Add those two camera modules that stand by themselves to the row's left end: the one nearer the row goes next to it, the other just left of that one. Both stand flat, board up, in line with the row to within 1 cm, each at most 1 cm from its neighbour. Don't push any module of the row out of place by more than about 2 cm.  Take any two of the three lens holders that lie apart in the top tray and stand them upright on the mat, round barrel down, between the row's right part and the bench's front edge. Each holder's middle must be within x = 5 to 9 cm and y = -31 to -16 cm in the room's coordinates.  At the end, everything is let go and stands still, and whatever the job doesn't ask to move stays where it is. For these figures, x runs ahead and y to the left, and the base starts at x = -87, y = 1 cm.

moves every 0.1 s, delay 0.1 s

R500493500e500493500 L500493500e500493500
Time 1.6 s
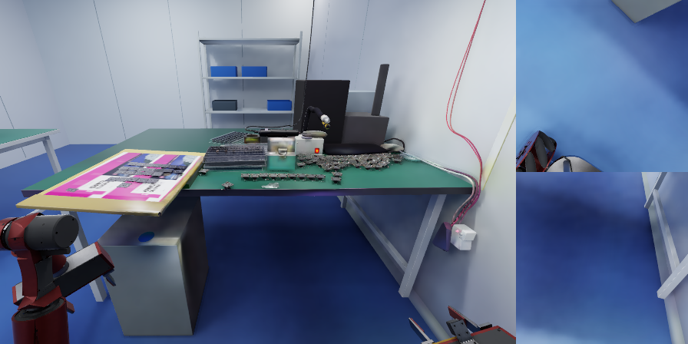C522 R604632343498532595595472512091e632650213 L389633358499594534574478563092e408634306 E500523

R499486499e501485499 L500488499e500487499
R498482499e501481499 L500484499e500483499
R499483499e500482499 L500483500e499483500
R499483499e500482499 L500483500e499483500
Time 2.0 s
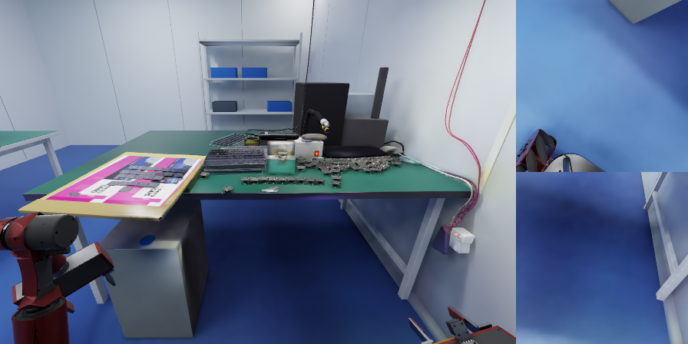C523 R603633335499532595595472510091e629652205 L388634352499594534575478562092e406636301 E500523

R499482499e500482500 L500483499e500483499
R499482500e501482500 L500483499e500483499
R499483500e501482499 L500484500e500483499
R499482499e500482499 L500484500e500483499
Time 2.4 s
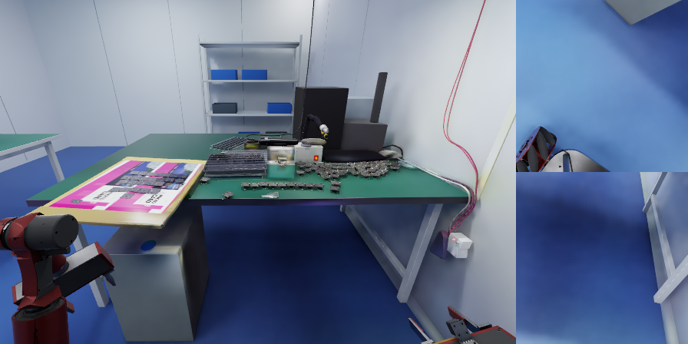C522 R604629339499532595595472510091e630649209 L390631357499594534575478562092e408632305 E500523

R499482499e500482499 L500483499e500483499
R500482499e501482499 L500483499e499483499
R500482499e501482499 L500483500e499483500
R499483500e501482499 L500483500e500483499
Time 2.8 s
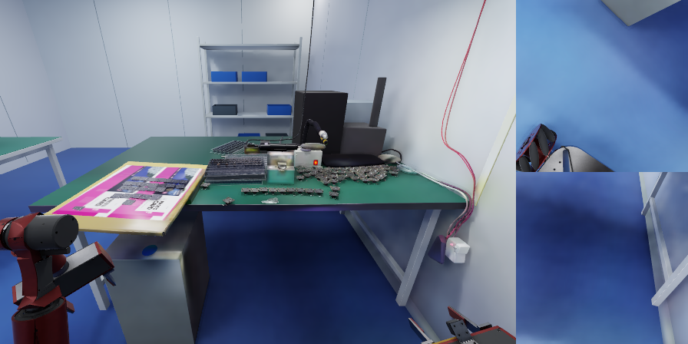C523 R603631338499532595595472510091e630651208 L390633356499594534575478562092e407634304 E500523

R499483500e500482499 L500483499e500483499
R499482499e500482499 L500484499e500483499
R499482499e501482499 L500484500e500483499
R499482499e501482499 L500483500e500483500
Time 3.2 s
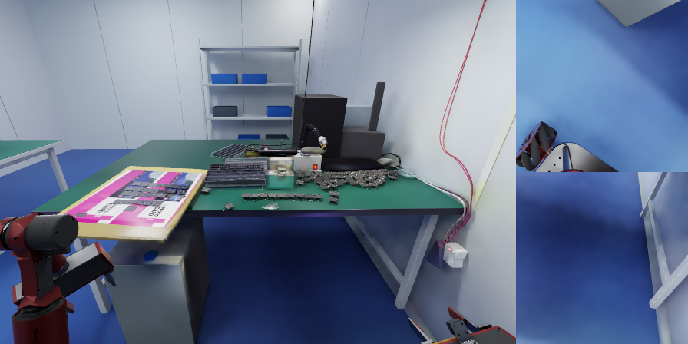C522 R604630342498532595595472511091e632650212 L390632356499594534574478563092e408633305 E500523

R500483499e501482499 L500483499e500483500
R500483500e501482499 L500484499e500483499
R499482500e500481500 L500483500e499483499
R499482499e500481500 L500483500e499482499
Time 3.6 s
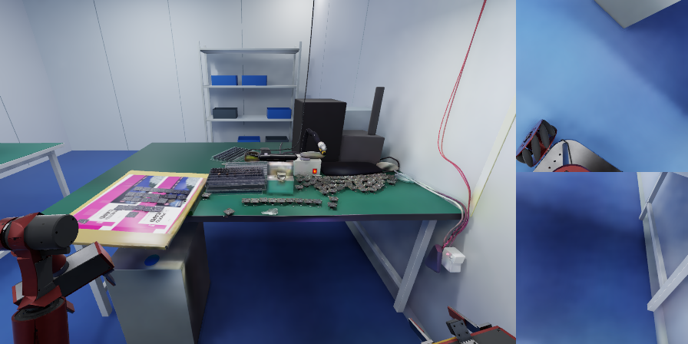C523 R605632338499532595595472510091e631652208 L391634355499594534575478562092e408636304 E500523

R499482499e501482499 L500483499e500483499
R499482499e500482500 L500484499e500483499
R499482499e500482499 L500484500e500483499
R499483500e501482499 L500483500e500483500
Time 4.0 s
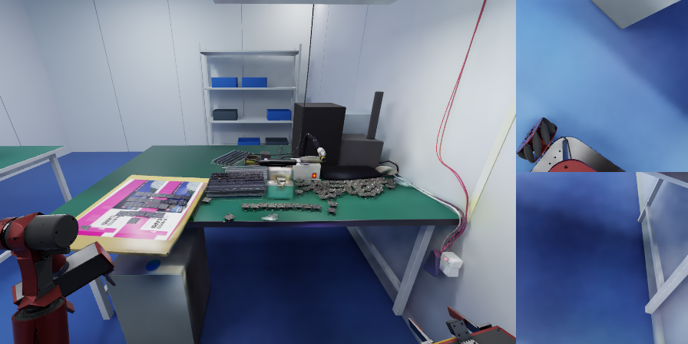C523 R604631342498532595595472512091e632651212 L390633356499594534574478563092e408634304 E500523

R499483500e501482500 L500483499e500483500
R499482499e501482499 L500483499e499483499
R500482499e500482499 L500483500e499483499
R500482499e500482499 L500483500e500483499
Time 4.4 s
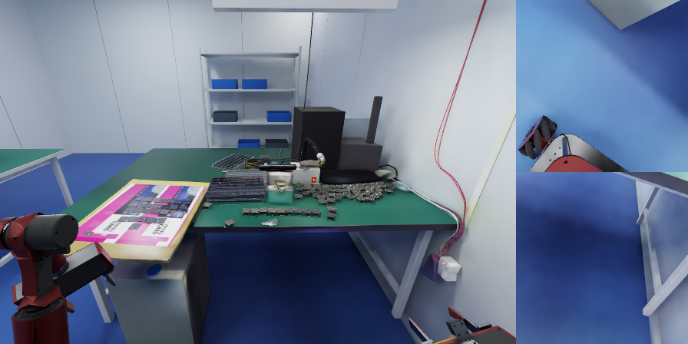C523 R605629341499532595595472510091e632649211 L391631359499594534575478562092e409633307 E500523

R499483499e501482499 L500484499e500483499
R499483500e501482500 L500484499e500483499
R499482500e500482500 L500483500e500483499
R499482499e500482499 L500483500e500482499
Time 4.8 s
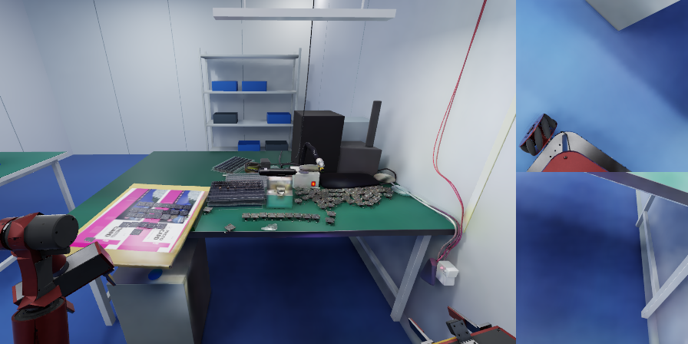C523 R603632343498532595595472511091e631652213 L389634358499594534575478563092e407635307 E500523

R499482499e501482499 L500483499e500483499
R499482499e501482499 L500484499e499483499
R499482500e500482499 L499484500e499483499
R500483500e500482499 L500483500e500483500
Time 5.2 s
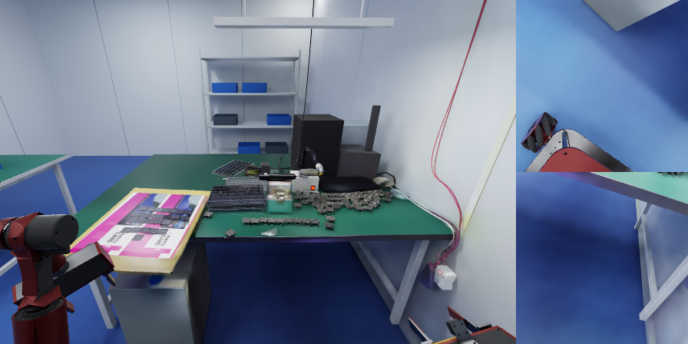C523 R605630340498532595595472511091e632650210 L390632356499594534575478563092e408633304 E500523

R499483499e501482499 L500483499e500483500
R499482499e501482499 L500483499e500483499
R499482499e500482499 L500483500e500483499
R499484499e500483499 L500485500e500484499
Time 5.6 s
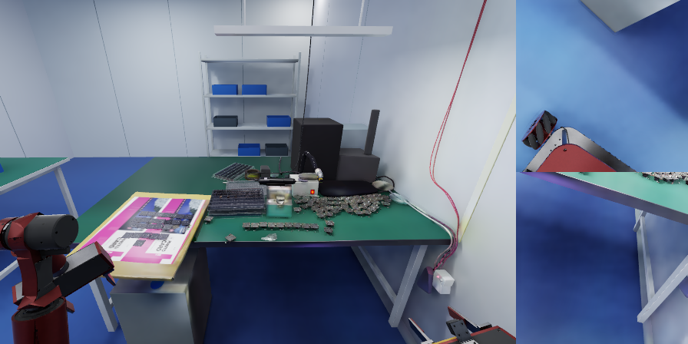C522 R606629343498532595595472511091e634649213 L392630358499594534574478563092e410633307 E500523

R499491499e501490499 L500492499e499492499
R500497500e501497500 L500498499e499498499
Re500500500 Le500500500
Re500499499 Le500500500
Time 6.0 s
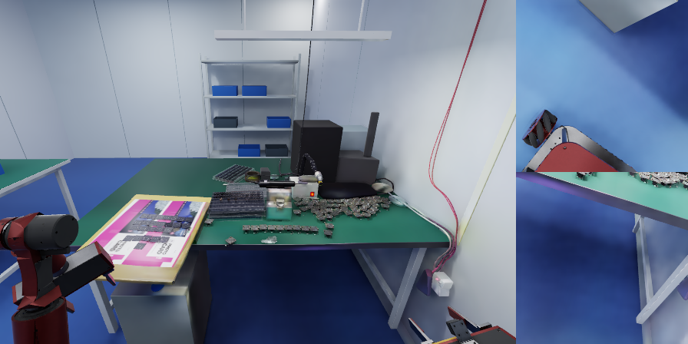C523 R604635341498532595595472512091e632654211 L390636355499594534574478563092e408638305 E500523

Re501499499 Le500500500
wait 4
B505499494
B510499489
B514498485
B518497483
B519496482
B519496482
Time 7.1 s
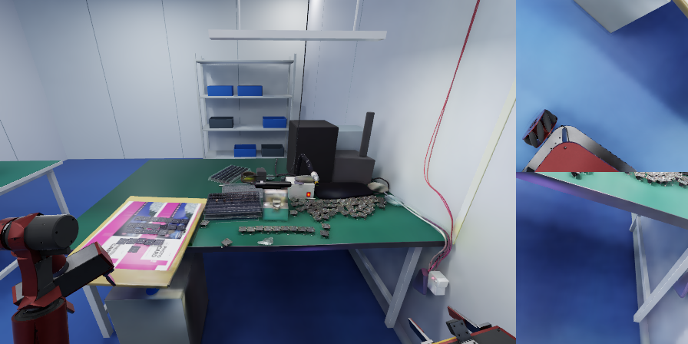C523 R607632341499532595595472510091e633652211 L393634359499594534575478562092e410636307 E500523

B520496482
B519496482
B520496482
B519496481
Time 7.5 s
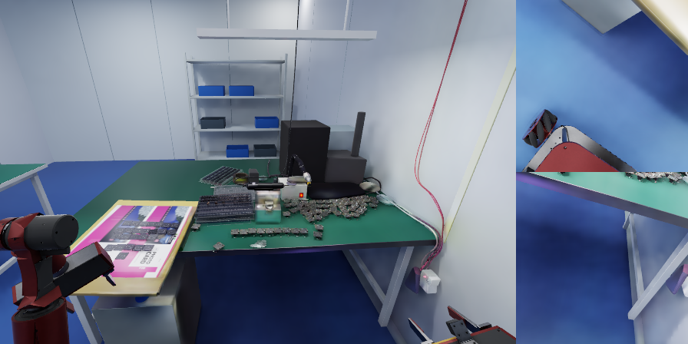C523 R605635340500532595595472510091e631655209 L391637358499594534575478562092e408638306 E500523

B519496481
B519497481
B519497482
B520497482
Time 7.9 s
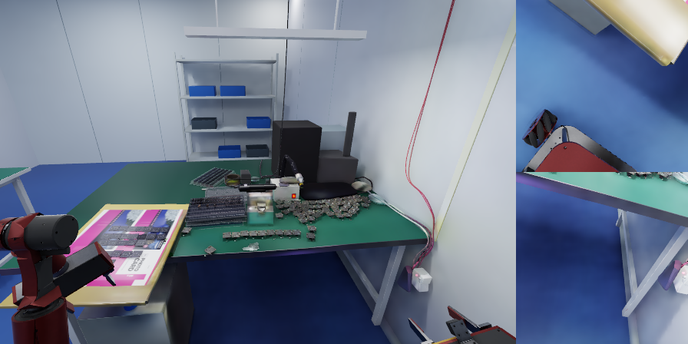C523 R605634342499532595595472511091e632654212 L391636358499594534575478563092e409637306 E500523

B520496482
B520496482
B520496482
B519496481
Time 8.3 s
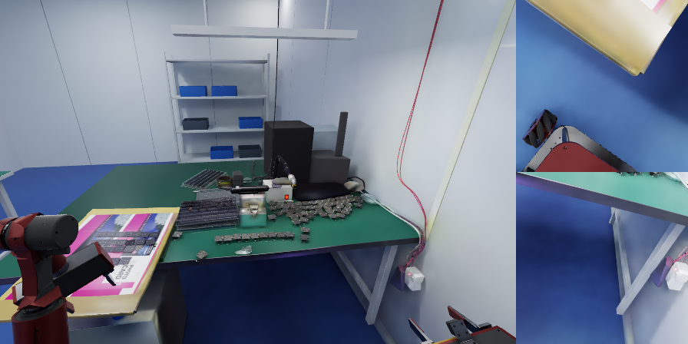C523 R607634343497532595595472512091e635653213 L392635357499594534574478564092e411637305 E500523

B519496481
B519496481
B519497481
B519497482
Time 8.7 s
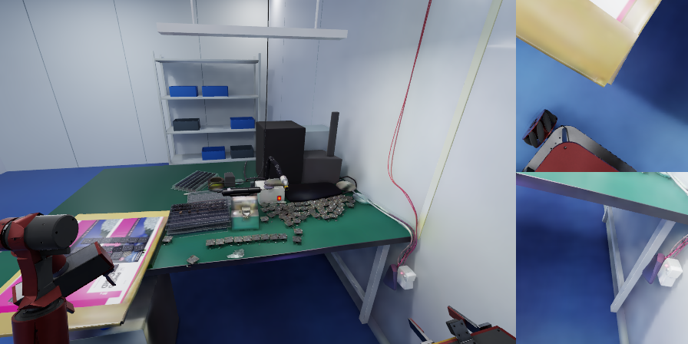C523 R605634342500532595595472510091e630653211 L391635360499594534575478562092e408637308 E500523

B519497482
B520496482
B520496482
B520496482
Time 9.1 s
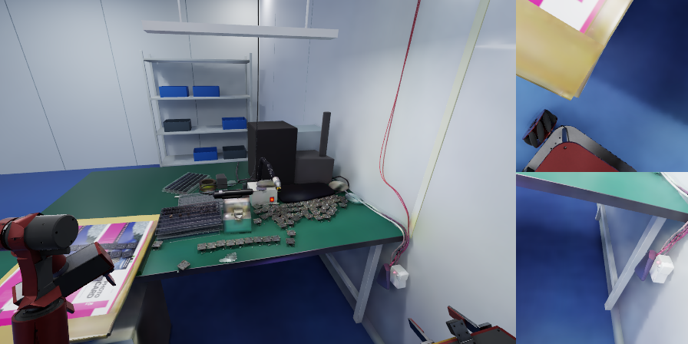C523 R603634340497532595595472512091e632653210 L389635353499594534574478564092e407637301 E500523

B520497482
B519497481
B519497481
B519496481
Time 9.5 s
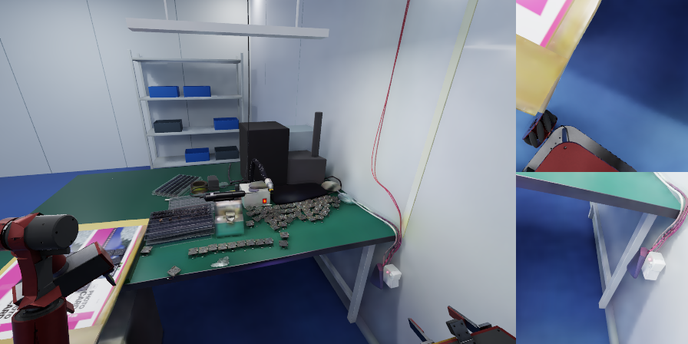C523 R607636343499532595595472510091e633655212 L393637361499594534575478562092e410639309 E500523

B519496482
B520496482
B520497482
B520497482
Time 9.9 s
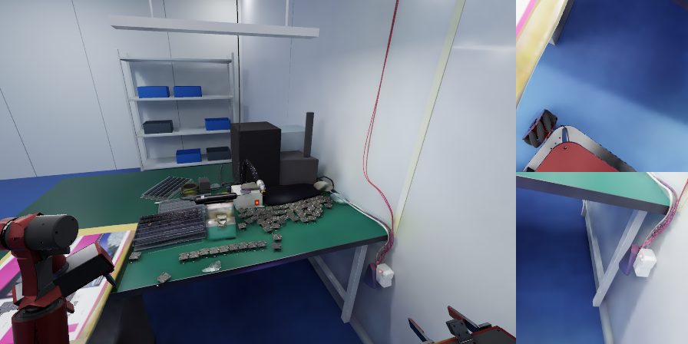C523 R606635340499532595595472510091e632655210 L392637357499594534575478562092e409638306 E500523

B519497481
B519497482
B519496482
B519496482
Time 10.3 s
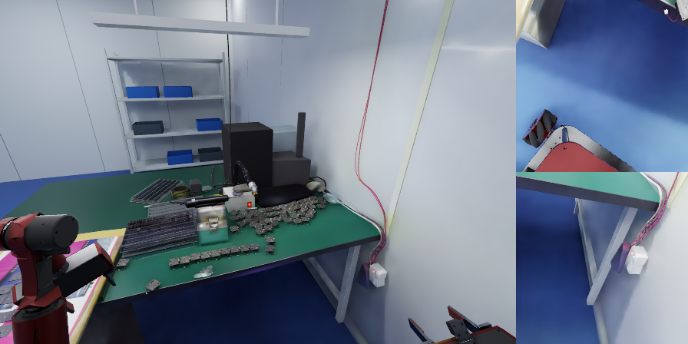C523 R605634340499532595595472511091e631653210 L391635357499594534575478562092e408637305 E500523

B520496482
B520497482
B520497481
B519497481
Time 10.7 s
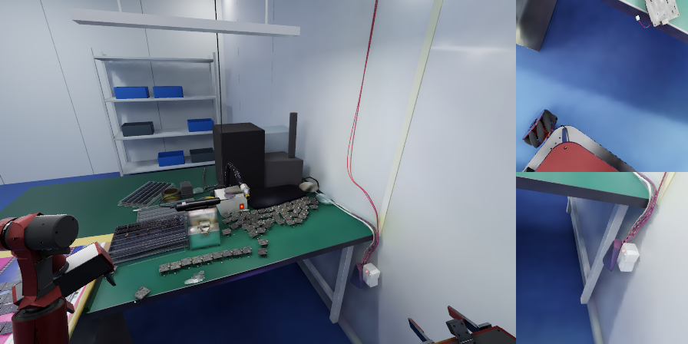C523 R607634340500532595596472509091e632653210 L393635360500594534576478561092e410637308 E500523

B519497481
B519497481
B519497482
B520497482
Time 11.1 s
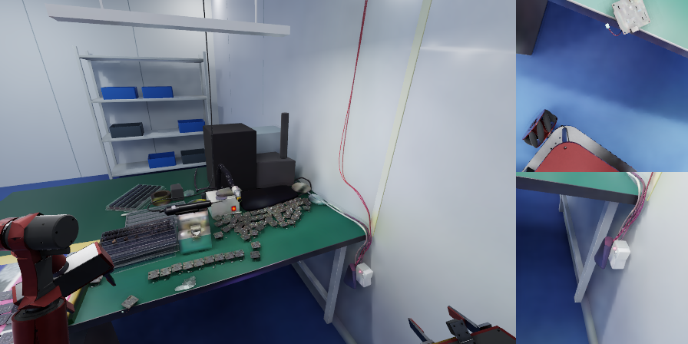C523 R605633339500532595596472510091e631653208 L391635357499594534575478562092e408636305 E500523

B515497487
B510498492
B505499495
hold
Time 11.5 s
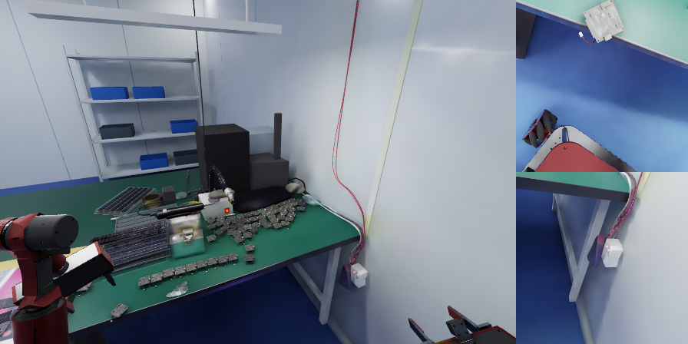C523 R607633339498532595595472511091e635652208 L393634353499594534574478563092e411636302 E500523

hold
hold
hold
E635597
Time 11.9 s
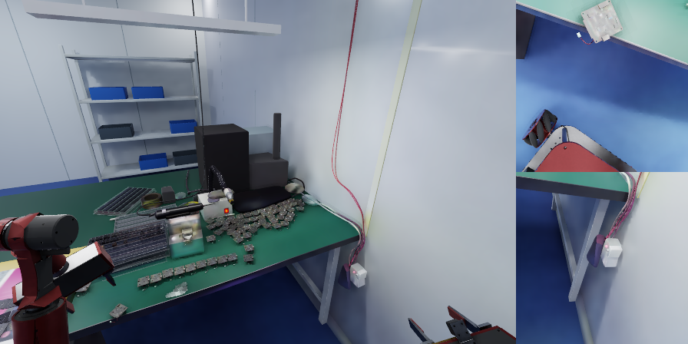C523 R607633339498532595595472512091e635652208 L393634353499594534574478563092e411636302 E507527

E635597
E590552
E526511
hold
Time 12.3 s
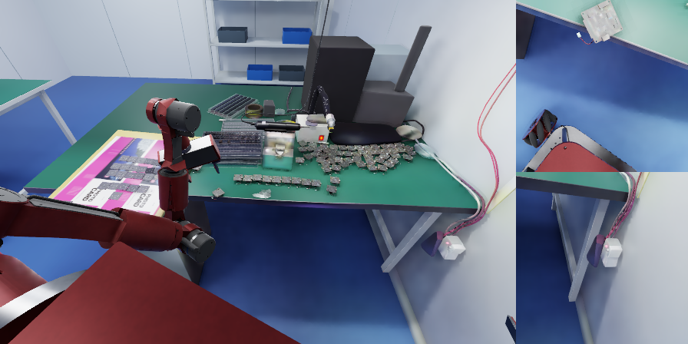C542 R637626275542532585590472467091e602646147 L453628386514594531595478522092e446629332 E527542

hold
L500501501500503501463
L500502503501506501463
L500506506502513502485
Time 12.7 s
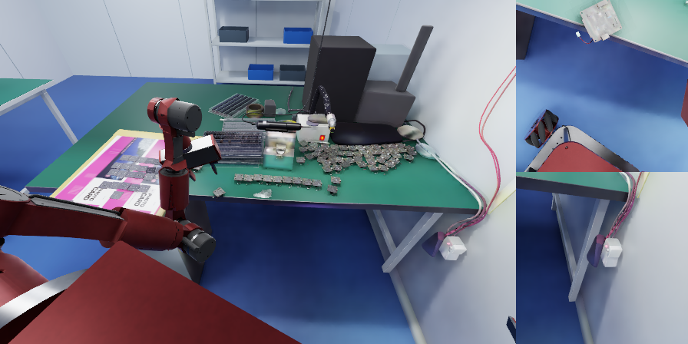C542 R637626275542532585590472466091e602646146 L454628387515594530596479517059e444630333 E527542

L500509508502519504500
L500512510502525505500
L500513512503529506500
L500513512503530506500
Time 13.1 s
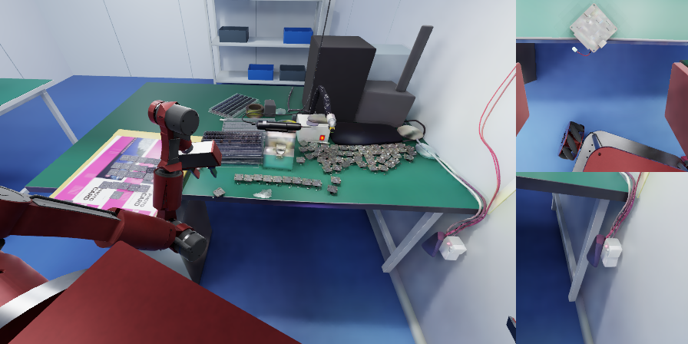C542 R637626275542532585590472466091e602646146 L454633391519594528597486480056e435632335 E527542

L500514513503530506500
L500514513503529505500
L499514513503529506500
L501517511503523505500
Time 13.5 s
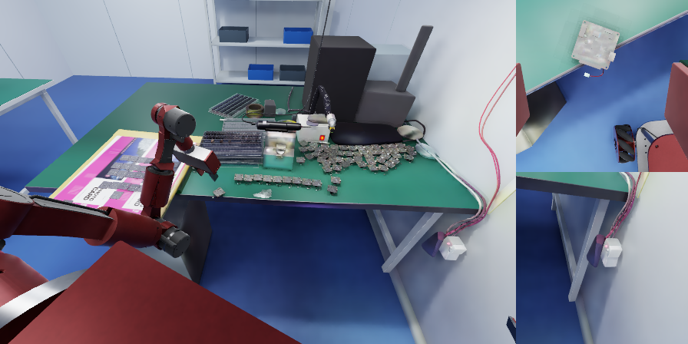C542 R637626275542532585590472466091e602646146 L455639397522595523579496439056e423633337 E527542

L502521510502517503500
L502518506501509502500
L502513503
L501506501
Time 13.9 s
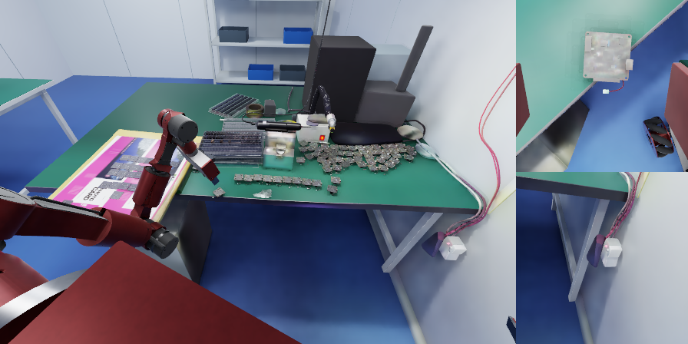C542 R637626275542532585590472466091e602646146 L455646400523595522569500427056e417634338 E527542

hold
hold
hold
L501505500
L503511501500501500500
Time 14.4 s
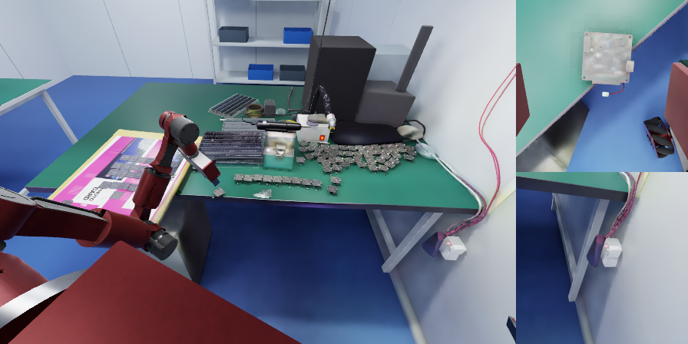C542 R637626275542532585590472466091e602646146 L456647400523595522569500427056e416635336 E527542

L505525501499503500500
L507536501499505499500
L507536502500504499500
L507534503
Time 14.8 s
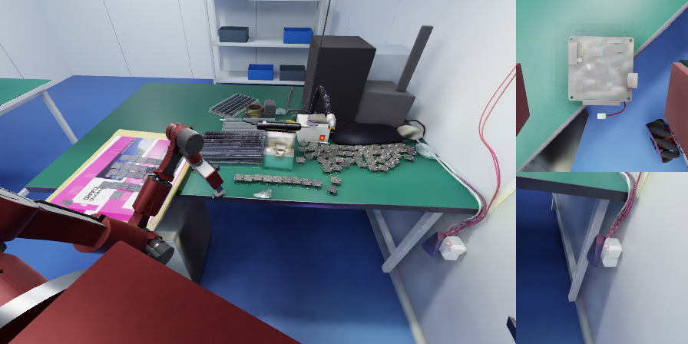C542 R637626275542532585590472466091e602646146 L459660401525595520564499423056e414639332 E527542

L504523502
L502513501
L501505500
hold
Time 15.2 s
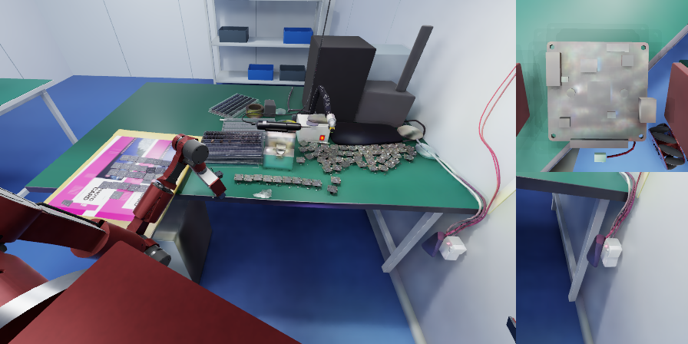C542 R637626275542532585590472466091e602646146 L460667402525595520564500423056e413641329 E527542

hold
hold
L500499500500500500478
L500499500500500500478
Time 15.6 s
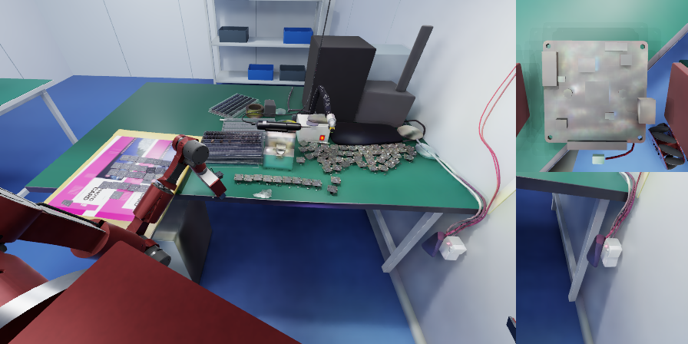C542 R637626275542532585590472466091e602646146 L460667402525595520564500423041e413641329 E527542

L500500500500500500493
L500500500500500500495
L500499500500500500495
L500499500500500500495
L500500500500500500505
hold
L498493499
L496487497
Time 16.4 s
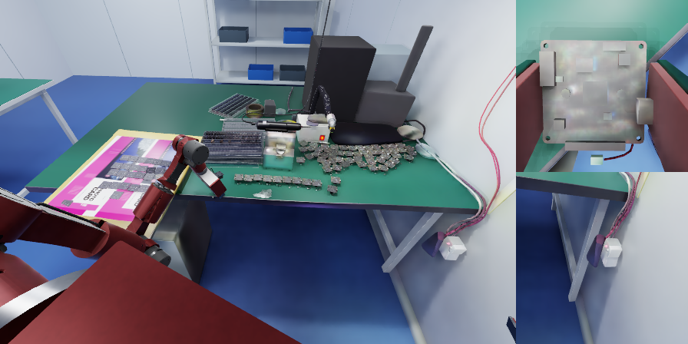C542 R637626275542532585590472466091e602646146 L459667402524595520564500423039e412639331 E527542

L499483510500512500500
L503481524500524500500
L507484541500533500500
L511492551500539501500
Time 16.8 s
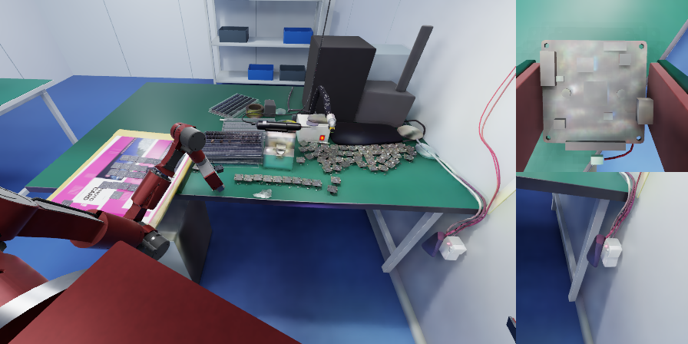C542 R637626275542532585590472466091e602646146 L461661410529595510535499406039e410630342 E527542

L512495546500534500500
L512497538500527500500
L509502521501514500500
L507506508501503499500
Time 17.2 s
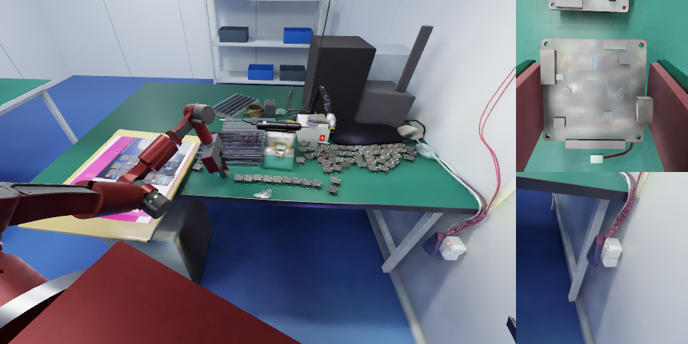C542 R637626274542532585590472466091e602646146 L466660426531595500495501400039e411613357 E527542

L503506501
hold
hold
hold
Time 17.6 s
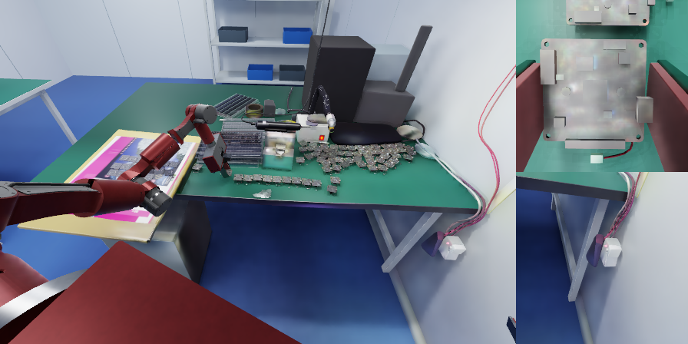C542 R637626275542532585590472466091e602646146 L466662426531595499495501400039e411612358 E527542

hold
L500502499
L501505497
L502509496
L502512496499499500500
L502509497
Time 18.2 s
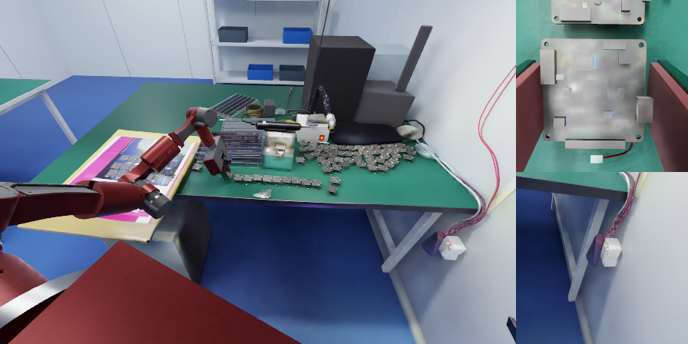C542 R637626275542532585590472466091e602646146 L467665425531595499495500400039e412614357 E527542

L503506499
L502502500
hold
hold
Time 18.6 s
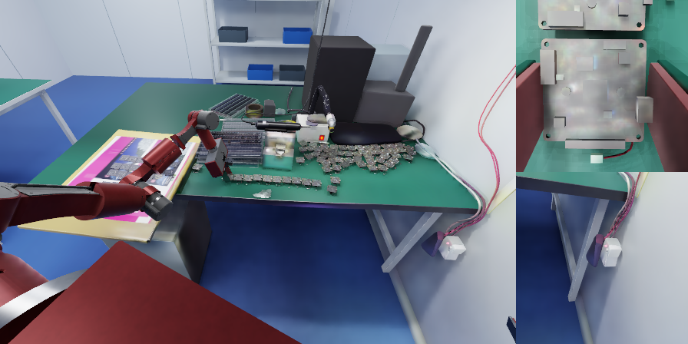C542 R637626275542532585590472466091e602646146 L468667425531595498496500400039e412614356 E527542

hold
L500500500500500501516
L500500500500500500516
L500494500500500500505
L500488500
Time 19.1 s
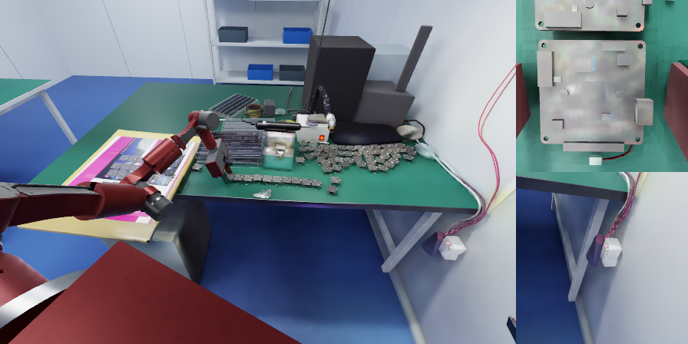C542 R637626275542532585590472466091e602646146 L468667424531595498496500400055e412614356 E527542

L495480501500494500500
L489473503501489500500
L479481507501480500500
L472491509500471500500
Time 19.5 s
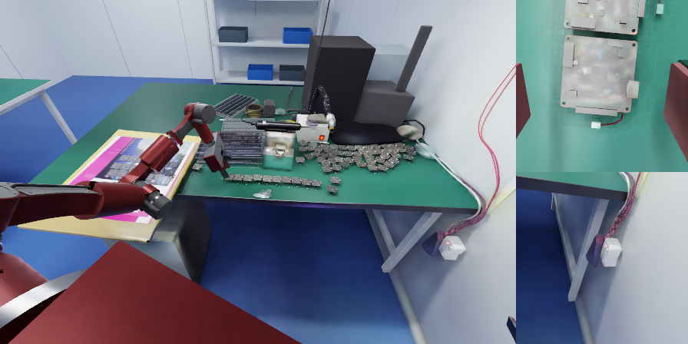C542 R637626275542532585590472466091e602646146 L464657426531595505514500401055e411615356 E527542

L468495509500469500500
L469495510500470500500
L469495510500469501500
L469494509500469501500
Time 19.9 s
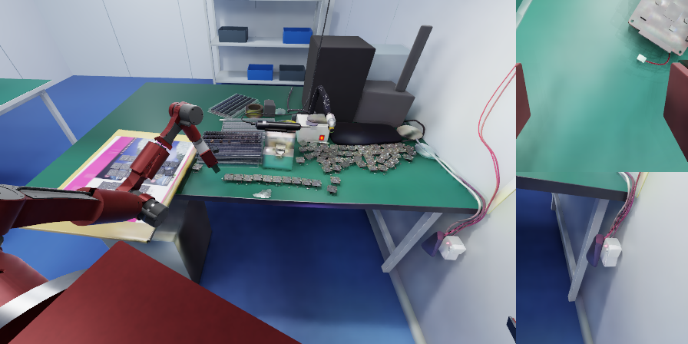C542 R637626275542532585590472466091e602646146 L449655431525595518559500419055e408621351 E527542

L469494509501469500500
L469494510501469500500
L470494509500470500500
L472493508500472500500
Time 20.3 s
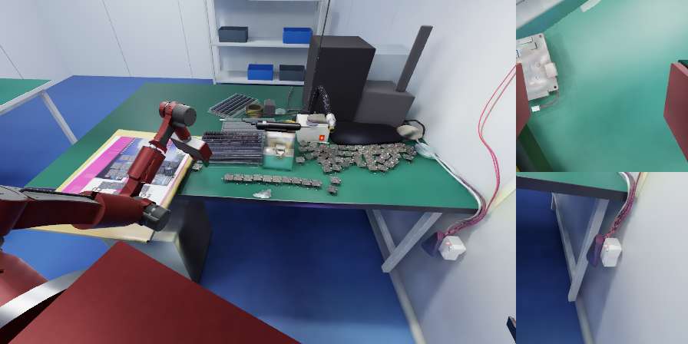C542 R637626275542532585590472466091e602646146 L436653434514595528589500455055e409623349 E527542

L480502509500479500500
L488512509500486500500
L494512506500493500500
L499508504
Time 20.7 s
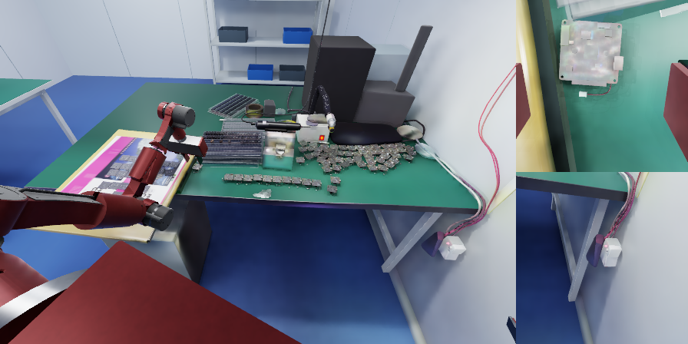C542 R637626275542532585590472466091e602646146 L429655438507595531597500477055e411624348 E527542

L500504502
hold
hold
hold
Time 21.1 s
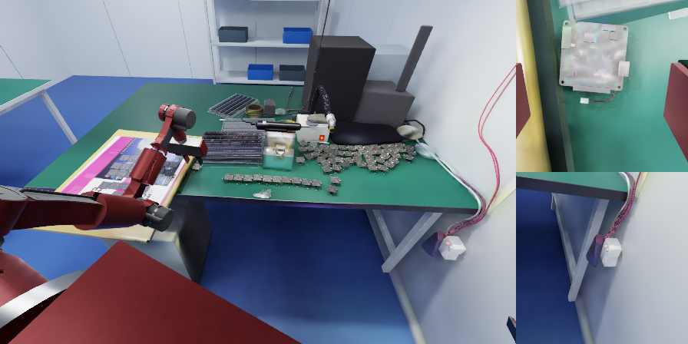C542 R637626275542532585590472466091e602646146 L429656438507595531597500477055e411624348 E527542

hold
L505505502498502501460
L510510505497506501460
L511515506497506501484
L509520506497504501500
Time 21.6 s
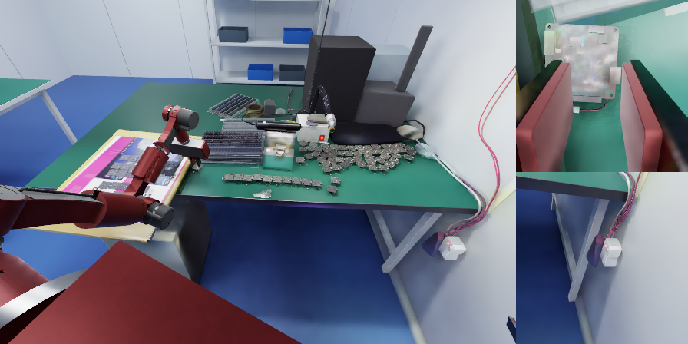C542 R637626275542532585590472466091e602646146 L432661439508596527596500472018e411622350 E527542

L505514503498503500500
L502505501
hold
hold
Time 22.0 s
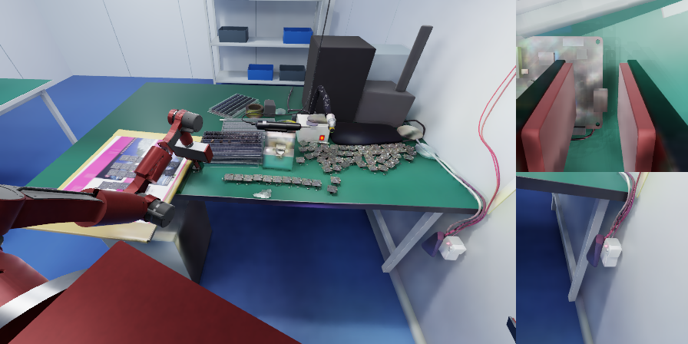C542 R637626275542532585590472466091e602646146 L434665440508597525595500469017e412621351 E527542

hold
hold
L500500500500500500484
L500500500500500500484
hold
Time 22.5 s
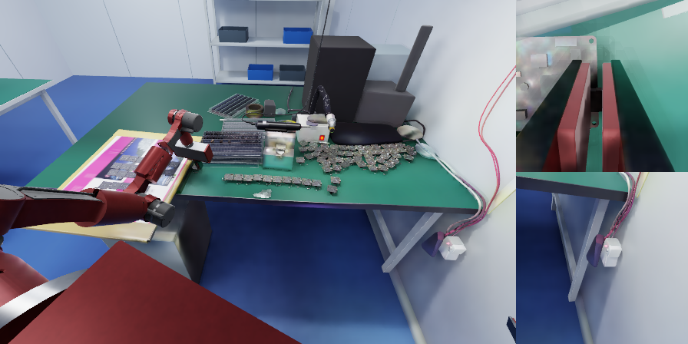C542 R637626275542532585590472466091e602646146 L434665440508597525595500469004e412622350 E527542

hold
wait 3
L501497494
L502494487
L505486482500507500497
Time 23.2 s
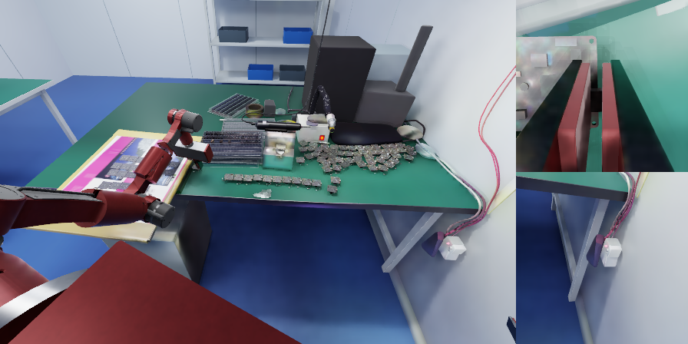C542 R637626275542532585590472466091e602646146 L434664438508597525595500468004e412622350 E527542

L508478479500513500497
L514484482500527500497
L519494485500540500497
L520498486500543500497
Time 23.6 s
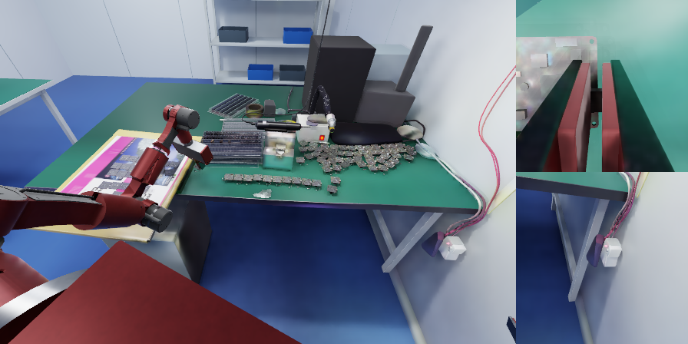C542 R637626275542532585590472466091e602646146 L441658430517596520575500434004e409623350 E527542

L520498487500542500497
L520497487500541500497
L520496487500541500497
L518500488500535500497
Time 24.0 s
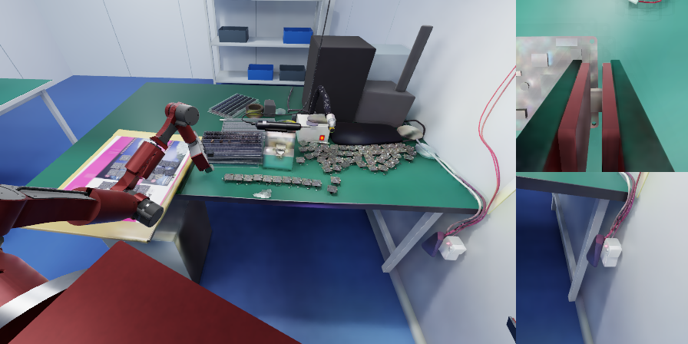C542 R637626275542532585590472466091e602646146 L450657424526596506519501402004e404618353 E527542

L516503491500529500497
L511507495500516500497
L507509499500504500497
L503507499
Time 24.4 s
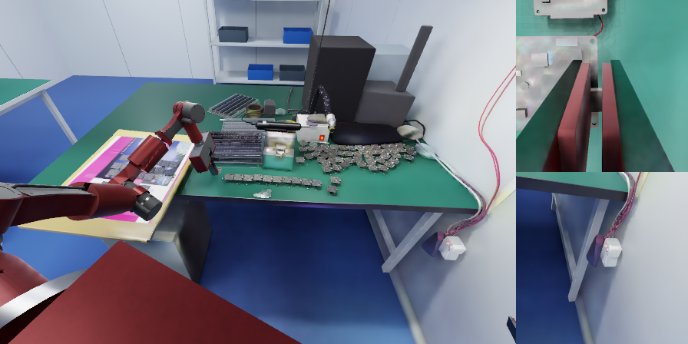C542 R637626275542532585590472466091e602646146 L454660422526597499493501400004e404615356 E527542

hold
hold
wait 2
L500502500
L501505500
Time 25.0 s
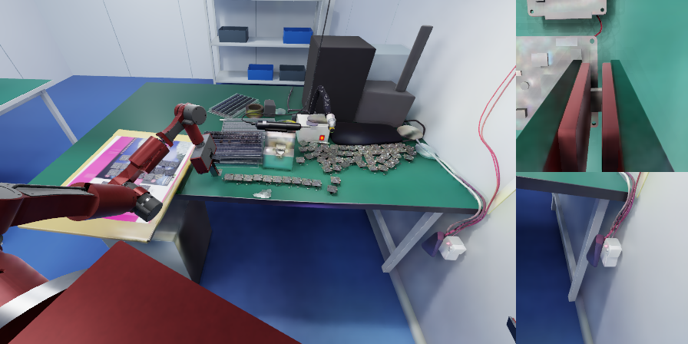C542 R637626275542532585590472466091e602646146 L455660422526597499493501400004e404615356 E527542

L502509500500501500497
L503512500
L503509499
L503506499
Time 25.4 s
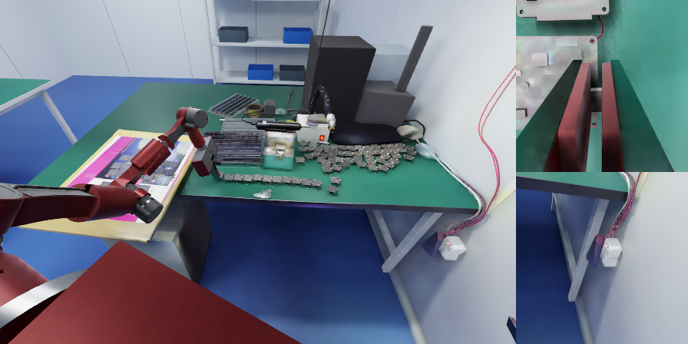C542 R637626275542532585590472466091e602646146 L456665422526597499492501400004e405616355 E527542

L502503500
hold
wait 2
L500500500500501500514
L500500500500501500512
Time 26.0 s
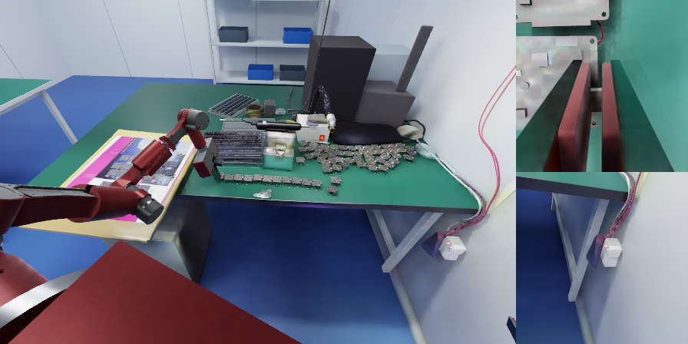C542 R637626275542532585590472466091e602646146 L456665422526597499491501400012e405616355 E527542

L500492500
L500485499
L499474504501491498500
L499464510503482496500
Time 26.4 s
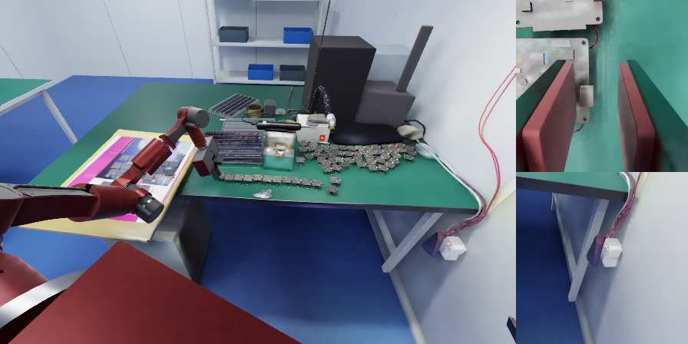C542 R637626275542532585590472466091e602646146 L457660422527596500496501400017e406617355 E527542

L499464517505470494500
L498468521506461493500
L495475526507459492500
L493479530507459492500
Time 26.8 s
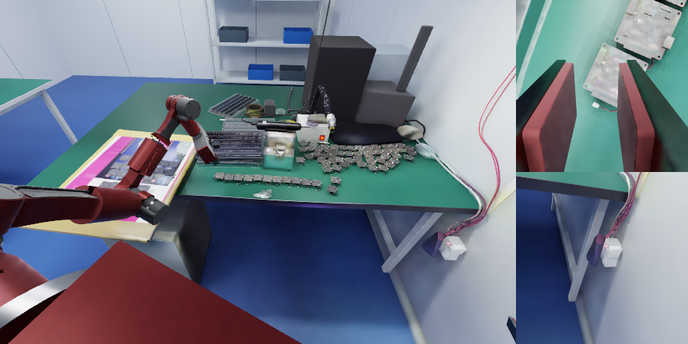C542 R637626275542532585590472466091e602646146 L455646432530592525549507413017e409619352 E527542

L489484536507459492500
L486489541507459493500
L483492545506459493500
L483494546507460492500
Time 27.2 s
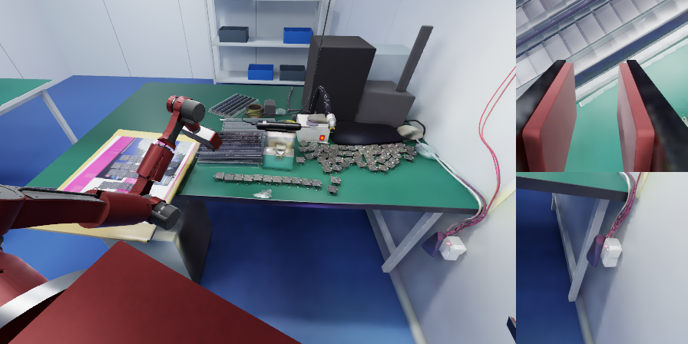C542 R637626275542532585590472466091e602646146 L448641449516586549592505462017e418621351 E527542

L487503543505470495500
L494510540503480497500
L498508527502490498500
L500505514
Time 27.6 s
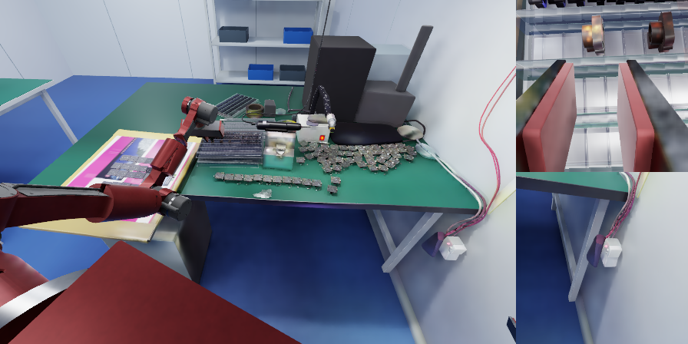C542 R637626275542532585590472466091e602646146 L445643465503582557600500495017e425617353 E527542

L500503506
hold
hold
hold
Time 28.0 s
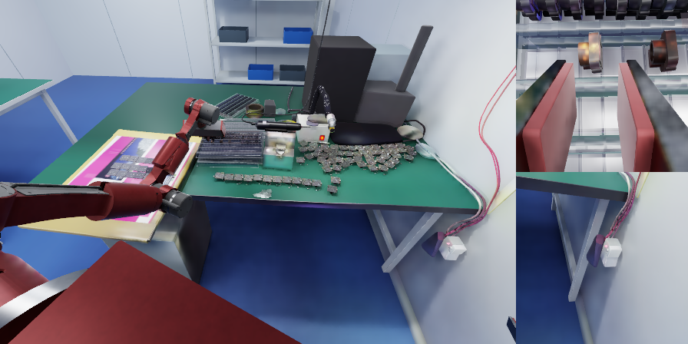C542 R637626275542532585590472466091e602646146 L445644466503582557600500495017e426615354 E527542

L501501504500499500500
L500503509500498500500
L500508515500497500500
L500512519500496500500
L500509514
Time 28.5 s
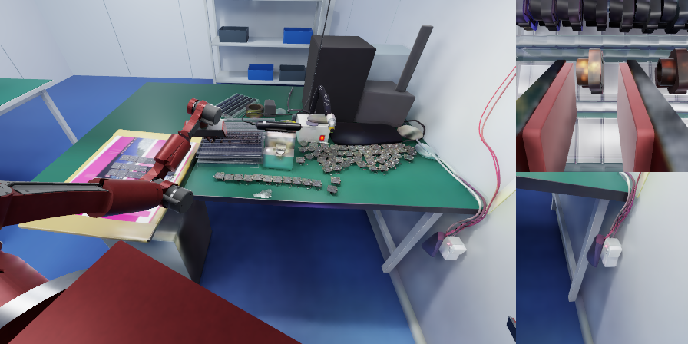C542 R637626275542532585590472466091e602646146 L445649472501582557600499499017e427612356 E527542

L500506508
L500504504
L499500501
L500499500
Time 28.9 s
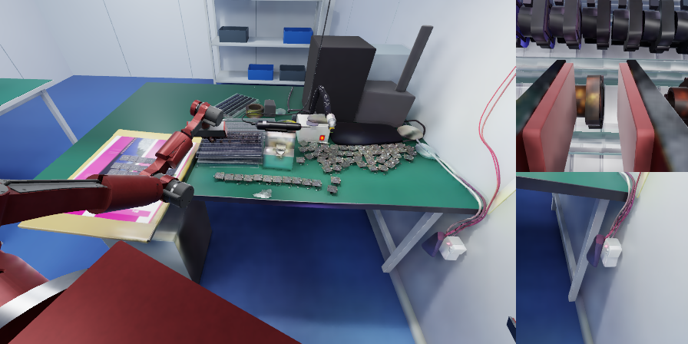C542 R637626275542532585590472466091e602646146 L445650474501582557600499500017e427609358 E527542

hold
hold
L500500500500500500484
L500500500500500500484
hold
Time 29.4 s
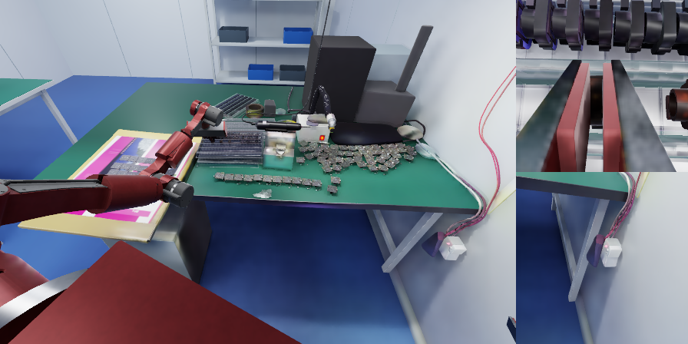C542 R637626275542532585590472466091e602646146 L445650474501582557600500500005e427609358 E527542

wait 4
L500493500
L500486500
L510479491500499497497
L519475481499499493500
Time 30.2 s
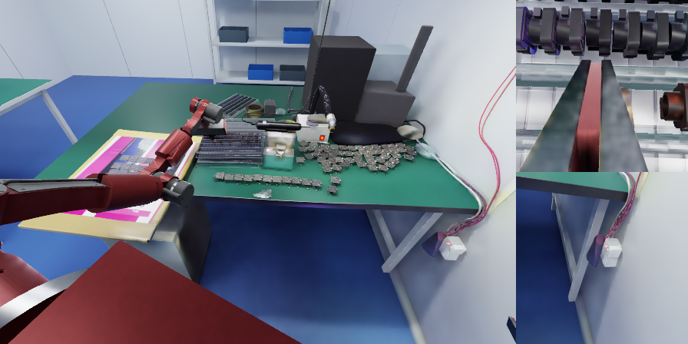C542 R637626275542532585590472466091e602646146 L446644473501582557600498501000e429610356 E527542

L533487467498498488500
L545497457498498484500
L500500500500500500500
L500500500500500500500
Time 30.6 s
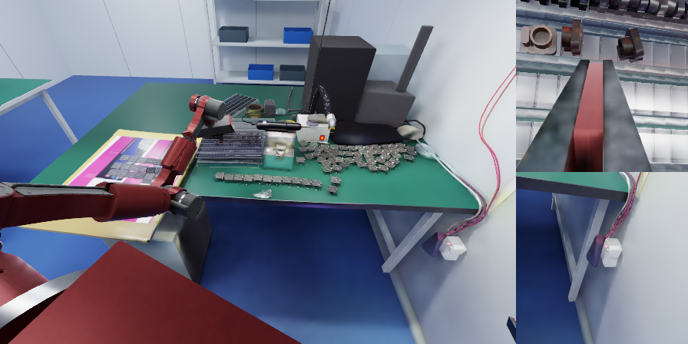C542 R637626274542532585590472466091e602646146 L457642463511583555599486502000e433615352 E527542

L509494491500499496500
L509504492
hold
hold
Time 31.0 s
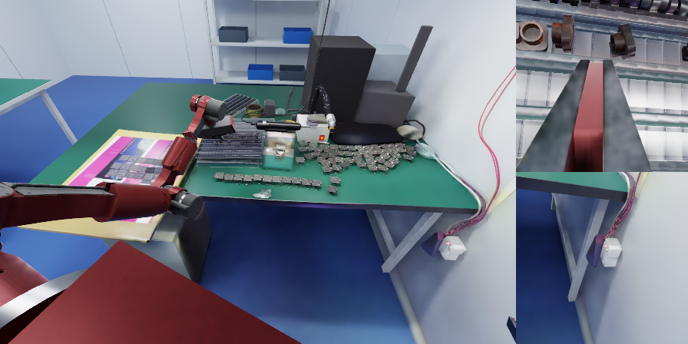C542 R637626275542532585590472466091e602646146 L459640461513582556599483502000e434615352 E527542

hold
L497501502501500502514
L495504504501501505514
L492508506501503509500
L490509508502503511500
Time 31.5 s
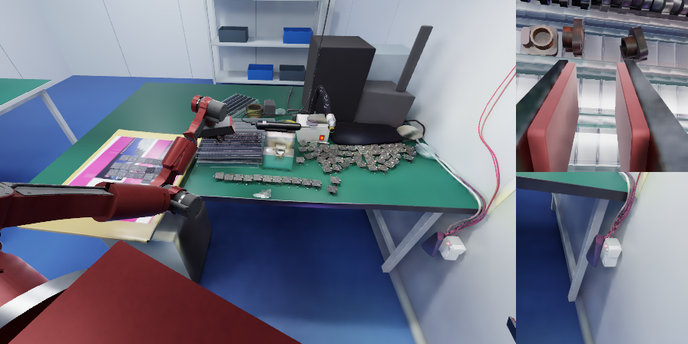C542 R637626275542532585590472466091e602646146 L457642463508582556599490500015e433615352 E527542

L492507507501502508500
L495504504501501505500
L498502501
hold
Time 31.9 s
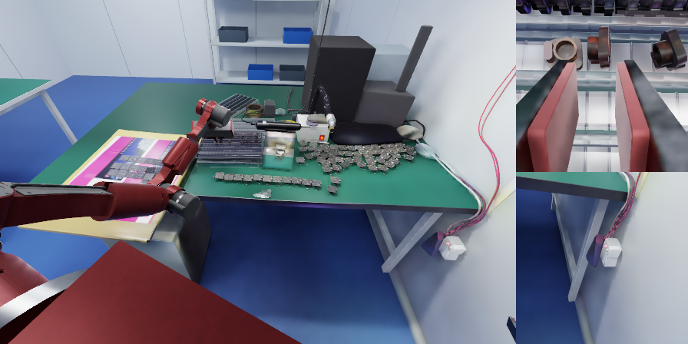C542 R637626275542532585590472466091e602646146 L454644465502582558600499499015e432614353 E527542

hold
hold
L500501503
L501502506499501501500
L502505511
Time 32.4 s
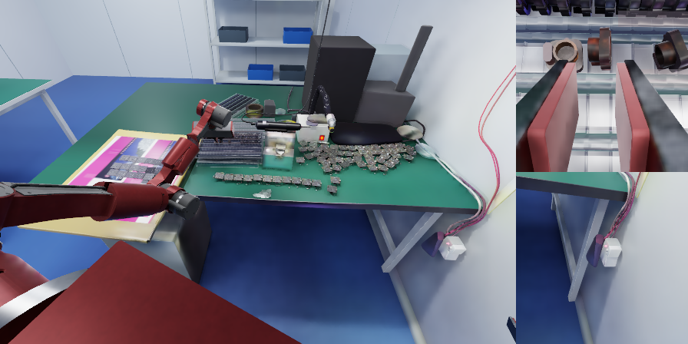C542 R637626275542532585590472466091e602646146 L454645466501582557600499498015e432613354 E527542

L503505517
L503507516
L502508514
L501507509
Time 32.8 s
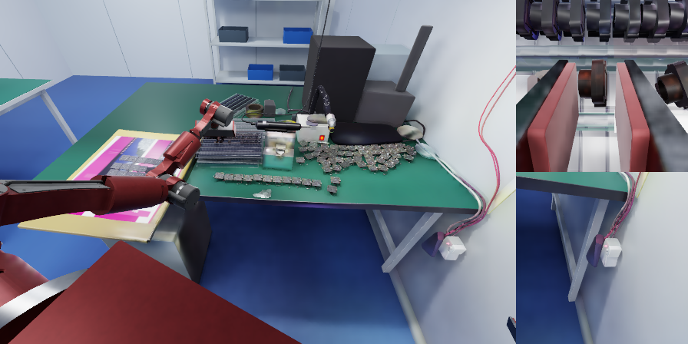C542 R637626275542532585590472466091e602646146 L455649472501582557600500497015e432608357 E527542

L500504505
L500502502
L500500500
hold
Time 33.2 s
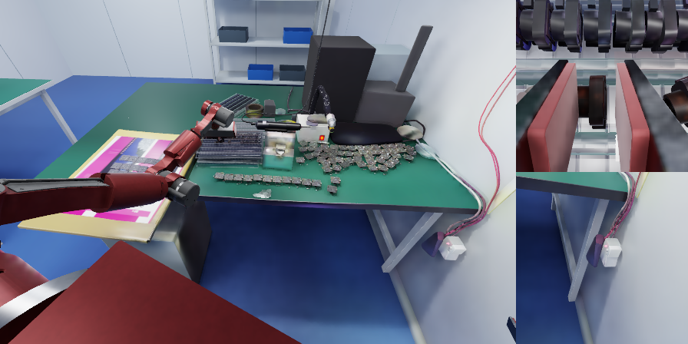C542 R637626275542532585590472466091e602646146 L455650474502582557600500497015e432607358 E527542

hold
L500500500500501500486
L501500500500501500486
hold
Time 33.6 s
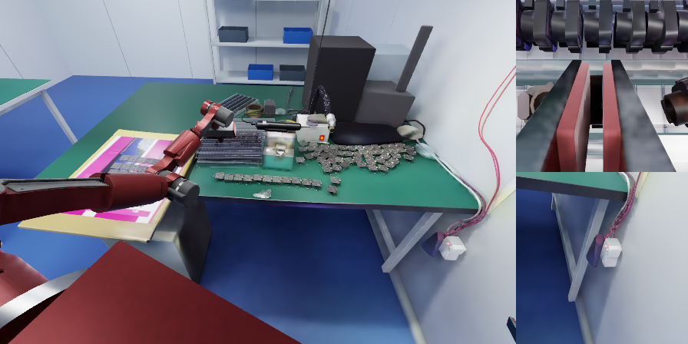C542 R637626275542532585590472466091e602646146 L455650474502582557600500497005e432607358 E527542

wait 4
L500493500
L500487500
L507479492499499497497
L514474483499499494497
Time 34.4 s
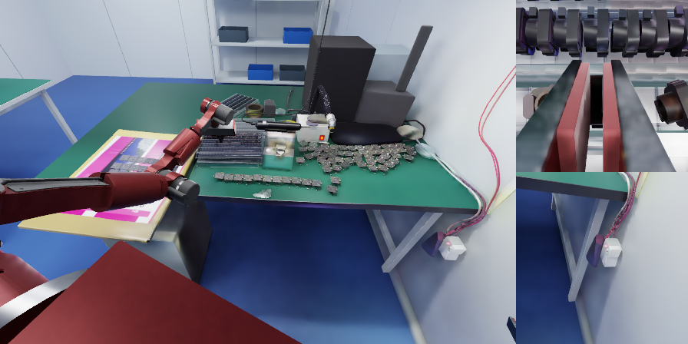C542 R637626275542532585590472466091e602646146 L456645472502582557600499498005e433608357 E527542

L527484467498498488497
L536497454497497483497
L540503449496498482497
L540503449496498482497
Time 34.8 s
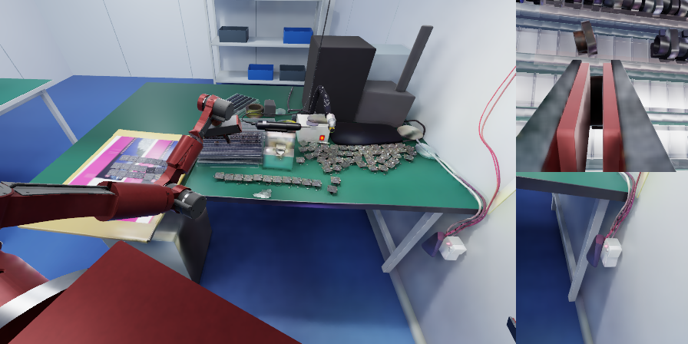C542 R637626275542532585590472466091e602646146 L470640456519582555597477501005e439616348 E527542

L541501451497497482497
L543503452497497481497
L546506453496497481497
L547507455496498481497
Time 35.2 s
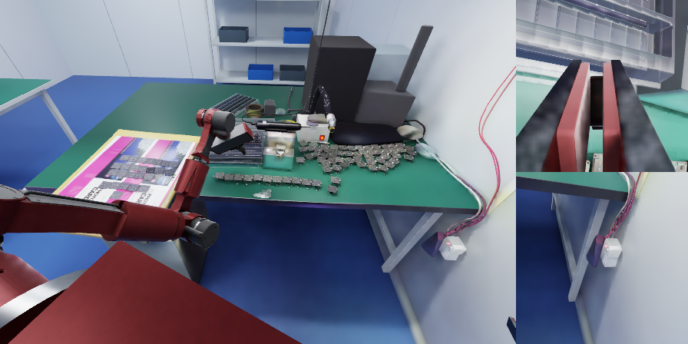C542 R637626275542532585590472466091e602646146 L488641436539576552587451507005e450627331 E527542

L550509458496498481497
L550511460496497481497
L552512463496497481497
L554515465496497481497
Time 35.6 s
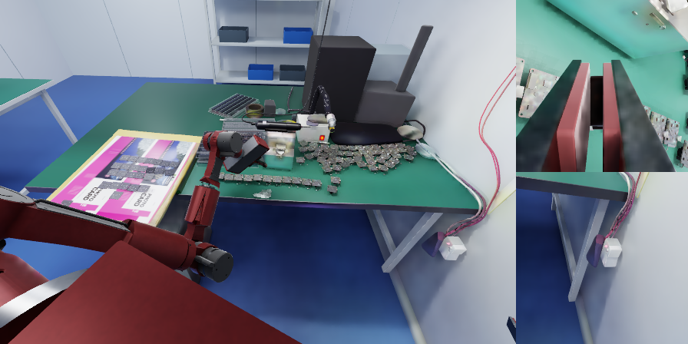C542 R637626275542532585590472466091e602646146 L510645419557565550569429514005e461633312 E527542

L554515468497497482497
L554516469497497481497
L552518472497497482497
L550521472496498483497
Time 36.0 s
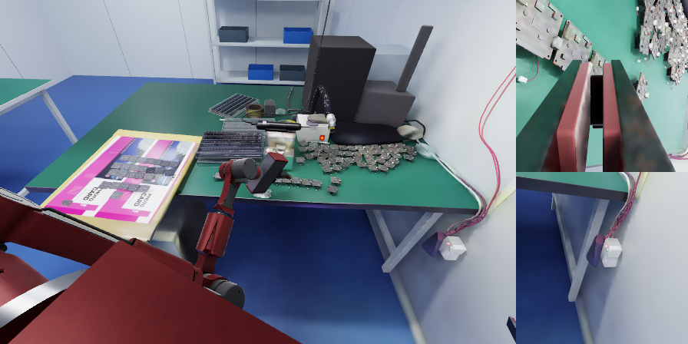C542 R637626275542532585590472466091e602646146 L533651407571548551546413519005e467635295 E527542

L535528479497499488497
L518532490499499493497
L507524495499499497497
L501514499
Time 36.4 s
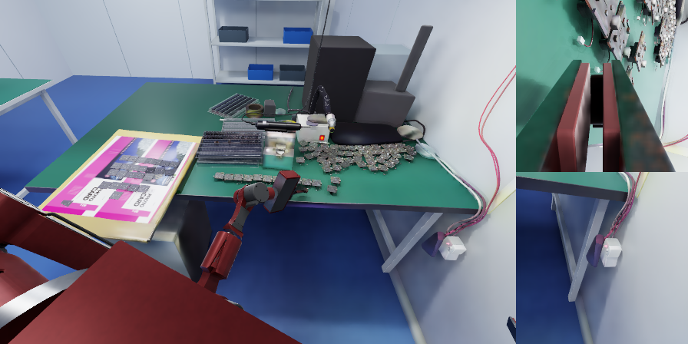C542 R637626275542532585590472466091e602646146 L544664400576541550534409523005e468636287 E527542

L500506500
hold
hold
hold
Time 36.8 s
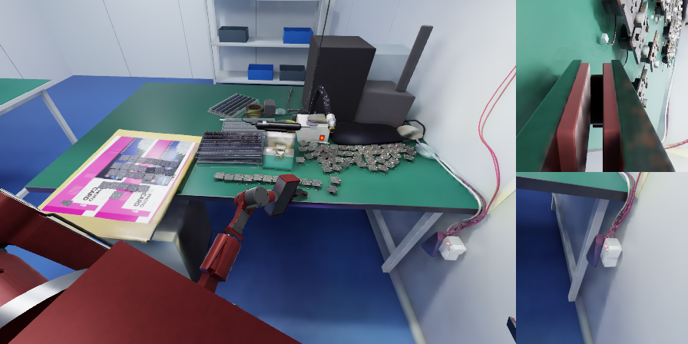C542 R637626275542532585590472466091e602646146 L544664400576541551533409523005e467636287 E527542

L500500500
L500502500
L500502500
L500502500
L500502500
L500502500
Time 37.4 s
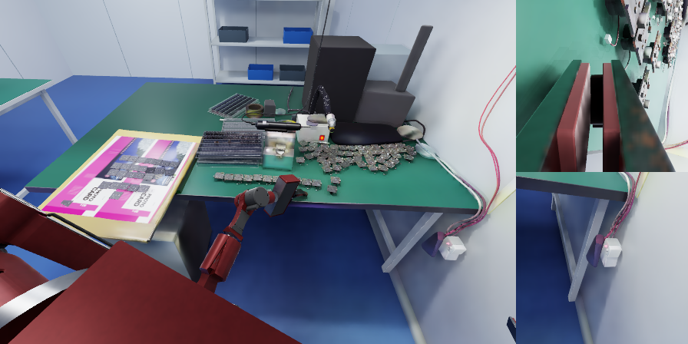C542 R637626275542532585590472466091e602646146 L544665401576540551533409523005e467637287 E527542

hold
L500502500
L500502500
L500502500
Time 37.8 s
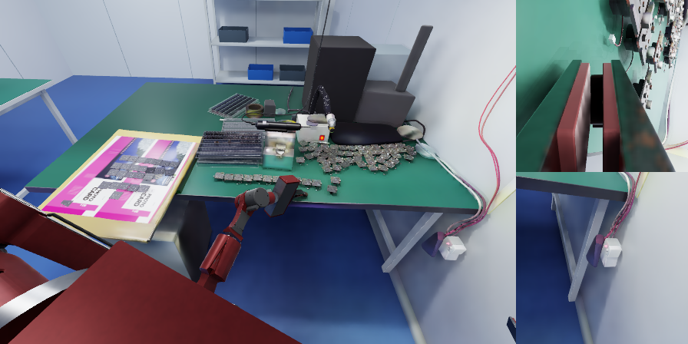C542 R637626275542532585590472466091e602646146 L544666401576540551533408523005e467637287 E527542

L500503500
L499503500
L500500500
L500500500
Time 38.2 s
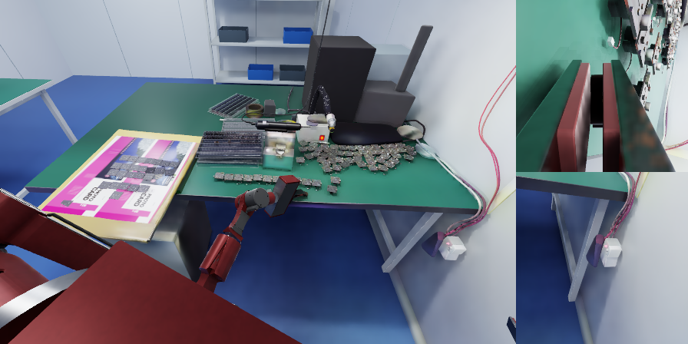C542 R637626275542532585590472466091e602646146 L544666401576540551532408523005e466637287 E527542

L499500500
L499499499
hold
hold
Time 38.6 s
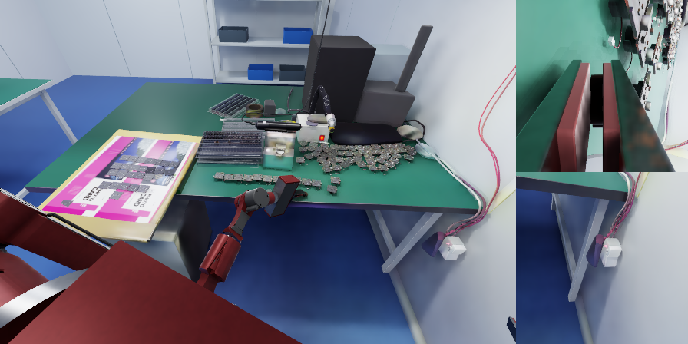C542 R637626275542532585590472466091e602646146 L544666401576540551533408523005e466637287 E527542

hold
L500501500500500500514
L500501500500500500510
L495501496
L489500493
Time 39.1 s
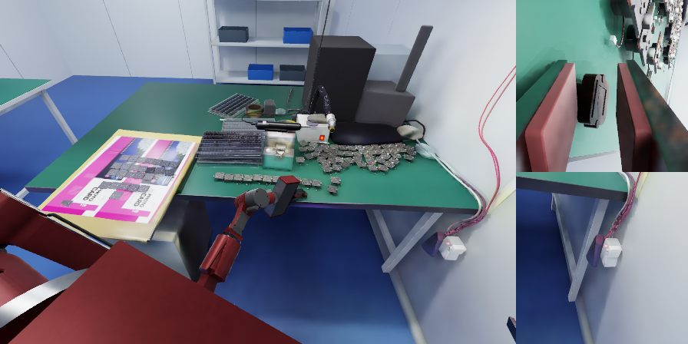C542 R637626275542532585590472466091e602646146 L543666400576540551533408522014e466637286 E527542

L485484491
L484468491
L471467507504500510500
L459467523508500519500
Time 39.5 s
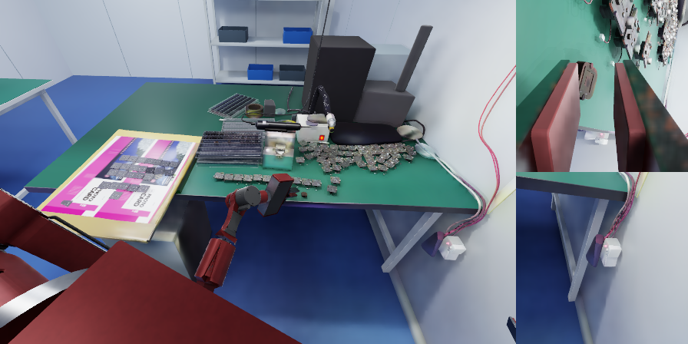C542 R637626275542532585590472466091e602646146 L534658398573545551540411521014e467637285 E527542

L452470533510500523500
L451474535510500525500
L451477536510500524500
L449477538511500524500
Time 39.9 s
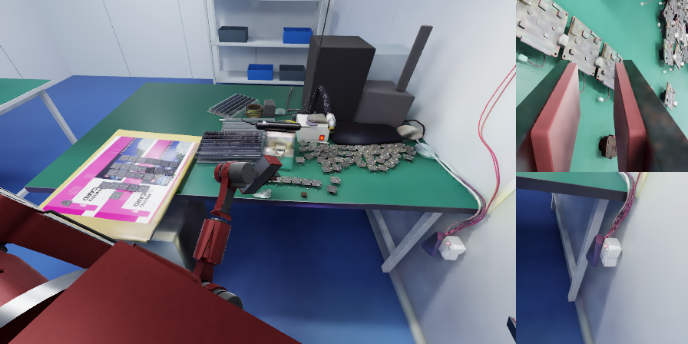C542 R637626275542532585590472466091e602646146 L513647412554560559569428510014e465636297 E527542

L449481540510500523500
L449484540509499522500
L449488540508499520500
L448491542508500519500
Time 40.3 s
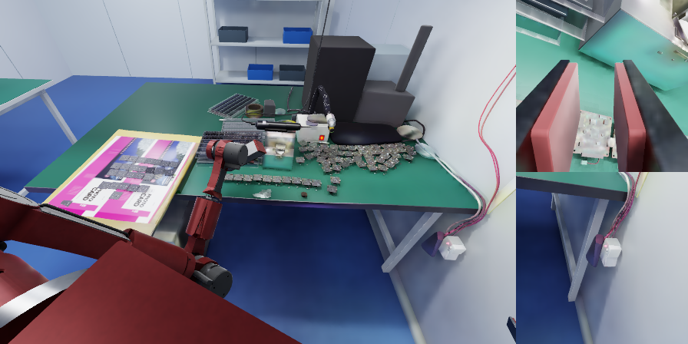C542 R637626275542532585590472466091e602646146 L491641429533566568588453502014e456635313 E527542

L448495543508500518500
L449498543507500516500
L450500543506500515500
L449500543506500515500
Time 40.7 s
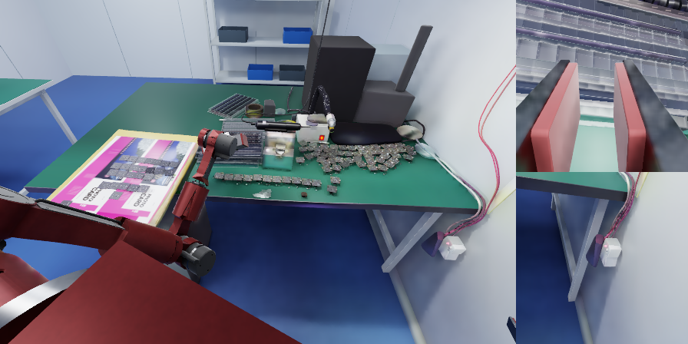C542 R637626275542532585590472466091e602646146 L469640446517565574597477498014e442635327 E527542

L450501543506500515500
L452502542506500514500
L465507539504500510500
L479513535503500506500
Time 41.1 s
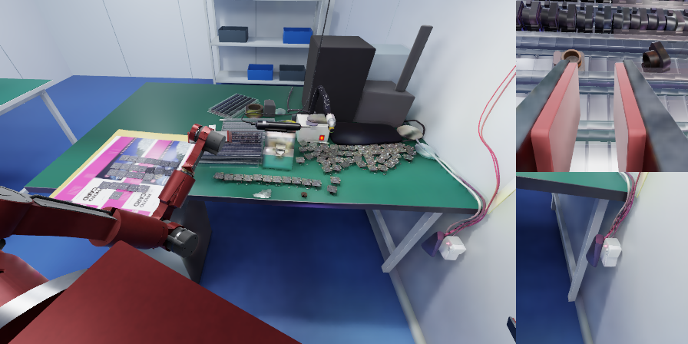C542 R637626275542532585590472466091e602646146 L449642464504561579600497497014e430632336 E527542

L492510524
L498506513
L500502506
hold
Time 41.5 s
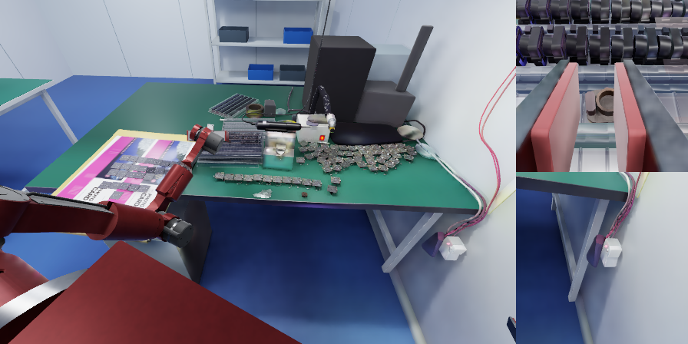C542 R637626275542532585590472466091e602646146 L448646471503560580600500497014e427630340 E527542

hold
hold
L501501503500500500516
L501503504500499500516
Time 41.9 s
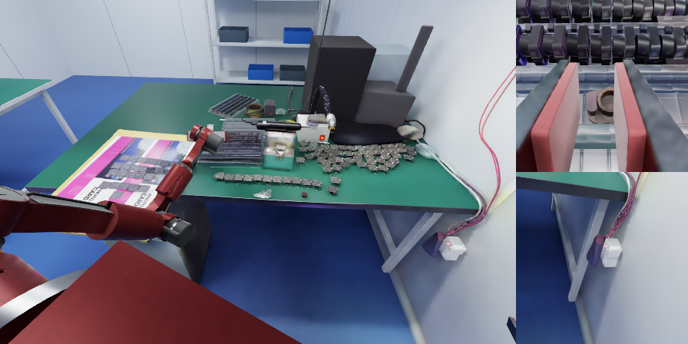C542 R637626275542532585590472466091e602646146 L448646471503560580600500497026e427629341 E527542

L503506507
L504509510
L502508508500499500500
L501507505
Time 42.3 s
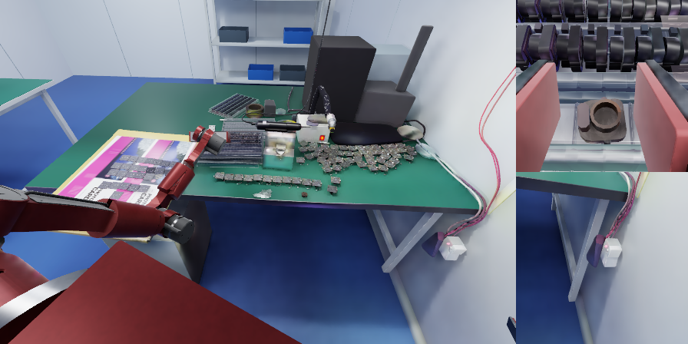C542 R637626275542532585590472466091e602646146 L449650474501560580600500498030e428628342 E527542

L501505502
L501504502
L500502501
hold
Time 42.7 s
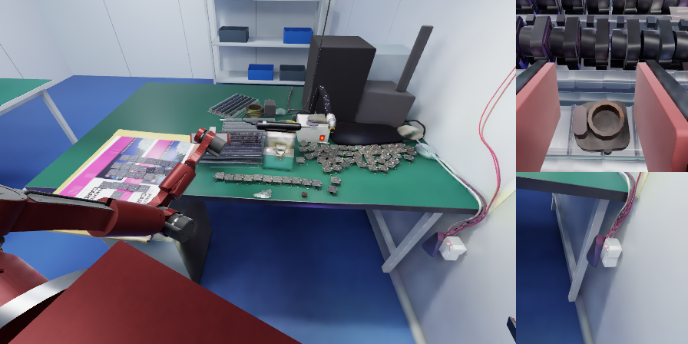C542 R637626275542532585590472466091e602646146 L449652475501560580600500499030e428627343 E527542

hold
hold
L501500500
L500501500
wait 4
L500500500500500500480
L500500500500500500480
L500500500500500500492
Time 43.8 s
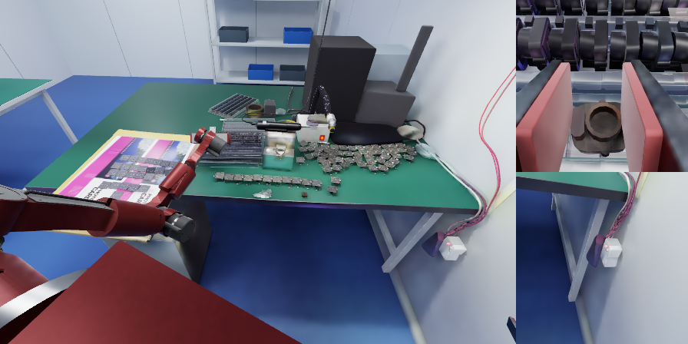C542 R637626275542532585590472466091e602646146 L449652475501560580600500499019e428627343 E527542

L500500500500500500492
L500500500500500500492
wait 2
L500493500
L500487500
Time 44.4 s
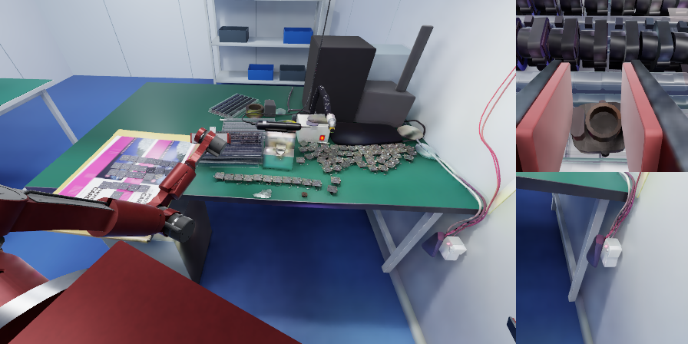C542 R637626275542532585590472466091e602646146 L449652475501560580600500499019e428627343 E527542

L500479492496503503490
L501472485492507506490
L501480472486512510490
L501491461482517514490
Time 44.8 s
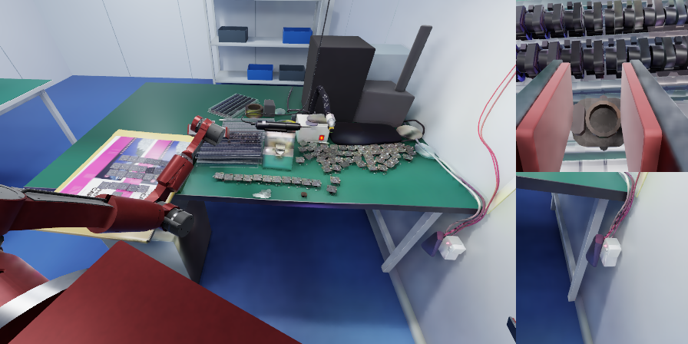C542 R637626275542532585590472466091e602646146 L450643468503570571599508487019e426623347 E527542

L500495457480518516490
L500494458480518516490
L501495459480518516490
L501496459480518516490
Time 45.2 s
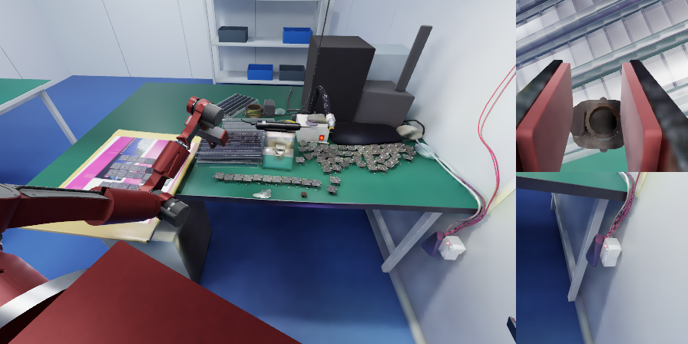C542 R637626275542532585590472466091e602646146 L450641449500589546587523456019e425617353 E527542

L503499461480518516490
L503505461479518517490
L504509462480518517490
L505512463480518516490
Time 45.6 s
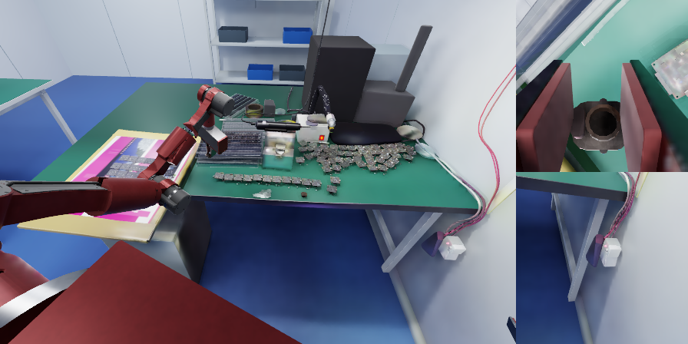C542 R637626275542532585590472466091e602646146 L450643433485597519564524427019e428609358 E527542

L507518463479518516490
L507520465480518516490
L507524466480518516490
L508528466480518516490
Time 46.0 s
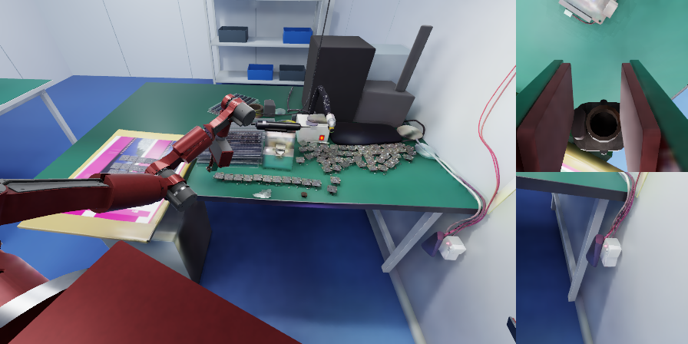C542 R637626275542532585590472466091e602646146 L453653417463593496536510407019e435604359 E527542

L506532477487512511490
L504535487493507506490
L502526494497503503490
L501514498
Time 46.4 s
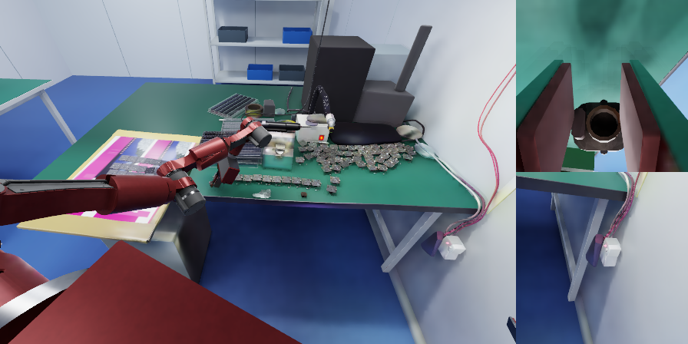C542 R637626274542532585590472466091e602646146 L455666410452587488523500403019e442604357 E527542

L500506500
hold
hold
hold
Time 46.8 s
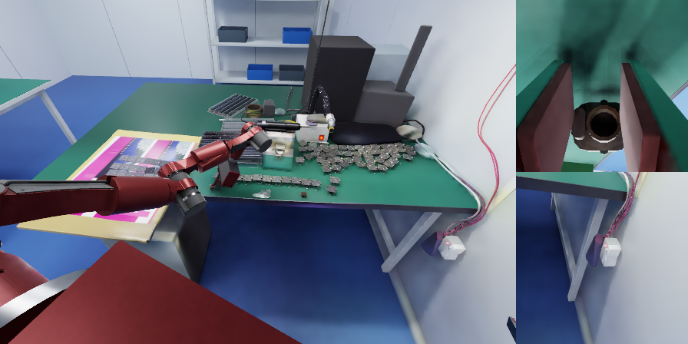C542 R637626275542532585590472466091e602646146 L455668410452587489523500403018e443604357 E527542

hold
L500500500
L500501500
L500502500
L500503500
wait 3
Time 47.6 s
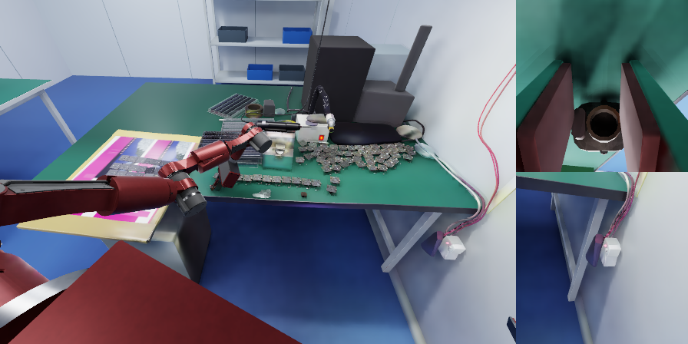C542 R637626275542532585590472466091e602646146 L455668410452587489523500403018e443604357 E527542

hold
L500499500500500500516
L500499500500500500516
L500500500500500500505
hold
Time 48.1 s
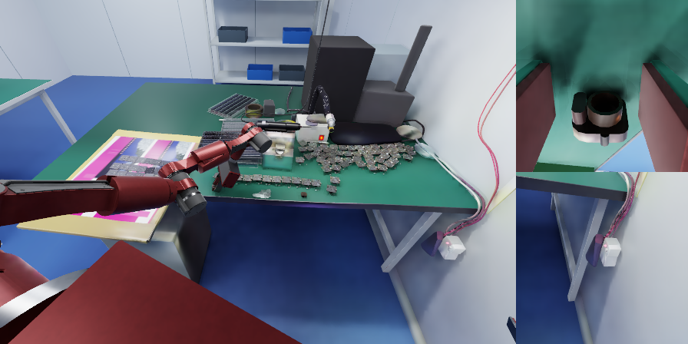C542 R637626275542532585590472466091e602646146 L455668410452587489523500403034e443604357 E527542

hold
hold
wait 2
L500494500
L500488499
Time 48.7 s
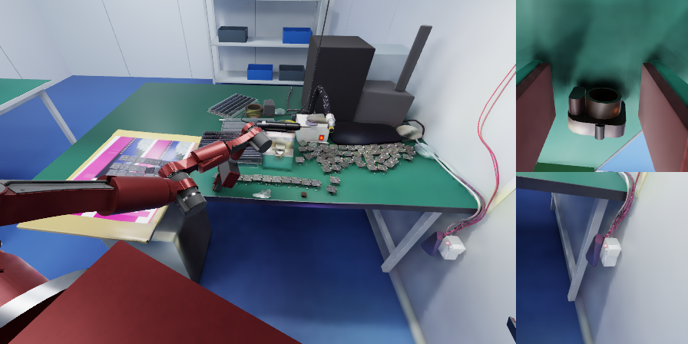C542 R637626275542532585590472466091e602646146 L455668410452587489523500403034e441605357 E527542

L498484499502499492500
L497483499504498484500
L494489499506497477500
L493495498508496473500
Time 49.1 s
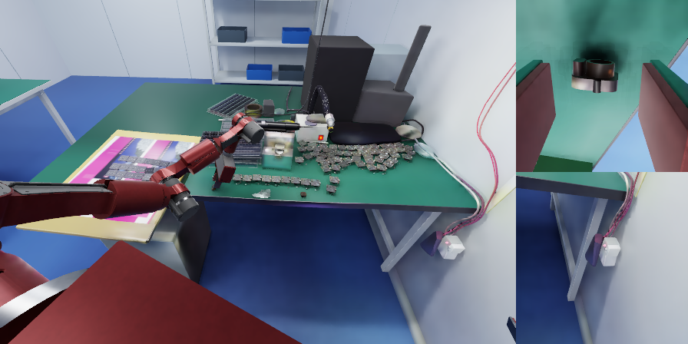C542 R637626274542532585590472466091e602646146 L455661410472596494525501403034e432613354 E527542

L492498498507496474500
L493498498506496476500
L495498498504497483500
L497499498503498489500
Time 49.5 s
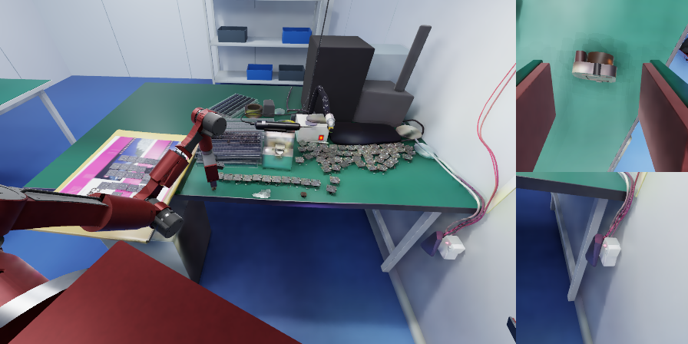C542 R637626275542532585590472466091e602646146 L452660409505600502532500405034e419625347 E527542

L497500499502499493500
L498500499501500495500
L499499500501499495500
L499499500501499495500
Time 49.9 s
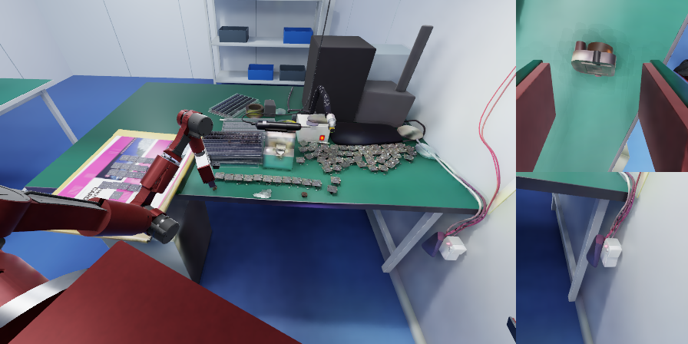C542 R637626275542532585590472466091e602646146 L452659409515599505532500405034e416628344 E527542

L499499499501500496500
L499499499501500496500
hold
hold
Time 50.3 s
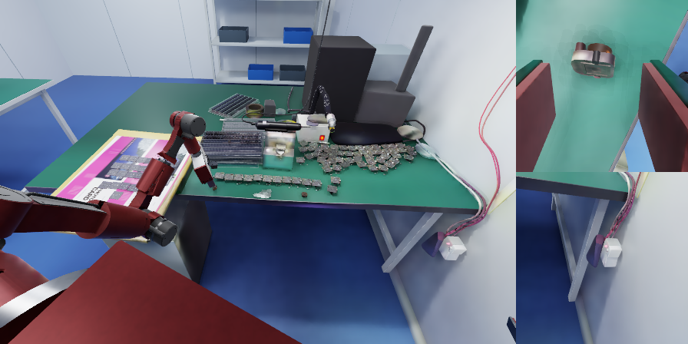C542 R637626275542532585590472466091e602646146 L452659409520598506533499405034e415630343 E527542

hold
hold
L500500501502500496500
L500500501503501493500
L499502500504502484500
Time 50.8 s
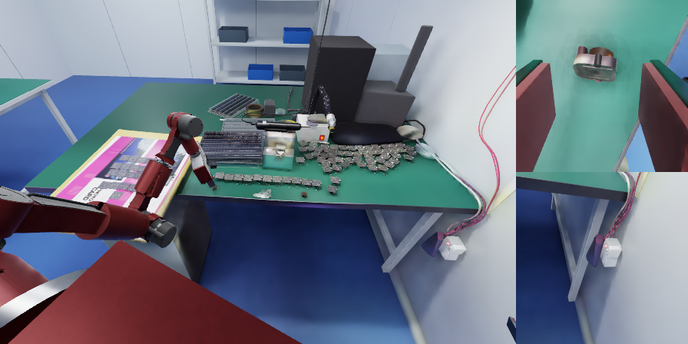C542 R637626274542532585590472466091e602646146 L452659409525596508532500405034e413632340 E527542

L499503500506503477500
L497504500508504471500
L496504500509505467500
L496505500508504467500
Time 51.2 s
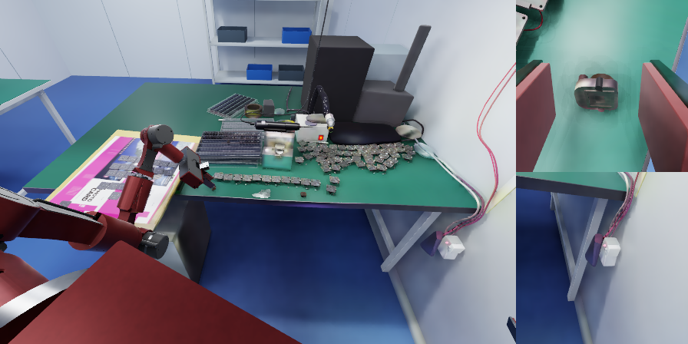C542 R637626275542532585590472466091e602646146 L452660409564576516524500403034e406639330 E527542

L499504499508504469500
L504512501504502481500
L510518502501500494500
L509513502
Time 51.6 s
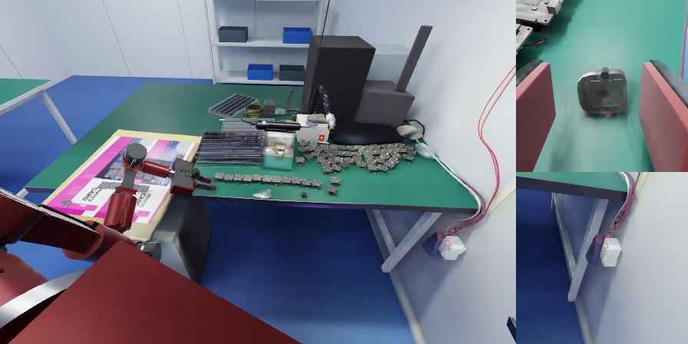C542 R637626275542532585590472466091e602646146 L452665410583553518521501402034e403644322 E527542

L506507501
L503503501
hold
hold
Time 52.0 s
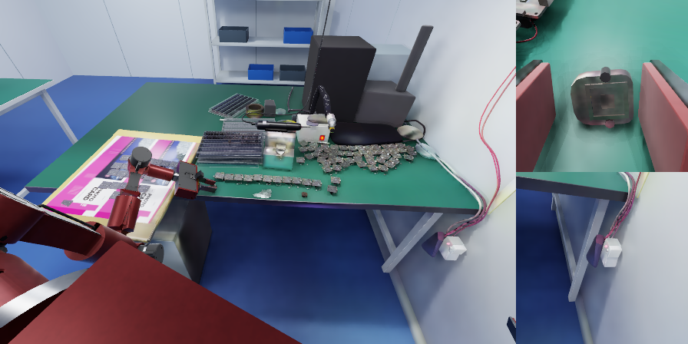C542 R637626275542532585590472466091e602646146 L454667411583553518521501402034e405644321 E527542

hold
L500500500500500500476
L500500500500500500476
L500499500500500500489
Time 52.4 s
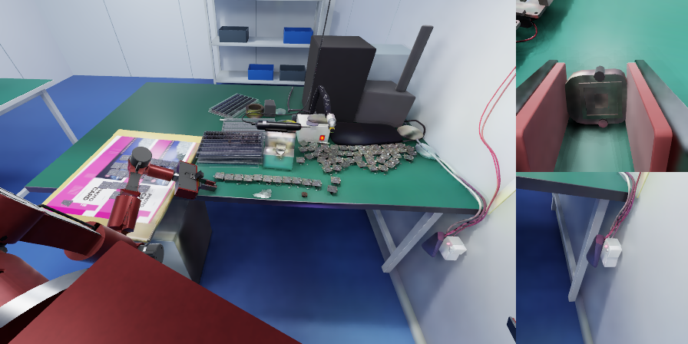C542 R637626275542532585590472466091e602646146 L454667411583553518521501402022e405644322 E527542

L500500500500500500489
L500500500500500500489
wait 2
L500493500
L500486500
L515480498499500505490
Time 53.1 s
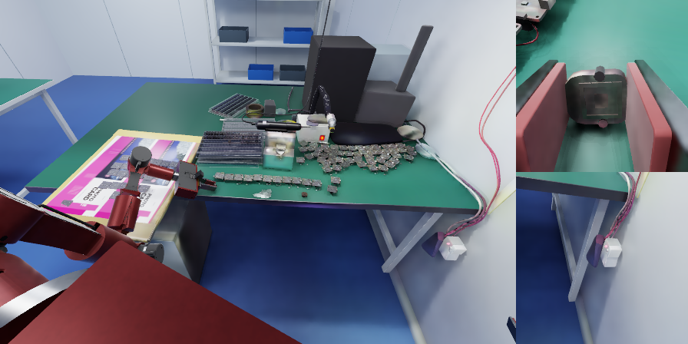C542 R637626275542532585590472466091e602646146 L454665411583553518521501402022e407643323 E527542

L530477496498500510490
L549483494497500516490
L560490494496500520490
L566491493496501521490
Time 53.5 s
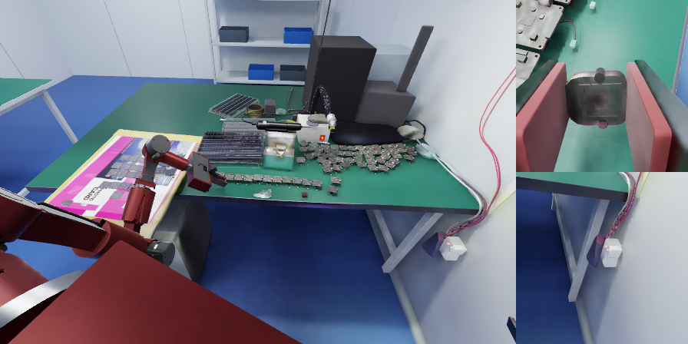C542 R637626275542532585590472466091e602646146 L473658408568571515522500402022e418640328 E527542

L566492493496500521490
L565493494497500520490
L566495492497500518490
L566497493497500518490
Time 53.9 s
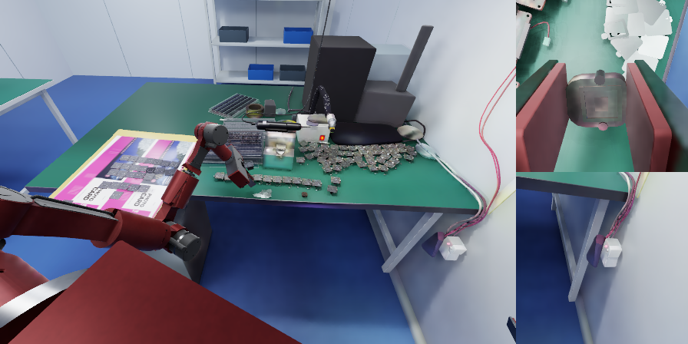C542 R637626275542532585590472466091e602646146 L501657405544589510523500403022e440628336 E527542

L567499493496500518490
L565502493496500518490
L565500492497501517490
L549510495498501513490
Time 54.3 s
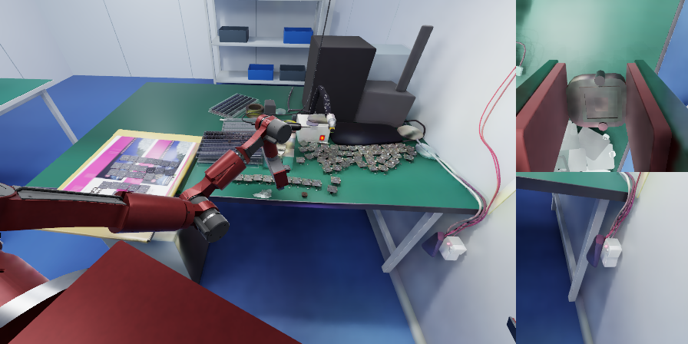C542 R637626274542532585590472466091e602646146 L528659402518598503523499403022e462607342 E527542

L534521497499500508490
L517518498499500504490
L505510501
L504503501
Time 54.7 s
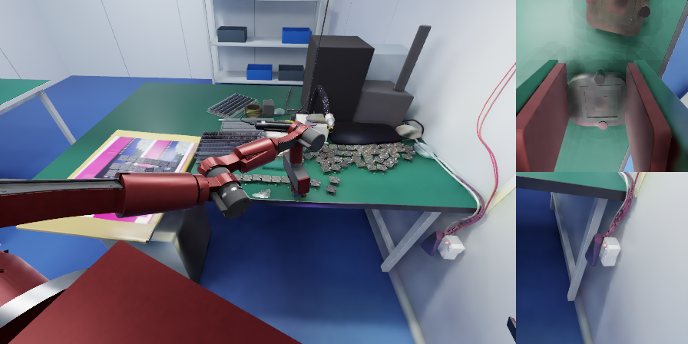C542 R637626274542532585590472466091e602646146 L537666401510599502523500403022e474589344 E527542

hold
Le498505499
Le498506499
Re497497497
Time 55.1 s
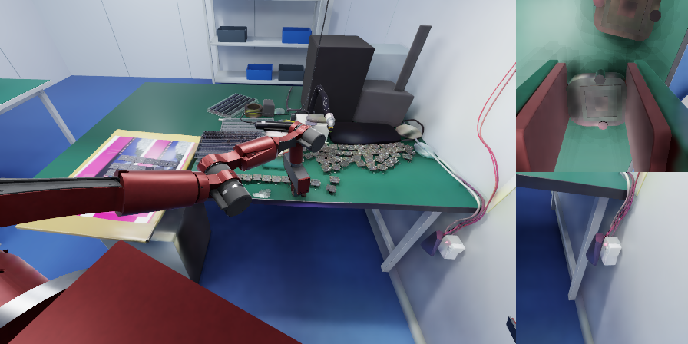C542 R640628281540533585591472468091e607648153 L539668406511599502524500403022e476589348 E527542

Re497495496
R499498500 L500497500e498504499
Le498506499
Re498497497 L500502500
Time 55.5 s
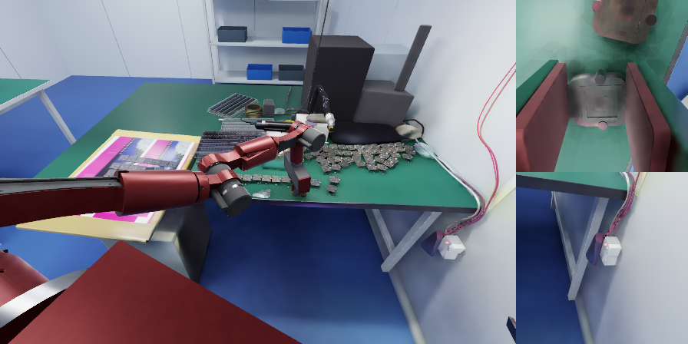C542 R637626275542533585590472466091e602646147 L538666401511599502522500403022e474587344 E527542

Re498495496
R500497500 L500498500e498504499
Le498506499
Re497497496
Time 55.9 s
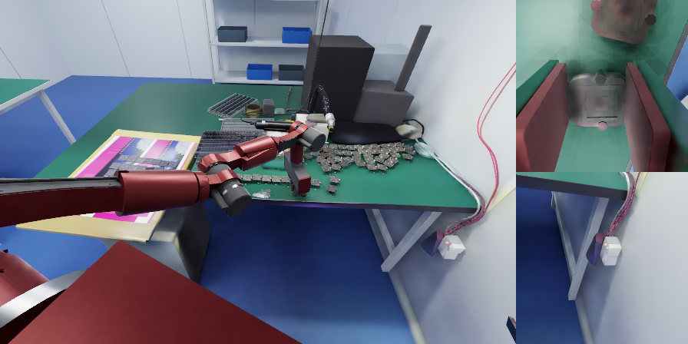C542 R639628281540533585591472468091e607648153 L539668406511599502524500403022e476589348 E527542

Re496494495
L500497500e498503499
Le498506499
Re498497497 L500503500
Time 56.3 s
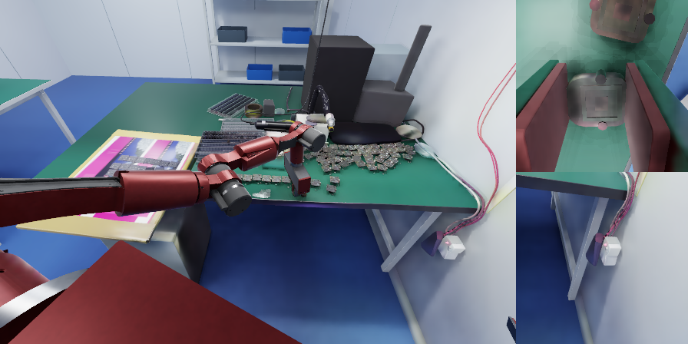C542 R637626275542533585590472466091e602646147 L538666401511599502522500403022e474587344 E527542

Re497496496
L500497500e498504499
Le498506499
R500502500e498497497
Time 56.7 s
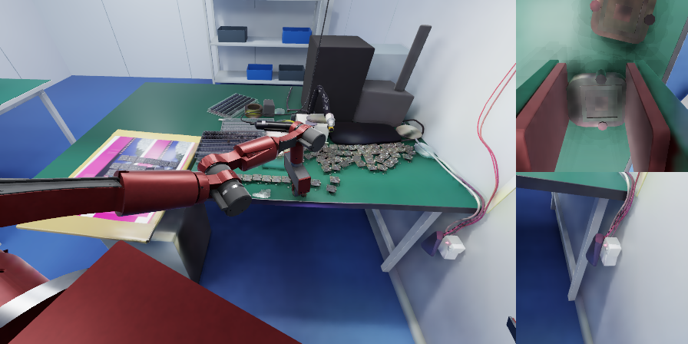C542 R637626275542533585590472466091e602646147 L538666401511599502522500403022e474587344 E527542

Re498495496
L500498500e499503499
Le499505499
R500502500e497497497 L500502500
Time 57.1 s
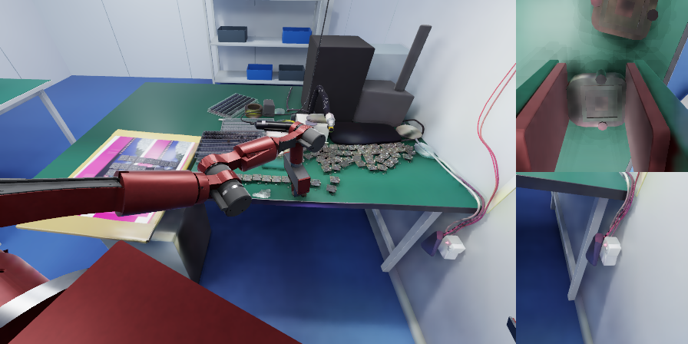C542 R637626274542533585590472466091e602646147 L538666401510599502523500403022e474588344 E527542

Re497495496
L500498500e498503499
Le498506499
R500503500e497497496 L500502500
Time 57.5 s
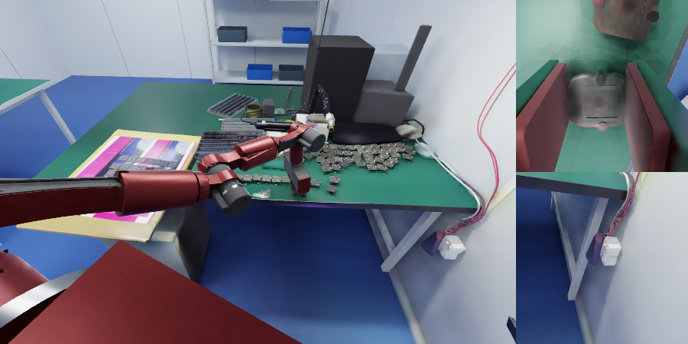C542 R637626274542533585590472466091e602646147 L538666401511599502522500403022e474588344 E527542

L500501500e499505499
L500500500
L500500500
L500497500
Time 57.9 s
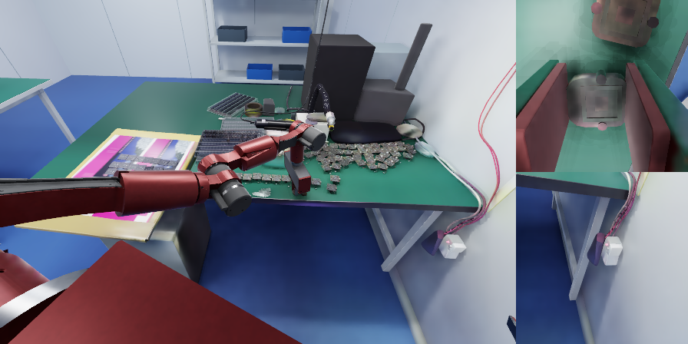C542 R639627281540533585591472468091e607648154 L539667406510599502524500403022e476590348 E527542

hold
hold
Re498495497 Le500495500
Re498495497 Le501495500
R499498500
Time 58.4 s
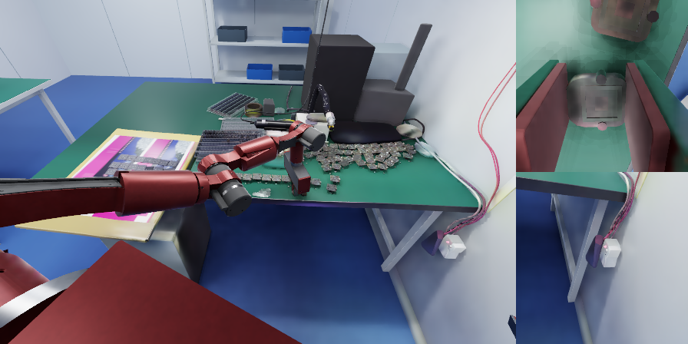C542 R640626282541531586590472467091e607648154 L538667406510599502524500403022e476590348 E527542

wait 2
L500502500
L500503500
L500504500
L500503500
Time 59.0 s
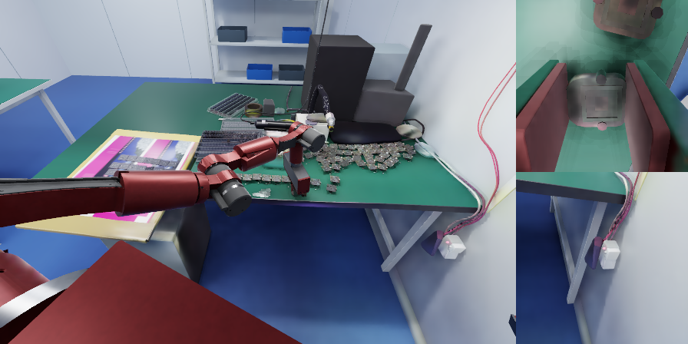C542 R640626282541531586590472467091e607648154 L538668406510599502524500403022e476590348 E527542

hold
hold
hold
hold
L500500500500500500514
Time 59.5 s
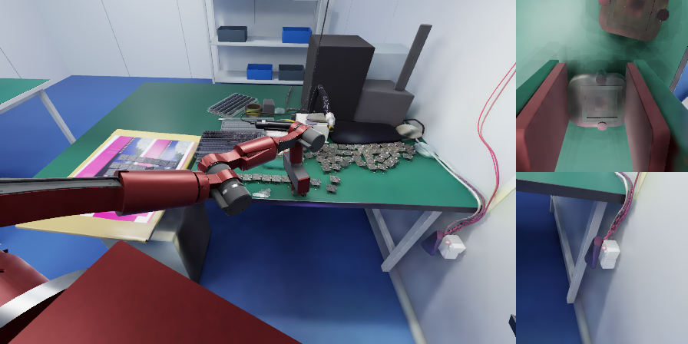C542 R640626282541531586590472467091e607648154 L538668407510599503524500403022e476589348 E527542

L501500500500500500511
hold
hold
hold
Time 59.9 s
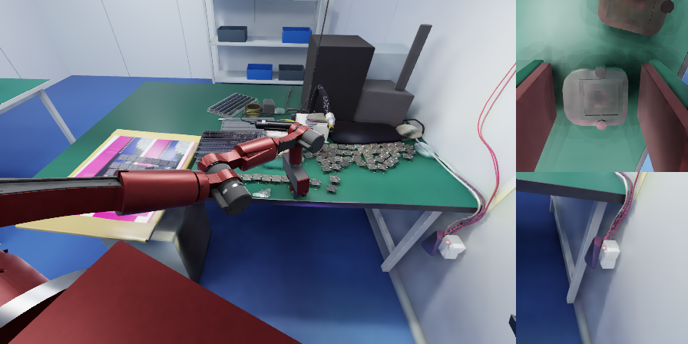C542 R640626282541531586590472467091e607648154 L538669406510600502525500403033e476589348 E527542

hold
L500494500
L500489500
L496481498501498496500
L492474496503496491500
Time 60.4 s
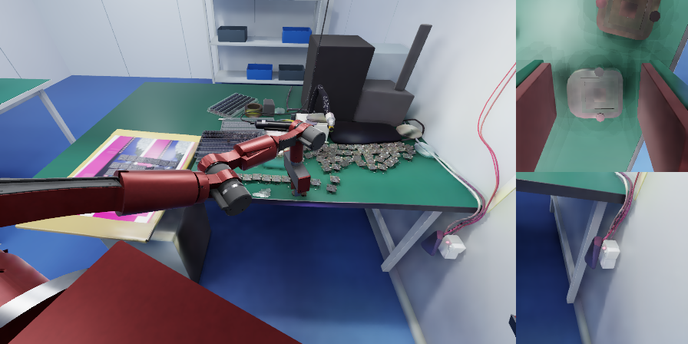C542 R640626282541531586590472467091e607648154 L539663406513599504524500403033e473597346 E527542

L484482491506493483500
L479490486507491477500
L477497486506491480500
L482497489505493484500
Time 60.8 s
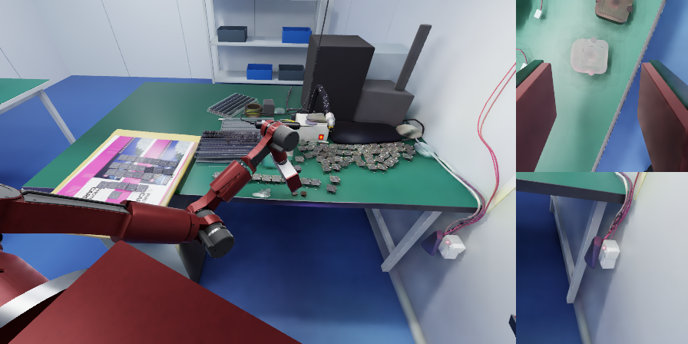C542 R640626282541531586590472467091e607648154 L531657402539591516536501407033e463623335 E527542

L488497493503496488500
L493498496502497493500
L497499498501498497500
hold
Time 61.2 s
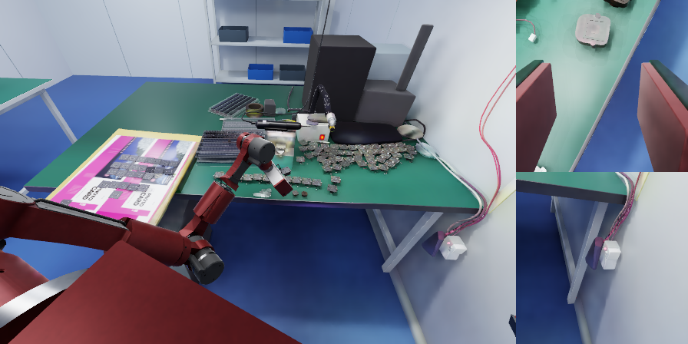C542 R640626282541531586590472467091e607648154 L527656400548585522541500409033e457634327 E527542

hold
hold
hold
hold
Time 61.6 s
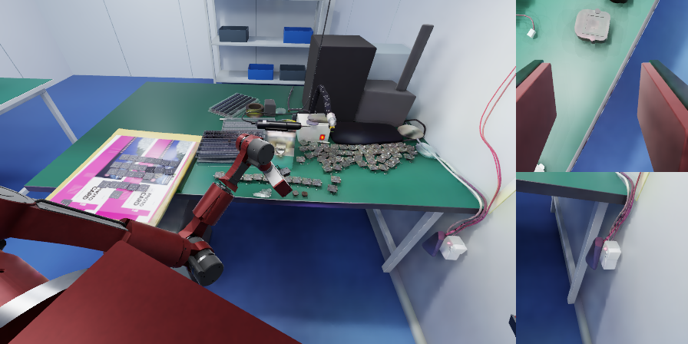C542 R640626282541531586590472467091e607648154 L527656400548585522541500409033e457634326 E527542

hold
hold
hold
hold
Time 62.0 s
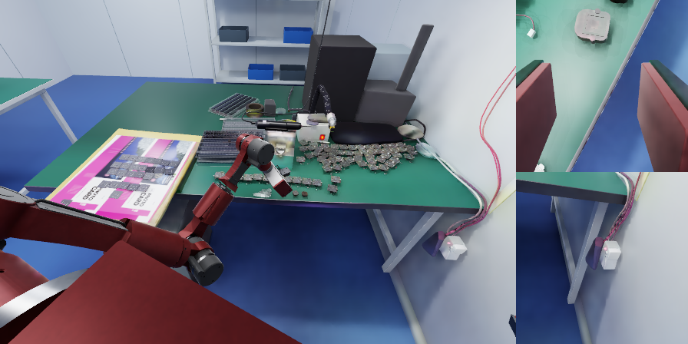C542 R640626282541531586590472467091e607648154 L527656400548585522541500409033e457634326 E527542

hold
hold
hold
hold
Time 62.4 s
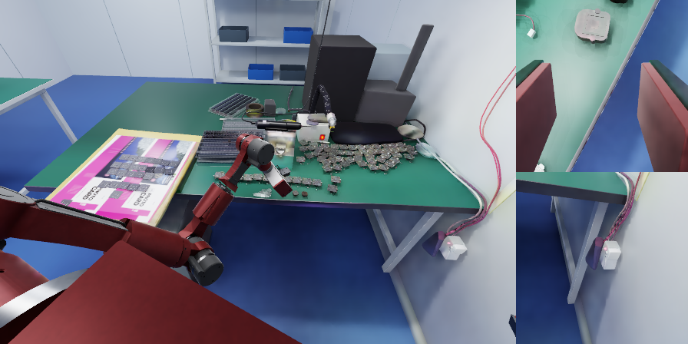C542 R640626282541531586590472467091e607648154 L527656400548585522541500409033e457634326 E527542

done
